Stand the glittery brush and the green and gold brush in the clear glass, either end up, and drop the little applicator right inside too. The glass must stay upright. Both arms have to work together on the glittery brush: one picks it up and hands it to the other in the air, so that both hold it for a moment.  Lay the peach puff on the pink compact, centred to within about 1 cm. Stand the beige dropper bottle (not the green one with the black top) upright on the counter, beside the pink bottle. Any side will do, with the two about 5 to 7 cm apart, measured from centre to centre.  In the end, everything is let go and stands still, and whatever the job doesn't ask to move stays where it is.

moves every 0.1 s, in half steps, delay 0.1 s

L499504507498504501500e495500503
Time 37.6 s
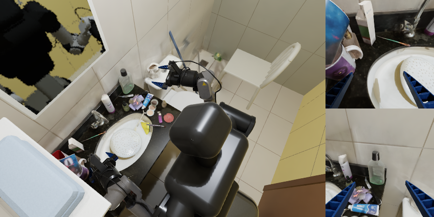C563 R489715413410527534534497594101e573742349 L415751302442559556568497573101e495746231

L498512526492514502500e480498509
L496522550486528503500e456494519
L494528569480540504500e437488527
L492530577476548506500e425480534
L491526580475554509500e419472540
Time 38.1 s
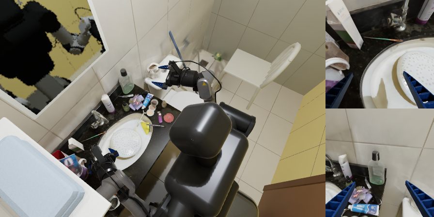C563 R489715413410527534534497594101e573742349 L414757313454565561583507555101e486744235

L489520576474556510500e417464543
L488512570476554511500e417456545
L485502561479552512500e424452544
L485496547481546511500e433450541
L484488538487536509500e447454536
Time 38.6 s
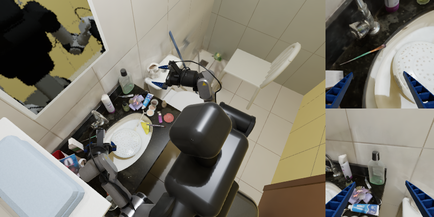C563 R489715413410527534534497594101e573742349 L412761331479575562597523506101e467734246

L488488527490528508500e462464526
L492492514493516504500e476476515
L496496505496506502500e490490508
hold
hold
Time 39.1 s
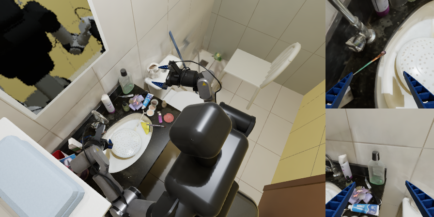C563 R489715413410527534534497594101e573742349 L409759336486578560595527487101e459727251

hold
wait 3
L490502510498516501480
L478506519495530503480
L470502521493532504470
L473500522494534506479e450428521
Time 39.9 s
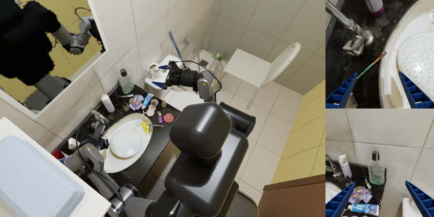C563 R489715413410527534534497594101e573742349 L407761338494580560592528472079e455722254

L476498518495534507470e455428518
L474502507492534511479
L484510513494530510470
L486518517496528509479
L496530518497516504483
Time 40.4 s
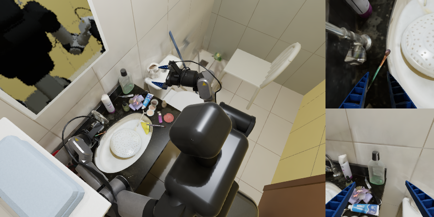C563 R489715413410527534534497594101e573742349 L402763342505583555576533443031e447707261

L501536515500502500492
L504534511
L502528508
L501512506
L502502504
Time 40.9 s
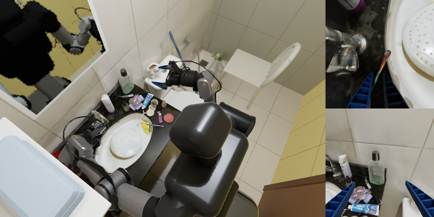C563 R489715413410527534534497594101e573742349 L401770345507583555573533440019e448703268

L503502501499500498481
L503502501500500500481
L501500502500500500493e496500493
L501502497500500500495
L494502494
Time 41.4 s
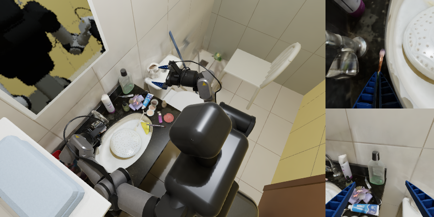C563 R489715413410527534534497594101e573742349 L402770345507583555573533440004e448703268

hold
L509488500502510504496
L517474498507520508496
L523464501509524513496
L529466503509526513496
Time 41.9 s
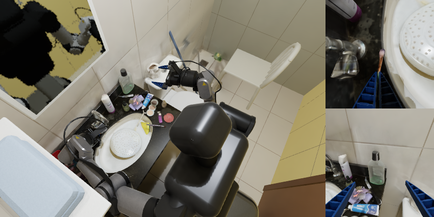C563 R489715413410527534534497594101e573742349 L404767345509582556566538435004e448705264

L533468507509526513496
L532468505509526513496
L523482504506516506496
L508496502e492494489
L505500502e493492492
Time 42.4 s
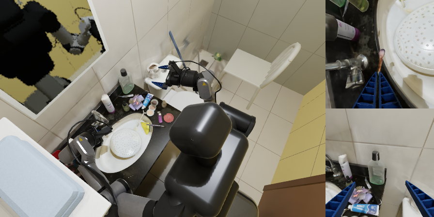C563 R489715413410527534534497594101e573742349 L410760346512579560549548427004e447709258

hold
L504498503
L503498501
hold
hold
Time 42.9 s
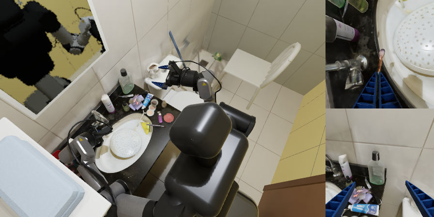C563 R489715413410527534534497594101e573742349 L410761346512580559549547427004e447708257

hold
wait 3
L502502504e503506496
L503508510504494500496e507520492
L507514517512484500496e517540481
L512520521517478498496e528558471
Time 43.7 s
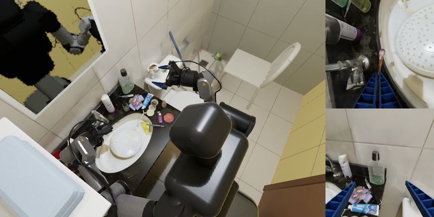C563 R489715413410527534534497594101e573742349 L410761347509578562552550430004e448711256

L514516522523474496496e537566468
L511502519529466495496e547572461
L506486511536462494496e556576453
L498468496539458492497e566574450
L490452478544456492500e574568448
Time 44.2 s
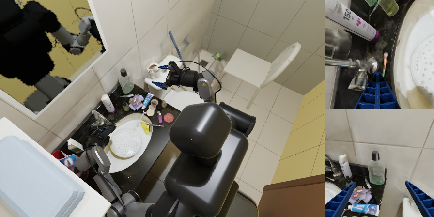C563 R489715413410527534534497594101e573742349 L411759352490559580570562464000e458727247

L485436460546454493500e581562444
L480428443546456493500e582552446
L500500500500500500500
L500500500500500500500
L493474492512490500500
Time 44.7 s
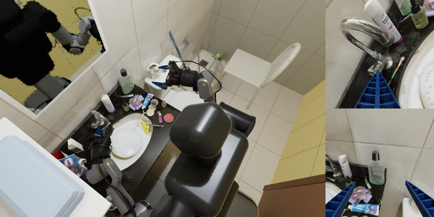C563 R489715413410527534534497594101e573742349 L409748347470537588577564500000e471737237

L498492488506494499500
L501504497
hold
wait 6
L488504500496500502500e496498509
L464510497487498505500e487492530
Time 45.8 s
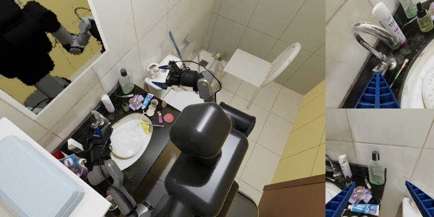C563 R489715413410527534534497594101e573742349 L408746346467534588577564504000e472738238

L437518493475496504500e476484556
L430522493467498502500e470474578
L447526495465504494500e471466589
L477528504466510489500e475460591
L506526511471514484500e481460581
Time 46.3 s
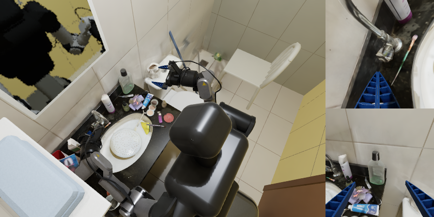C563 R489715413410527534534497594101e573742349 L395754343468557576577562485000e467733252

L526520513479516482500e488464566
L523508513489512488500e493476541
L511502508495506496500e498490517
hold
hold
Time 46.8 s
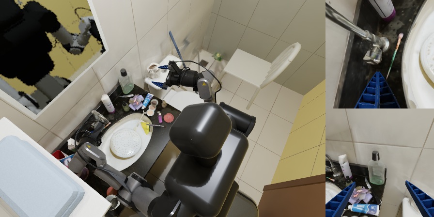C563 R489715413410527534534497594101e573742349 L398758345481570569580552469000e464726265

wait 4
L489524497497492490518
L478548494492484481518
L486544496488486474513
L499528503486492471500e450446504
L513516511487498473500e451438506
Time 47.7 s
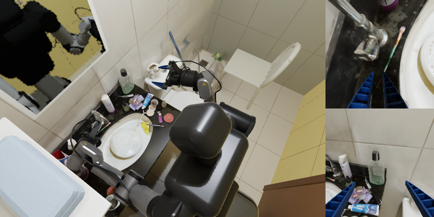C563 R489715413410527534534497594101e573742349 L397766345488577563589537473017e461721267

L521514509486504478500
L518514513492504486500
L506516511497502495500
L499512503
hold
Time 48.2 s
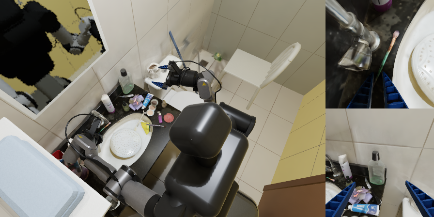C563 R489715413410527534534497594101e573742349 L401770347500582557593522470017e454710271

L497500499500498500482
L497500499500498500482
L499500498500500500494
L501504497
L501504497
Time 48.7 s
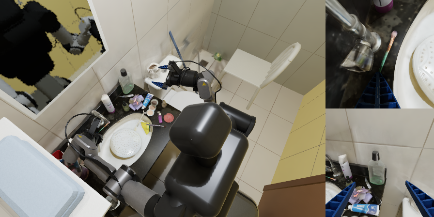C563 R489715413410527534534497594101e573742349 L400770348499582558593522470000e454710271

L501504497
L499500485498496501500
L497496470500490504500
L495494466503488505500e506552444
L496496472504490507500e499538444
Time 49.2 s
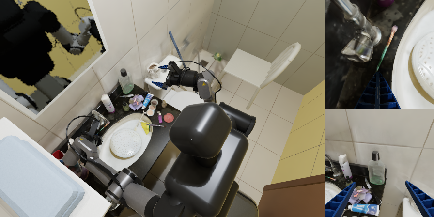C563 R489715413410527534534497594101e573742349 L400770344496582558594523475000e455715267

L491500471500492509500
L496498484500494504500
L495496487500496504500
L496496489502496504500e492504468
L496496489502494504500e490502465
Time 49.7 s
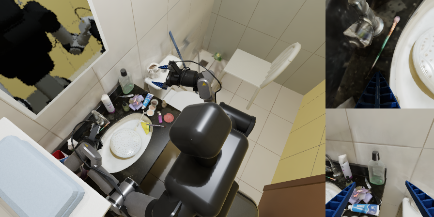C563 R489715413410527534534497594101e573742349 L399770338488581558595527481000e456722258

L493498488
L498496492502498504500
L495494491502496504500
L496496493
L497496499e491496484
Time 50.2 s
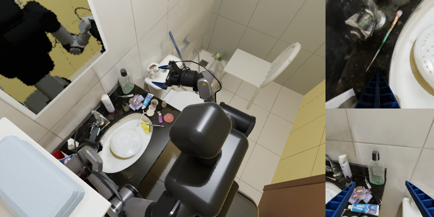C563 R489715413410527534534497594101e573742349 L398770335484581557594529485000e456723252

L497494504e491494487
L499496503
L500494504
L497494504
L500496504
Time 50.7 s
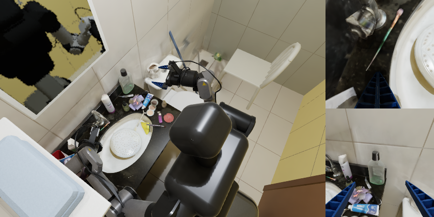C563 R489715413410527534534497594101e573742349 L398770334484580557594529485000e454722252

L499496503
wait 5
L504490528492494490519
L505482552488490482519
L506478549492494489513
L506486531502494483510
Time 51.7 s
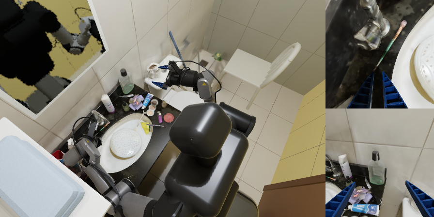C563 R489715413410527534534497594101e573742349 L398767340487584553597522488017e452716259

L508494527511494471508e482454526
L511498533515494473500e486458524
L510504526510494481500
L514508522506496485500
L511508517503498494500
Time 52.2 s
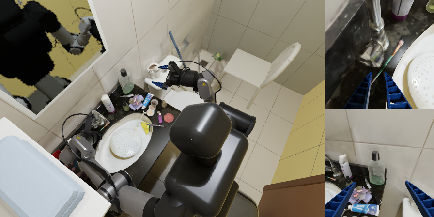C563 R489715413410527534534497594101e573742349 L400767348501581559600503494025e449707266

L508512511
L509516509
L507516505
L506510503
L506510503
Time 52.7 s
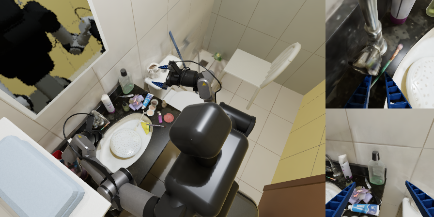C563 R489715413410527534534497594101e573742349 L402769350501580560600502495025e450707268

L506512503
L505516502
L504512500
L504506503
L504502503
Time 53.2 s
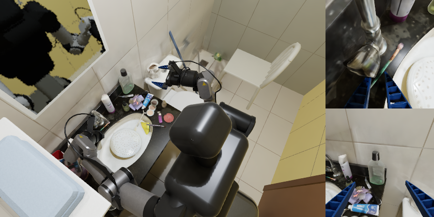C563 R489715413410527534534497594101e573742349 L402771351501580560600502495025e451707269

L504502500
L504502500
L502504499
hold
hold
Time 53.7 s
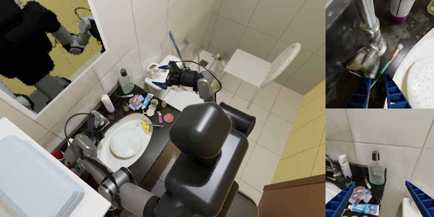C563 R489715413410527534534497594101e573742349 L402771351501580560600502495025e451707269

hold
hold
L502502499500500500474
L502502499500500500474
L501502497500500500487
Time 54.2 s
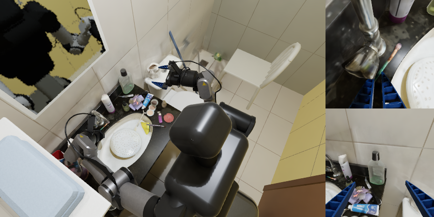C563 R489715413410527534534497594101e573742349 L403771351502580560600502495010e451707269

L499502498500500500493
L499502498500500500493
L499502498500500500493
hold
hold
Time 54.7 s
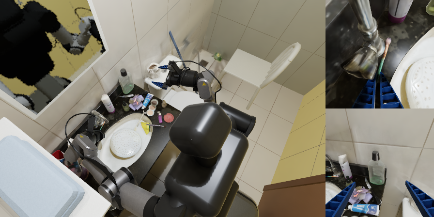C563 R489715413410527534534497594101e573742349 L403771351502580561600502494007e451708268

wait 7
L497498481499496503493
L494492464500492504493
L487492450500490509494
L482494446500488512494
L481500453499490510494
L485506465499494507494
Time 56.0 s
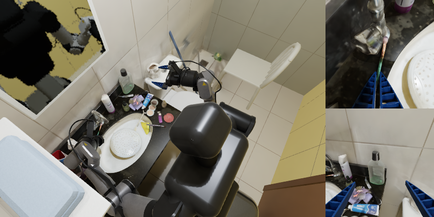C563 R489715413410527534534497594101e573742349 L401770341492580560600508503006e452718257

L492502481500498504516e496504475
L497498495501500502516e494496485
L499498498500500500512
hold
hold
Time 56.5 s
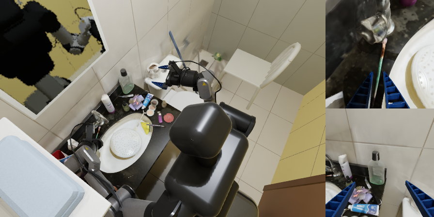C563 R489715413410527534534497594101e573742349 L399771338489579560599510504020e452719253

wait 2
L504496511490508499500
L507492521483516498500
L507492521488512500500
L504492520493508499500
L505498518492508498500
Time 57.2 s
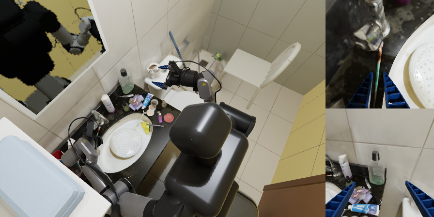C563 R489715413410527534534497594101e573742349 L400770340495585553600508496021e450712260

L504494520493508499500
L505494518496508500500
L502496512
L501500511499502498500e495480512
L502504512497502499500
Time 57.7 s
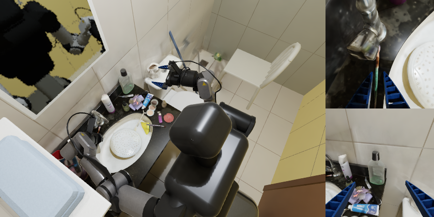C563 R489715413410527534534497594101e573742349 L401770344499587549599506491021e449706267

L498506508
L500504509
L502504504
L503504501
L503504501
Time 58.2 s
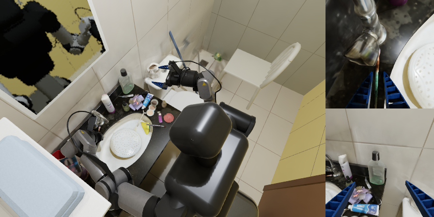C563 R489715413410527534534497594101e573742349 L401771345499588548599507490021e449703269

L503504501
hold
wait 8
L503504501500502500479
L503504501498502501479
L509488495505498493491
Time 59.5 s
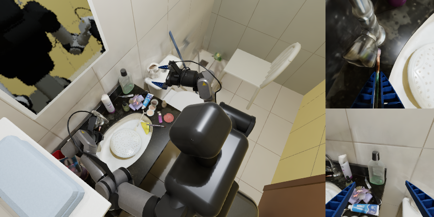C563 R489715413410527534534497594101e573742349 L402771345499588548599507489007e449703269

L515470490511496487500e489516463
L520452491515494482500
L525448496517496481500
L530446500519496481496
L530444500519494481496
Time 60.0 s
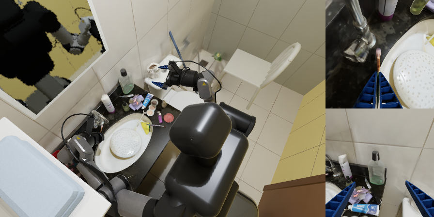C563 R489715413410527534534497594101e573742349 L408763344510581557599493492005e447707261

L516464500512496489496
L500486500e494498485
L498494501e492494490
L496496500
L496494502
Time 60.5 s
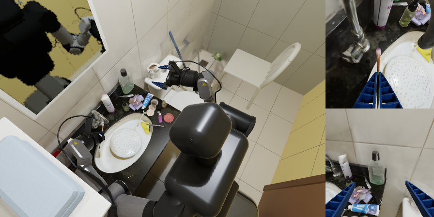C563 R489715413410527534534497594101e573742349 L411758344515577563599486494005e447709256

L496494502
L498496501
hold
hold
hold
hold
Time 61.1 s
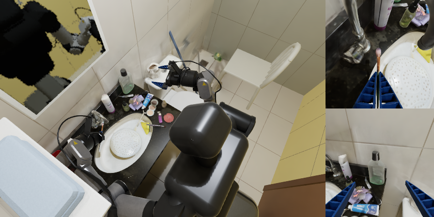C563 R489715413410527534534497594101e573742349 L411757344514576563599487494005e447709256

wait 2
L502500504e502504499
L505502509505498502496e508516493
L508504519511492503496e516534487
L511506519514486501496e523550480
L512500521520484503496e532558476
L508490519524480503496e541564471
L503478510527474503496e550568466
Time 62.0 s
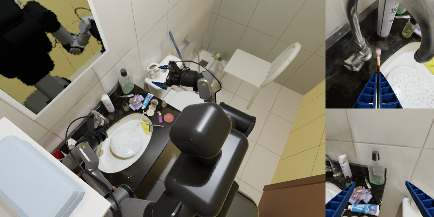C563 R489715413410527534534497594101e573742349 L412756349504568574600491502005e452719252

L494464497531468503496e556568460
L485452481534466504496e564566458
L477444462534464504496e567560459
L472436449532462505496e569552460
L472436436531464506496e566542462
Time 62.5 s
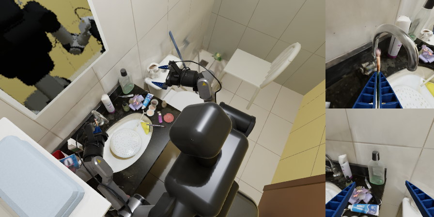C563 R489715413410527534534497594101e573742349 L408743345477543587595491529005e467734242

L474440432528466505496e561534466
L477450433521470505496e554526473
L486462446515478503496e540518481
L492478465510488501496e526510488
L497494486e511504496
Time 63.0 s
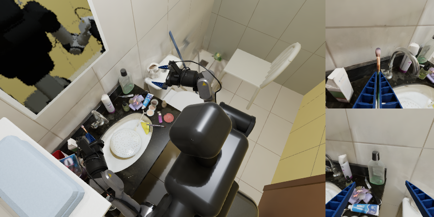C563 R489715413410527534534497594101e573742349 L403729331454523585586488550005e479742235

L497500495
hold
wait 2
L500504496e505502497
L502506492502498504496e515504490
L507508483504496507496e527508478
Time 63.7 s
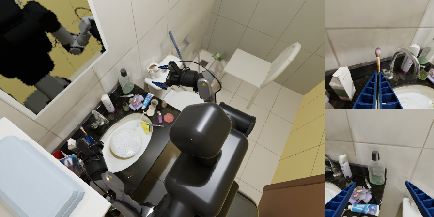C563 R489715413410527534534497594101e573742349 L402728329452522585585488551005e481742234

L513514474505494509496e539510467
L519518464508492510496e549510457
L523518455508492511496e558508448
L528518446507490512496e569502442
L533514436508486514496e577496440
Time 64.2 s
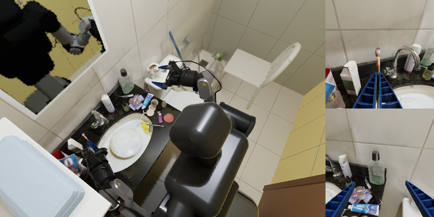C563 R489715413410527534534497594101e573742349 L406730320445510583583493556005e493744224

L540508431510484515496e585488435
L542504422509482513496e590480435
L543500415508480511496e592470439
L544492410510478510496e595462444
L543488404510474510496e594452446
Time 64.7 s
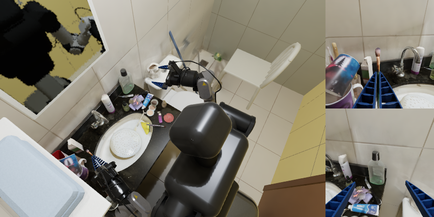C563 R489715413410527534534497594101e573742349 L415728301431494572572498569005e515739209

L541484400508472510496e590444453
L541480400506472506496e585440460
L538476402506470506496e579438469
L532478405503470505496e568438474
L530480413502472504496e559440479
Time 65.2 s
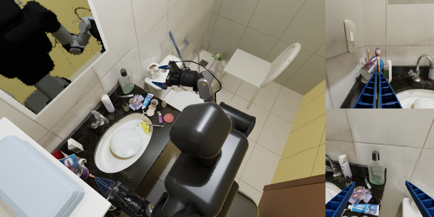C563 R489715413410527534534497594101e573742349 L425721274416482550552499586005e536725198

L527480424501474502496e549446485
L521484438500480500496e538454491
L516488455500486500496e527466495
L511494474500492500496e514480497
L505500493e506492499
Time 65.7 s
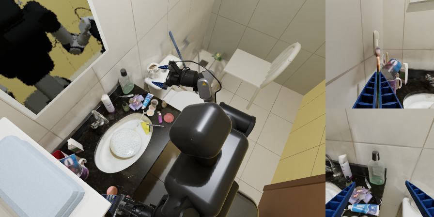C563 R489715413410527534534497594101e573742349 L430717258408479533534499594005e546714195

hold
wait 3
L503526496
L505552493
L505566493498500496496
L504558495
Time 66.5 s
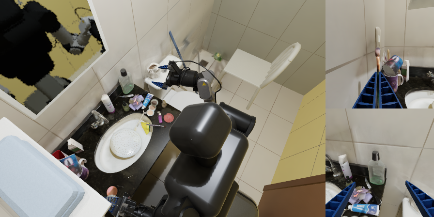C563 R489715413410527534534497594101e573742349 L431723256408480533533499594005e544713193

L505548497
L504536498501500497496
L502530499
L502524499
L502522499499500498496
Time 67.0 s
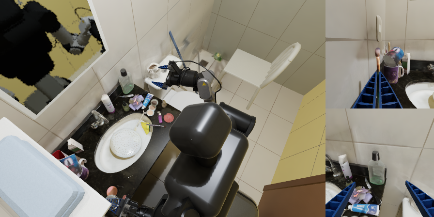C563 R489715413410527534534497594101e573742349 L432733255407481532533499594005e542715192

L502516499
L502514499
L500514500499500498496
L500514500
L502514499
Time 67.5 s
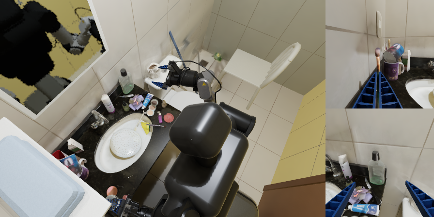C563 R489715413410527534534497594101e573742349 L432737255407482532533499594005e541716192

L502512499
L500506500
hold
hold
hold
R495514478509488495481 L500500500500500500521
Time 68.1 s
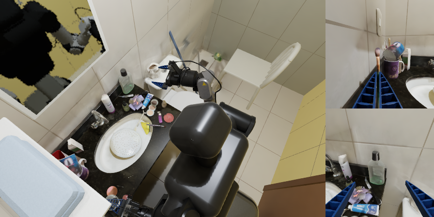C563 R489715413410527534534497594101e574742349 L432738255407483532533499595005e541716193

R489528456518474490481 L500500500500500500521
R490536448520470487471e566486507 L500500500500500500515
R491536450519472485479e575480516
R494542451521470484470
R492538452520470487479
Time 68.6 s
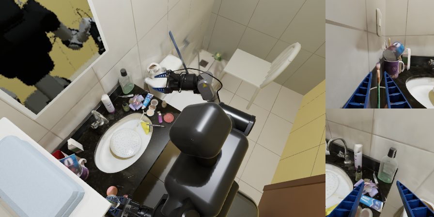C563 R486722402406530517511478597060e584740350 L432738255407483532533499594024e541716192

R492534456518472488472 L514488497
R492532456520470487481e535478526 L528478494
R494532460521470488490e536474533 L544464497500502500520
R495534462521470488500 L551454502501502502520
R495530466518472488500 L551450511502504504512
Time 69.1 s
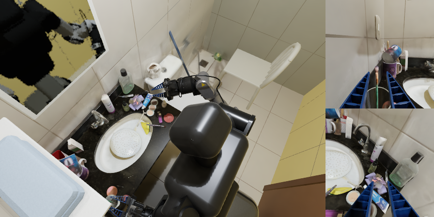C563 R484729390408538498482459589027e591736355 L439733254407482533533499594038e544710191

R496524468518474490500 L548452517501506502500
R496516477513480495500 L535464515
R496520477514478492500e515474533 L535462518500504504500
R496522472519472489500e517466543 L541454525501504506500
R499518482514482492500 L525470516
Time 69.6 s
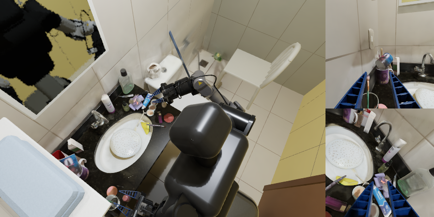C563 R483735383413546485459448575027e593732361 L450721259410478537538500593045e548700188

R498516483513482495500 L506490503
R498520476519474492500
R497520474520470491500e501466543
R497520474523468492500e501460547
R499522478522470490500
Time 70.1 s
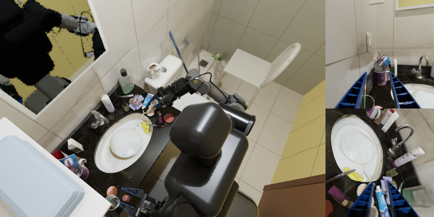C563 R482739377421555474441440554027e593726369 L452719260410478537538500593045e549698188

R499520478522470490500
R498516480523468492500
R498516480521468493500e489458542
R499516482521470493500e490452544
R504518486523470492500
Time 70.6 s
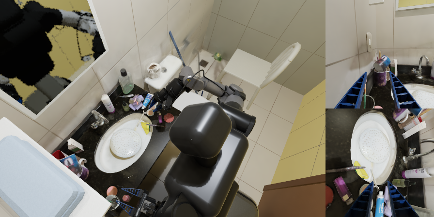C563 R482744371434566466426437523027e589718379 L452719260410478537538500593045e549698188

R501514486522468495500
R500514487522468495500
R500514488521468493500e477452538
R501512490521468493500e476444540
R504512495524470494500
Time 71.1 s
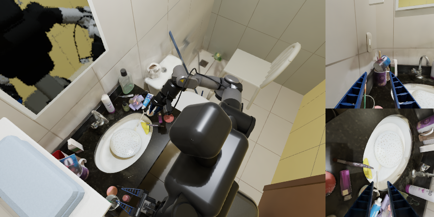C563 R483748367448577463421440487027e583709387 L452719260410478537538500593045e549698188

R502512492524468494500
R502512492522468495500
R501510493522468495500e470458523
R502510492522468495500e470452523
R503510496524468494500
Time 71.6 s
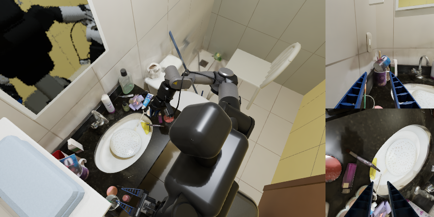C563 R484752365463586466427450453027e575702392 L452719260410478537538500593045e549698188

R502512495522468495500
R499510489520468496500e465472510
R500512488520470496500e465466510
R503512494522468495500
R502512492522468495500
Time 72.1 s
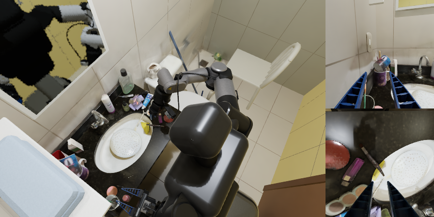C563 R485755363475594476443466426027e566695395 L452719260410478537538500593045e549698188

R499510489519474497500
R500506488512480498500e476470506
R501508490511480496500e479462507
R503508501516480496500
R501508497514480497500
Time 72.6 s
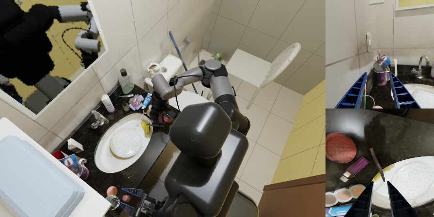C563 R485758362483597485459480411027e559691396 L452719260410478537538500593045e549698188

R501506493508486498500
R501504493504494500500e492478502
Re497476504
hold
hold
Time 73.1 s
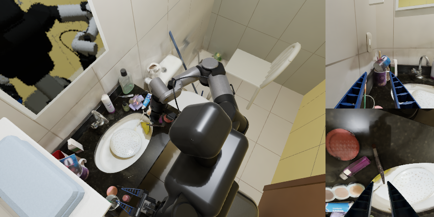C563 R485759361485598490466485407027e556688396 L452719260410478537538500593045e549698188

hold
hold
R502502495508488498500
R501506490518474495500
R499524485519472497500
R497538486514476497500e467490493
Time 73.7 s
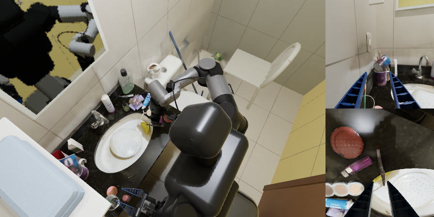C563 R486760360487599496476493403027e553688395 L452719260410478537538500593045e549698188

R501546490507486496500e477486496
R497542499
R498538501
R499532498
R500518500500500500474e496490500
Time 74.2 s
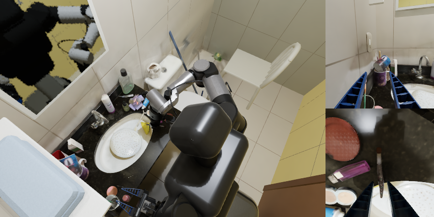C563 R485770359489599500484499401027e548688394 L452719260410478537538500593045e549698188

R502506499500500500474e496484502
R500500500500500500487
R500500500500500500490
R500500500500500500490
R500500500500500500490
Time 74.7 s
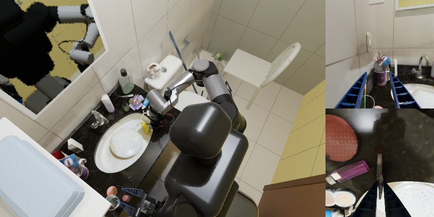C563 R485771359488599500483498401011e548687394 L452719260410478537538500593045e549698188

R500500500500500500514
R500500500500500500506
hold
hold
hold
hold
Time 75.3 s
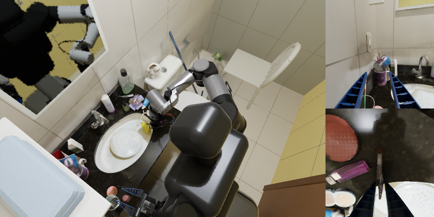C563 R485771359488599500483498401017e548687394 L452719260410478537538500593045e549698188

hold
R500502500
R500506500
R500506500
Re496490500
R500502500500500500484e496490500
R501502502502500499484
R501502502502500499490
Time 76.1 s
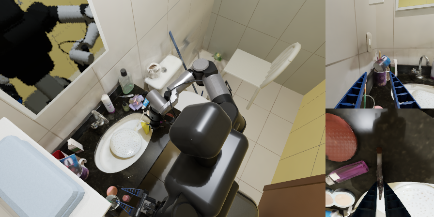C563 R484771359488599500484498401011e547686394 L452719260410478537538500593045e549698188

R503502501500500500491
R503502501500500500491
R502480499
R501456497
R488430486
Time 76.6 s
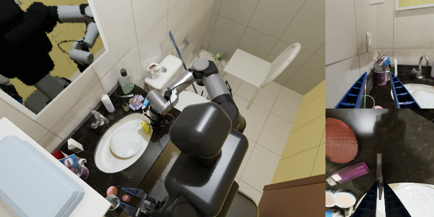C563 R486769358489599500483498401011e547685394 L452719260410478537538500593045e549698188

R480418477
R483446482e482456496
R489480492e490470499
R499496503
hold
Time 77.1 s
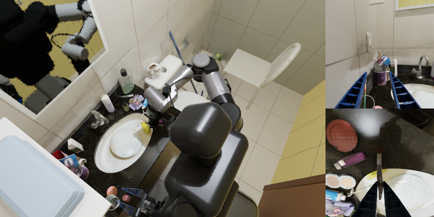C563 R483758355488599500484498401011e544678394 L452719260410478537538500593045e549698188

hold
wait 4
R490492474490510494491
R480484447480522488491
R469478439477526487491
R470478441475524488491e458482482
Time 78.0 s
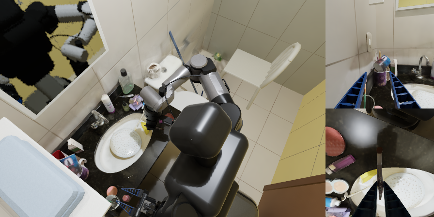C563 R482756348494599492473490404011e540678392 L452719260410478537538500593045e549698188

R471478443475524488491e463478482
R472478449480526488491
R475482445477526487491
R475482445475524488491
R476482447475526488491
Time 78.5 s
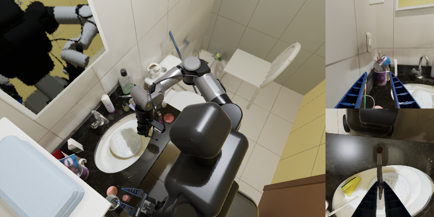C563 R475750333501596470449475418011e532676388 L452719260410478537538500593045e549698188

R475482445474526487491e479500486
R476482447474524487491e479500486
R476484452477526487491
R478486448476526486491
R478486448474524487491
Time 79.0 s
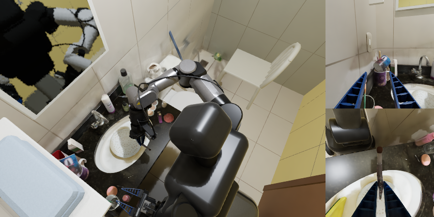C563 R470745320502586449428466440011e527678385 L452719260410478537538500593045e549698188

R477484449474524487491
R478484448474526487491
R478484448474524487491
R478486448474524487491
R477486446474524487491
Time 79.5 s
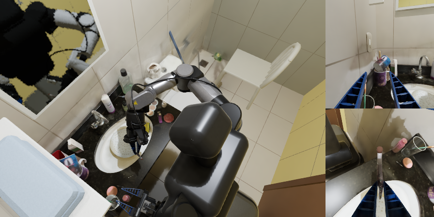C563 R464741306498572431412465466011e525684383 L452719260410478537538500593045e549698188

R480484447474524487491
R477484446474524487491
R481484444473522488491
R482484442473522488491e503546489
R480486443472524486491e502548487
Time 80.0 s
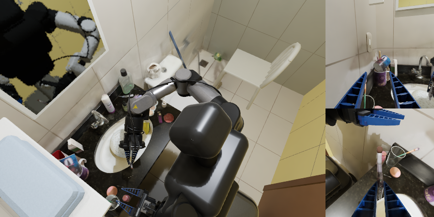C563 R458737293488555417404472495011e525691381 L452719260410478537538500593045e549698188

R480484438472522486491
R481486440472522486491
R482486437473520488491
R482488437472520486491
R483490439473518488491
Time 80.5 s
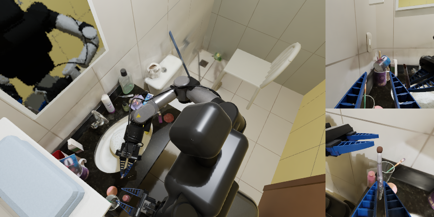C563 R451732278475535410403486522011e525701377 L452719260410478537538500593045e549698188

R486494446476514490491
R491496455482510492491e501542472
R497498474490504494491e501528481
R496496480489504497491
R490498478487506498491
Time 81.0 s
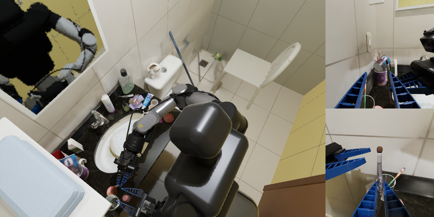C563 R448731268467522408406498533011e525710372 L452719260410478537538500593045e549698188

R492500477489504497491
R493498483492504498491
R493498488492504498491
R495500487492502498491
R493500488493502499491
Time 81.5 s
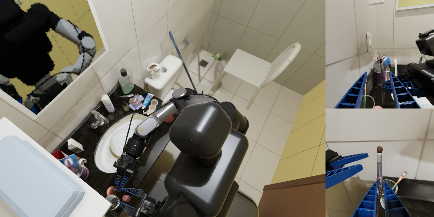C563 R447730263465516408407503536011e525714368 L452719260410478537538500593045e549698188

R493500488493502499491
R494500489495502498491
R497500495
hold
hold
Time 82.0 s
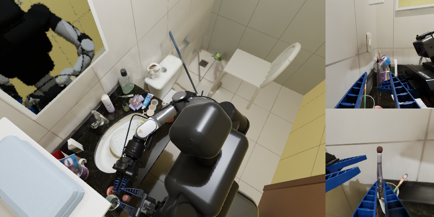C563 R446730261464512408407505537011e525717366 L452719260410478537538500593045e549699188

hold
L485498506501502502485
L474496512501502502485
L472490511502500504491
L482492505
L486494503
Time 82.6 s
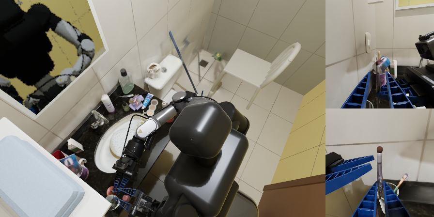C563 R446730261464512408407505537011e525717366 L448718262410477538539499592031e548702189

L485494506
L487492505
L488494502
L486496503
L487494505
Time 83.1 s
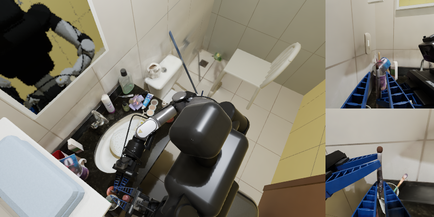C563 R446730261464512408407505537011e525717365 L445718263410477538539499592031e548705191

L489494504
L492496502
L496496500499500503469
L497496499499500503469
L499498498500500500483
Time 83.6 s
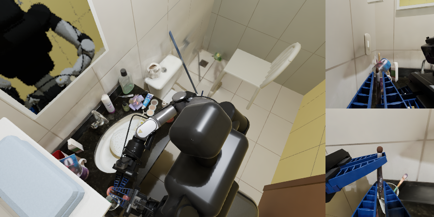C563 R446730261463512408407505537011e525717365 L443717264410476538539500592012e548707192

L500500500500500500494
L500500500500500500494
L500500500500500500494
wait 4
R500500500500500500523
R500500500500500500523
R500500500500500500517
hold
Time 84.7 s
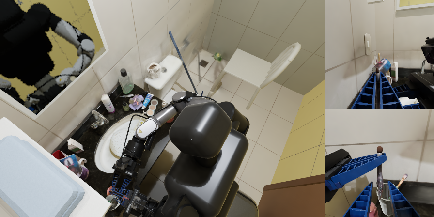C563 R446730261464512408407505537031e525717366 L443717264411476538539500592007e548707192

hold
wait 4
R510496526
R521492555
R517494548
R519494547 L478512485499498494494
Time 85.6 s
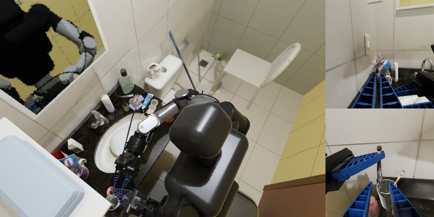C563 R448730268463512408408506538032e529717370 L443717264411476538539500592007e548707192

R528490555 L457524471497496486494
R521494555 L460516472496496489494
R512496526 L471532480496496493494
R505498504 L476550486496496493494
L480554488495496491494
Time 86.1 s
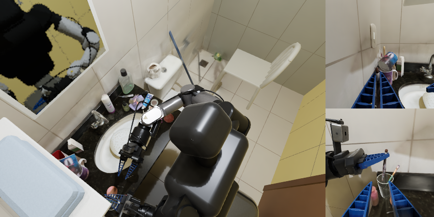C563 R452728277463512408408505538032e535716375 L435724259408486536536499593007e548709193

L485536490497498495494
L493530495e482510492
L499530498
L501528502
L501522502
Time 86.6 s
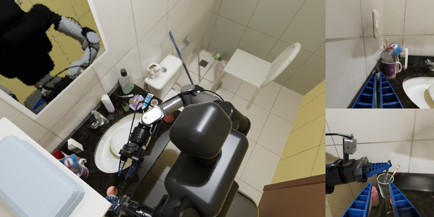C563 R452728277463512408407505538032e535716375 L432734257407489535535500594007e545713193

L501516502
L503514501
L503514501
L500514500
L500512500
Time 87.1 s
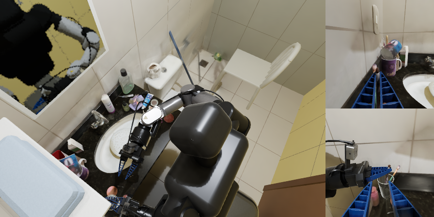C563 R452728277463512408407505537032e535716375 L433738257407489535535500594007e543714192

L501510502
L501506502
hold
hold
hold
R501506502509492509484 L500500500499500498514
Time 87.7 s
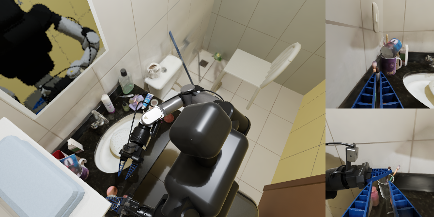C563 R452728277463512408407505537032e535715375 L433739257407489535535500594007e542715192

R501510502521484518484 L500500500499500498514
R494512501526482522491 L500498500500498500510
R495512498524480523500
R496514500525482521500
R496512500525482521500
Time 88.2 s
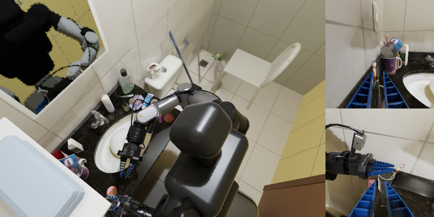C563 R452731278474524406404484522017e529711375 L433739257407490535535500594019e543714192

R497512499525480521500 L528496489
R496514497523482517500 L555490479
R496510497516490512500e483492489 L546496484
R496510497514490513500e485494490 L546496484
R498510496515486515500 L559488479
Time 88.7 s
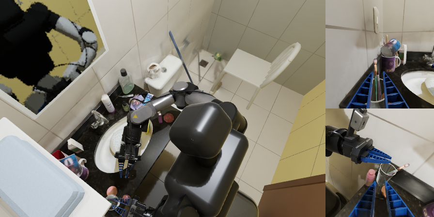C563 R452734278482538409406467504017e523705373 L441737253407489534534500594019e545707190

R496510497516488512500 L554492482
R496512497519486515500 L527498492
R496516497525482521500 L508502498
R495516496525480521500
R495518496525480521500
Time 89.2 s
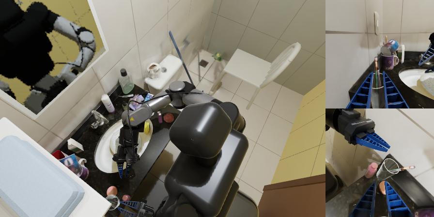C563 R451738278488552415413454484017e518701371 L449736251407490534534500594019e548699187

R495518496527482520500
R495518496527482520500
R495518496528480521500e477482478
R495520496527480520500e479486478
R494516489525480521500
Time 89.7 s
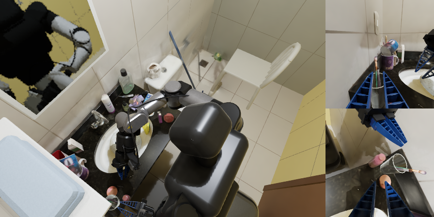C563 R450743278490569428427446458017e512694366 L449736251407490534535500594019e548699187

R493518492525482521500
R496520493527480520500
R495520491527480520500
R494522489528480521500
R494522489528480521500
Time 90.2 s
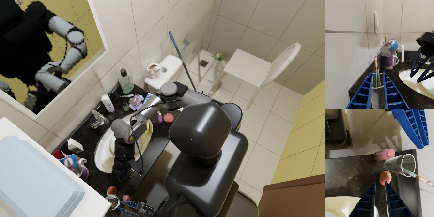C563 R448748277487582444446447435017e507689361 L449736251407490534535500594019e548699187

R494520489527480520500
R494520489527482520500
R494524489528482519500
R493524488528480519500
R492522490527482520500
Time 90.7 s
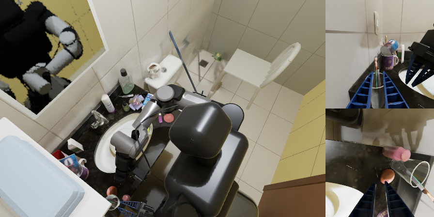C563 R446753275479590463467457416017e503684353 L449736251407490534535500594019e548699187

R494522494523484517500
R498518492517486511500
R498514492512490509500
R495512496512492509500
R498512496511492508500
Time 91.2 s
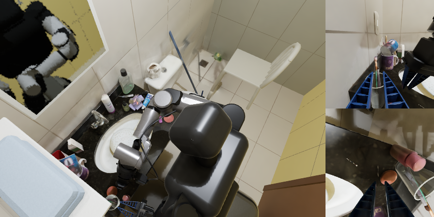C563 R445757274471592475482469407017e500681347 L449736251407490534535500594019e548699187

R497512495511492508500
R497514495511494508500
R500510496507496505500
R500504500
R500502500
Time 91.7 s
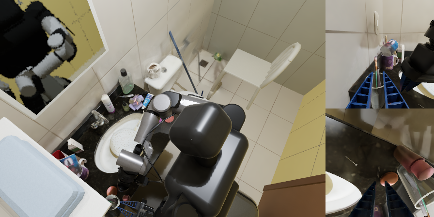C563 R444760273467592480488475404017e499680343 L449736251407490534535500594019e548699187

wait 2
R499502498509488509500
R498502496516478516500
R501506493517474518500
R499510494517472518500
R497528495512480514500
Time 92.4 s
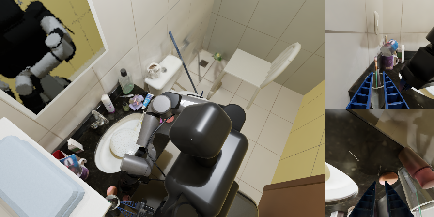C563 R443761273459590485505485401017e499679342 L449736251407490534535500594019e548699187

R493544495507488508500
R495546496
R492538498
R494528497
R496522497
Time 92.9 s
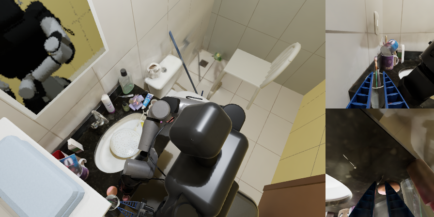C563 R441769272456588485513490401017e499683339 L449736251407490534535500594019e548699187

R497512499
R500506500
R503506501502502499495
R503506501502502499495
R503506501499500498495
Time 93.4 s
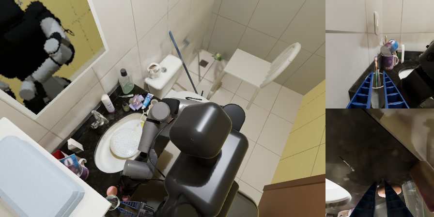C563 R440771272455588486513490401014e499684338 L449736251407490534535500594019e548699187

R504506498499500498495
R503506501499500498495
R504506500499500498495
R504506500499500498495
R504504500
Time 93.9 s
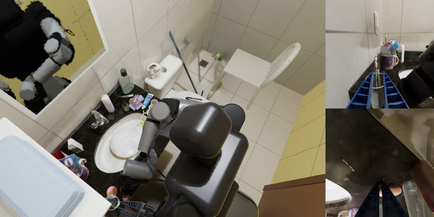C563 R440771272455588485513490401004e499684338 L449736251407490534535500594019e548699187

R504504500
R504504500
R504482498500500500508
R503460496
R493432483
R487418473
R490446478e497484490
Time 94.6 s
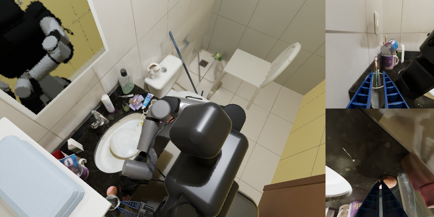C563 R441762270456589486512490401004e498681338 L449736251407490534535500594019e548699187

R492480490e499502498
hold
hold
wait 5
R506464506498490501500
R508428511496480505500
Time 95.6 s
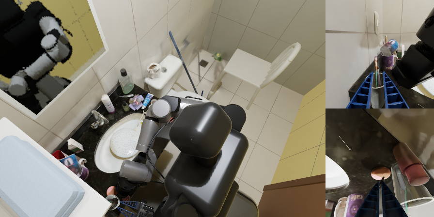C563 R441757268456588485514490402004e498678337 L449736251407490534535500594019e548699187

R498412480490476510500
R495416441487474514500
R493458442491480509500
R492496464496490505500
R492514477496496502500
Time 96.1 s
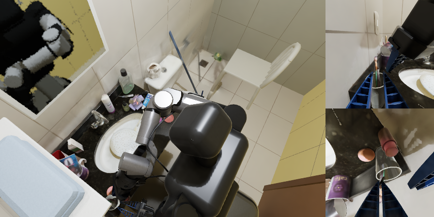C563 R440741260453583470534485407004e499673342 L449736251407490534535500594019e548699187

R495514482
R495512487499498503500
R497508486
R497510490500498500500e499492489
R497508490e500490491
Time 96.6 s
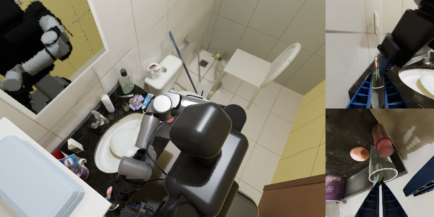C563 R438744255453582467536484408004e498675339 L449736251407490534535500594019e548699187

R494506494499498503500
R497506490
R500506496
R501504497
hold
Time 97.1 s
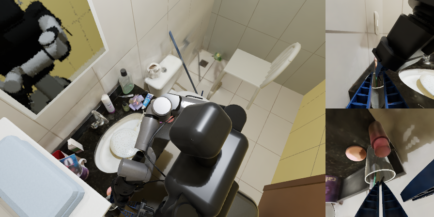C563 R438745253452581466538484409004e498674337 L449736251407490534535500594019e548699187

hold
R500502500500500500517
R500502500500500500517
R500502500500500500510
hold
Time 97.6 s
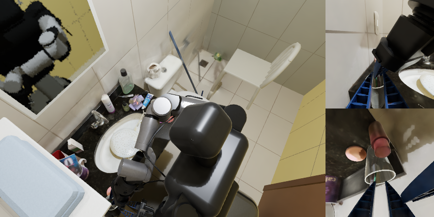C563 R438745253452581466538484409019e498674337 L449736251407490534535500594019e548699187

hold
hold
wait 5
R506496511492510490520
R512492521484520484520
R509492525481526481530
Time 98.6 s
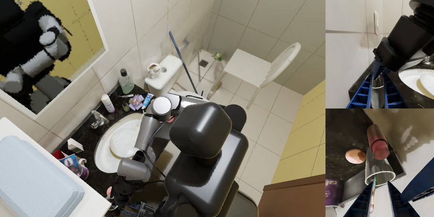C563 R438745254454582466532479408033e498675338 L449736251407490534535500594019e548699187

R509498520481526481521
R507500517481526481520
R507500517480526479511
R507502517480526479505
R505502518481526481500e505504522
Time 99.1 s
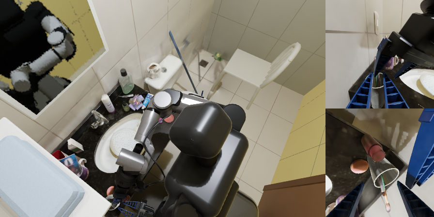C563 R440745259460583461504459409068e500678345 L449736251407490534535500594019e548699187

R505502518482526480500e507504521
R503502519482526480500
R504502516481526481500
R502504517481526481500
R505504513480526479500
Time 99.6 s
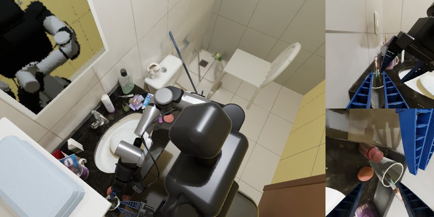C563 R442746263465583456474446420068e501681350 L449736251407490534535500594019e548699187

R503502514480526479500
R500502513481526481500
R500504513481526481500
R500504513481526481500
R500504512481526481500
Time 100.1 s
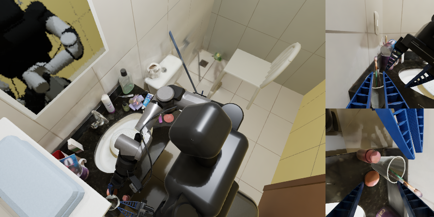C563 R443748266469580449446441440068e504686355 L449736251407490534535500594019e548699187

R499504510480526479500
R497506511480526479500
R493508513481528481500
R495508512481528481500
R494508510481526481500
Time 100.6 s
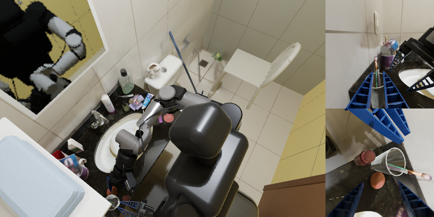C563 R442750268470576442423445467068e507692358 L449736251407490534535500594019e548699187

R491508509481526478500
R489510508481526478500
R488510507481526481500
R489512501480526479500
R487512500481526478500
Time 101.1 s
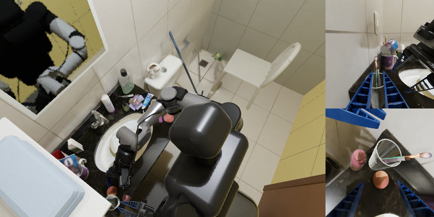C563 R440753270470571437409458496068e509698360 L449736251407490534535500594019e548699187

R486512499481526478500
R485512497481526481500
R485514497481524481500
R487514498484520484500
R490510499488516486500e500504496
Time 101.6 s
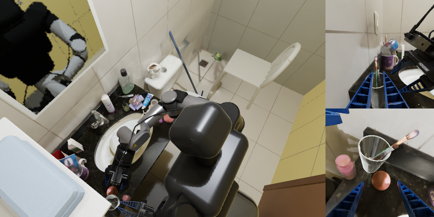C563 R436757269467566433405477523068e510703358 L449736251407490534535500594019e548699187

R492506498490512490500e498500496
R493508499493512492500
R492510498493512492500
R494510497492510490500
R495508498492508490500
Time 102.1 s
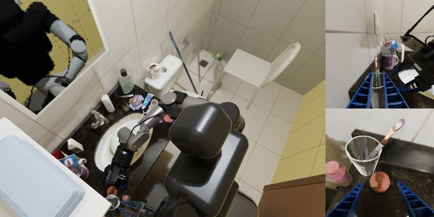C563 R434759269465564431407488536068e511704357 L449736251407490534535500594019e548699187

R496502497495504496500
hold
hold
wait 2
R495512496495508496500
R492528490490514490500
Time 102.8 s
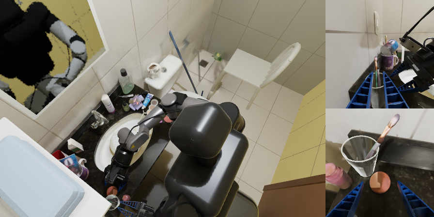C563 R433760268465563430409493540068e511706356 L449736251407490534535500594019e548699187

R494540485493508492500
R495544482
R496536484
R498530488
R499516494502502499477
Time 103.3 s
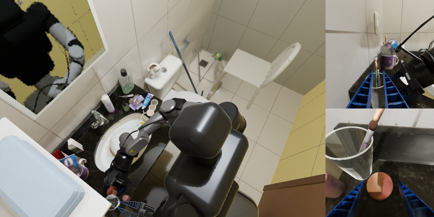C563 R431768265464561430410497544068e511711350 L449736251407490534535500594019e548699187

R501506497502500499477
R502500499500498500487
hold
hold
hold
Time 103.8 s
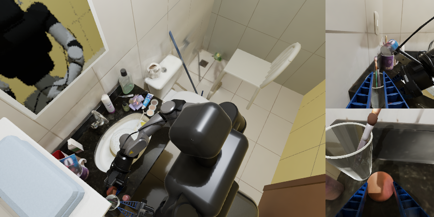C563 R431770264464562430411498545048e511710350 L449736251407490534535500594019e548699187

R504478507500500500507
R507456512
R514434526
R524422535e506450565
R513450525e504464541
R503486510
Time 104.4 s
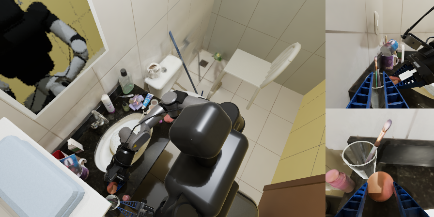C563 R434757269464561430411499545048e511704359 L449736251407490534535500594019e548699187

hold
hold
hold
R523504522498498501500
R544508542494496501500
R535510540493498499500
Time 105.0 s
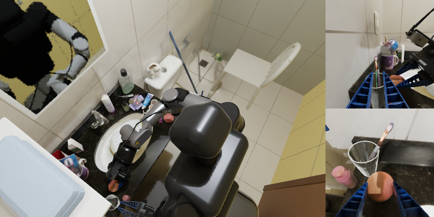C563 R438756272464561429410498543048e514704363 L449736251407490534535500594019e548699187

R534508538493500499500
R544504542491500500500
R548508554493500499500
R548508554493500499500
R548506554493500499500e568526536
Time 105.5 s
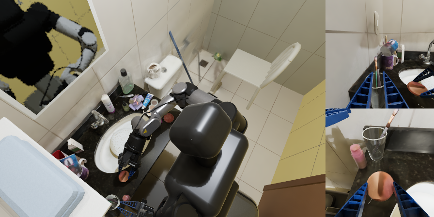C563 R449758283465556425409500542048e526708374 L449736251407490534535500594019e548699187

R548508554e569524531
R548506554495502498500
R547504556495502498500
R545506557496504500500
R544504556
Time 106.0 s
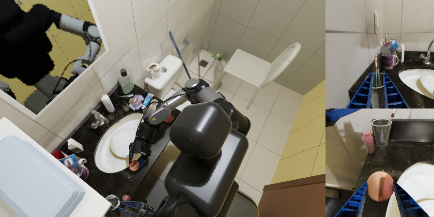C563 R461760297465553422409502542048e543711383 L449736251407490534535500594019e548699187

R547504556497504499500
R543504558
R543504558499506498500
R542502559499506498500e568498511
R542502559499506498500e566498507
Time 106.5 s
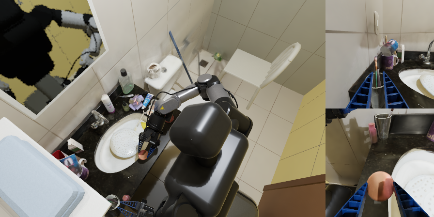C563 R472760312463552423410503544048e559710388 L449736251407490534535500594019e548699187

R540500560500508500500
R541500562502508499500
R541500562502508499500
R538500561504508498500
R539500563504508498500
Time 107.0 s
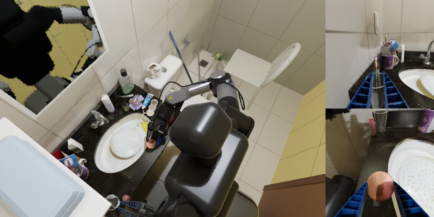C563 R483760327459552425413503550048e575705390 L449736251407490534535500594019e548699187

R539498563504510500500
R539498563505510497500
R537498564505510497500e550474496
R535498563506510499500e547476495
R537498564505512497500
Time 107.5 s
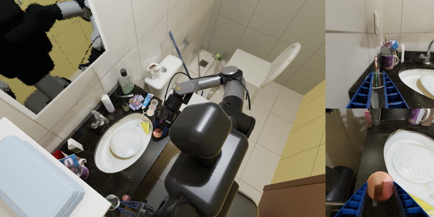C563 R492759343453556431417501556048e587697391 L449736251407490534535500594019e548699187

R538500566505512497500
R537500564506510499500
R538502566505510497500
R539504567505512497500
R535504565505512497500
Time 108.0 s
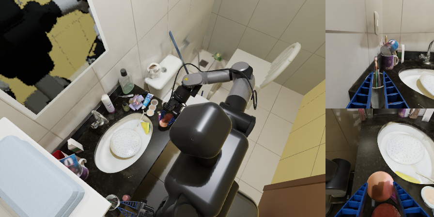C563 R501758359448559438423499564048e596689390 L449736251407490534535500594019e548699187

R524504539504506498500e519492492
R516512530504504498500e514508492
R515518528502506499500
R516520530502506499500
R512516523
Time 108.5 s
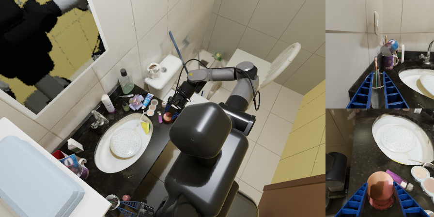C563 R507761369446562443426498568048e600687388 L449736251407490534535500594019e548699187

R505508513
R500510504
R498514501
R500514500
R500512500
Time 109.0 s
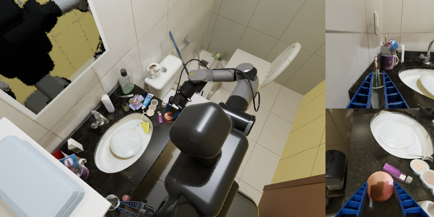C563 R508764371445562444427498568048e600689388 L449736251407490534535500594019e548699187

R500514500
R500514500
R500514500
R500508500
hold
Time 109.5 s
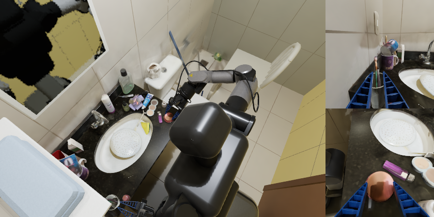C563 R508767371445562444427498568048e600692387 L449736251407490534535500594019e548699187

hold
hold
R500500500500502500521
R500500500500502500521
R500500500500500500513
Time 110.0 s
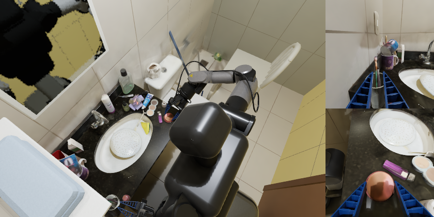C563 R508768371445562444427498569062e600692387 L449736251407490534535500594019e548699187

hold
hold
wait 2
R500468512502500499500
R501436522506500499500
R483418536514500497500
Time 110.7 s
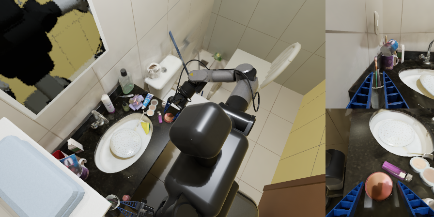C563 R508763372445562445428497569069e600689388 L449736251407490534535500594019e548699187

R469418544519502492500
R453424555524502489488
R448434563527502487488e460476519
R470468562524506482493
R492496552517510481500
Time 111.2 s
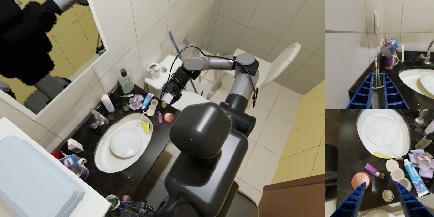C563 R500747386451577459430493571058e594675392 L449736251407490534535500594019e548699187

R503508530508506486500
R505514518505504488500
R509522513503506489500
R508522511502506492500
R508520510501504493500
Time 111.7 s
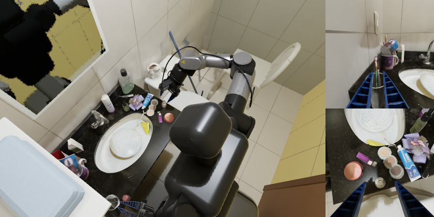C563 R501750393459586468434496575058e590676393 L449736251407490534535500594019e548699187

R506516506502502495500
R505512504500502496500
R505510504500502496500
R506512506502504495500
R505512504
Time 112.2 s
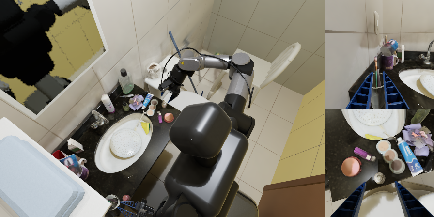C563 R503753395462588470436498577058e589677394 L449736251407490534535500594019e548699187

R504510503501502497500
R503506501
hold
hold
hold
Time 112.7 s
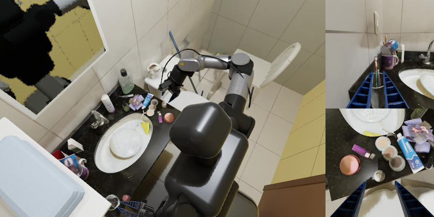C563 R503755396463589472437499578058e589678394 L449736251407490534535500594019e548699187

R494524494501500497500
R489548488502500495500
R486552483
R485544485
R488534491
R489528492
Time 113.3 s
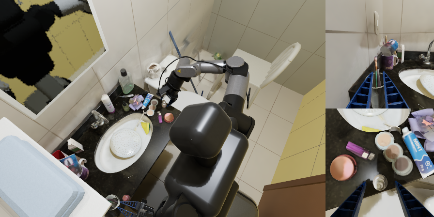C563 R501765394466590472437500578058e586685394 L449736251407490534535500594019e548699187

R494514497500500500464
R498504496500500500464
R498500501500500500478
R500500500500500500493
R500500500500500500493
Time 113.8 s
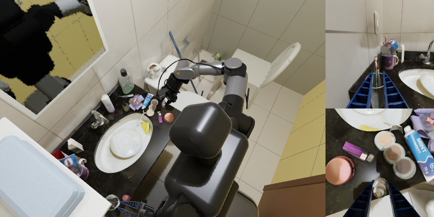C563 R500768393466590472437500578030e585686394 L449736251407490534535500594019e548699187

R500500500500500500493
R499478498
R498456496
R493432488
R489420476
R491450484
R495482498e500502500
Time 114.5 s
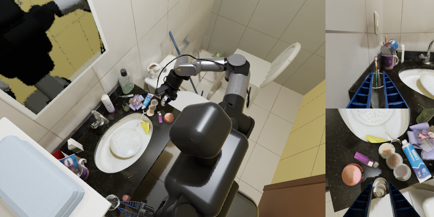C563 R499755389466590472437500578029e586681395 L449736251407490534535500594019e548699187

Re500510500
hold
hold
hold
R495504471498494496490
R489508442498488492490
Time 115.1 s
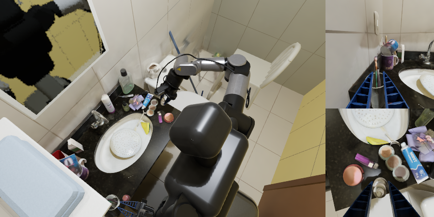C563 R499754389466590472437500577029e585681395 L449736251407490534535500594019e548699187

R488508440499488494490
R486504441498488496490
R487508434499488494490
R482508425499486494490
R488502454499490498490
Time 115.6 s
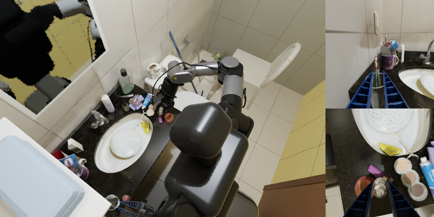C563 R496756373475591468430506571029e579687396 L449736251407490534535500594019e548699187

R487502455499492498490
R484506442500492496490
R481506424498486496490
R488502454499490498490e470498503
R487502455499492498490e469494501
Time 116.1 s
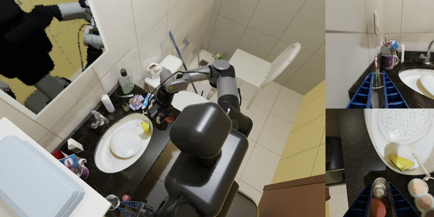C563 R492758359480592465425509566029e569692396 L449736251407490534535500594019e548699187

R484504445501494497490
R479504425498490496490
R488502454499492498490
R485500456500494500490
R481502444500494500490e453496494
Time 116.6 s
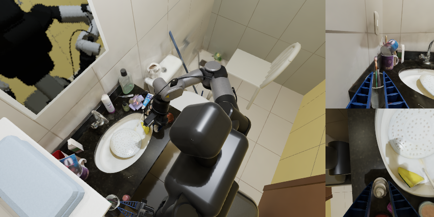C563 R489759347484592464422511562029e560694395 L449736251407490534535500594019e548699187

R478502426497492499490e442496490
R486500458
R483500457500494500490
R477502444
R472500429499494503490
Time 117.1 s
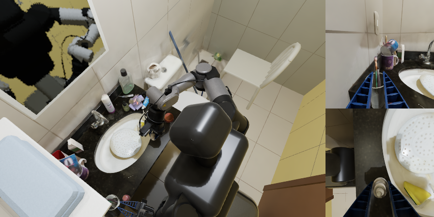C563 R484759333486592463420512559029e549694393 L449736251407490534535500594019e548699187

R484500459e463488491
R484500459e462484489
R475500450
R469498430
R482498459
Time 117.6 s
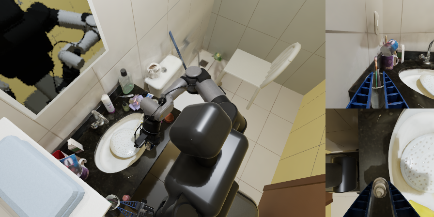C563 R478760319486592462419511558029e537695388 L449736251407490534535500594019e548699187

R481498460502498504490
R472500449501502506490
R469496430e447494465
R481498460e463486479
R477496462502500504490
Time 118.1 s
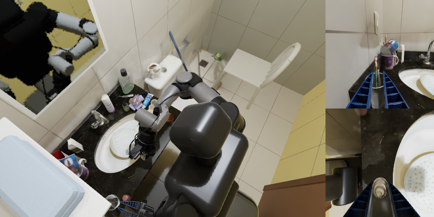C563 R472759306483591462419509558029e526696381 L449736251407490534535500594019e548699187

R471498447502502504490
R469496430501500506490
R481498460
R481500460499500503490
R469500448500502504490
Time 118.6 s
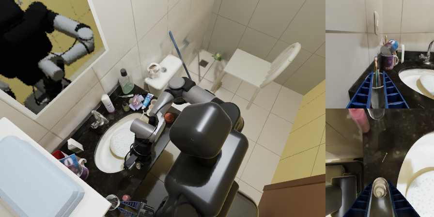C563 R465759295480591464420506559029e517695372 L449736251407490534535500594019e548699187

R467498431
R481498458499500503490
R479500461500502504490
R471502447501502506490e470490453
R472500436e466488446
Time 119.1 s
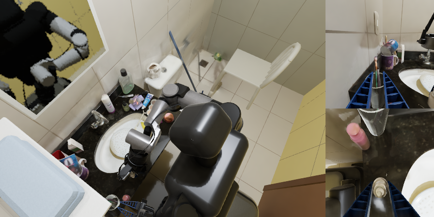C563 R458759282476590464421503561029e510696363 L449736251407490534535500594019e548699187

R479500461
R484512475501502502490
R487520475
R491520475501500502490
R491516480
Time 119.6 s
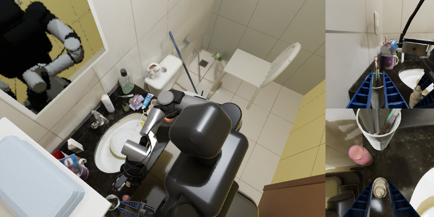C563 R454761273474590465421501561029e505695353 L449736251407490534535500594019e548699187

R496518489
R500516496e497496499
R500516500e499492503
R497512504
R498512505
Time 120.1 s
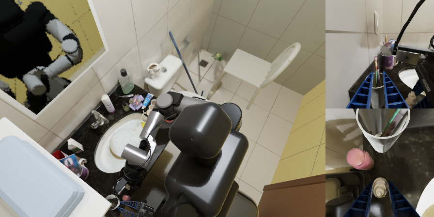C563 R453765271473590465421501561029e504696351 L449736251407490534535500594019e548699187

R499512503
R499512503
R498506501
hold
hold
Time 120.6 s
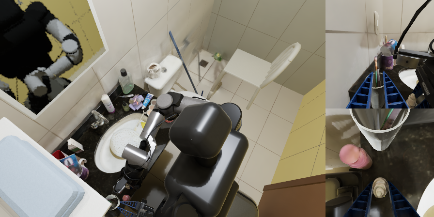C563 R453767271473590465421500562029e505696351 L449736251407490534535500594019e548699187

hold
hold
R502500499498500501529
R502500499498500501529
R501500502500500500519
hold
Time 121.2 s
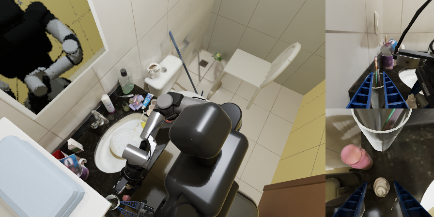C563 R453767271473590465421500561055e505696351 L449736251407490534535500594019e548699187

hold
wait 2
R506476511
R513452520
R516436534
R523434547499500498500
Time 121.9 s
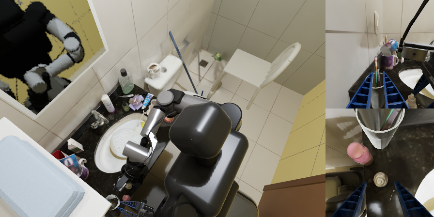C563 R455761274473590465421501561056e506693355 L449736251407490534535500594019e548699187

R529434553
R532434551500498500500
R535440543
R533444539
R519466522
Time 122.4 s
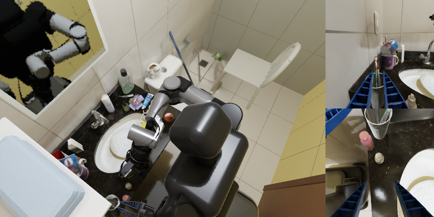C563 R464746287475590465421502561056e511685367 L449736251407490534535500594019e548699187

R503488505e503484505
hold
hold
hold
hold
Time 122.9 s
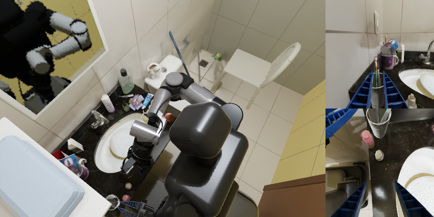C563 R465743288475590465421502561056e512682370 L449736251407490534535500594019e548699187

hold
hold
hold
hold
hold
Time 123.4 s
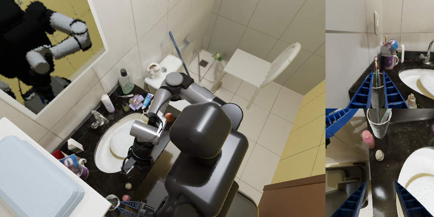C563 R465743288475590465421502561056e512682370 L449736251407490534535500594019e548699187

hold
hold
hold
hold
hold
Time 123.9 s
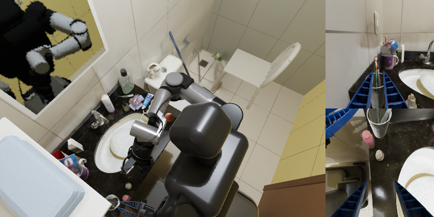C563 R465743288475590465421502561056e512682370 L449736251407490534535500594019e548699187

done
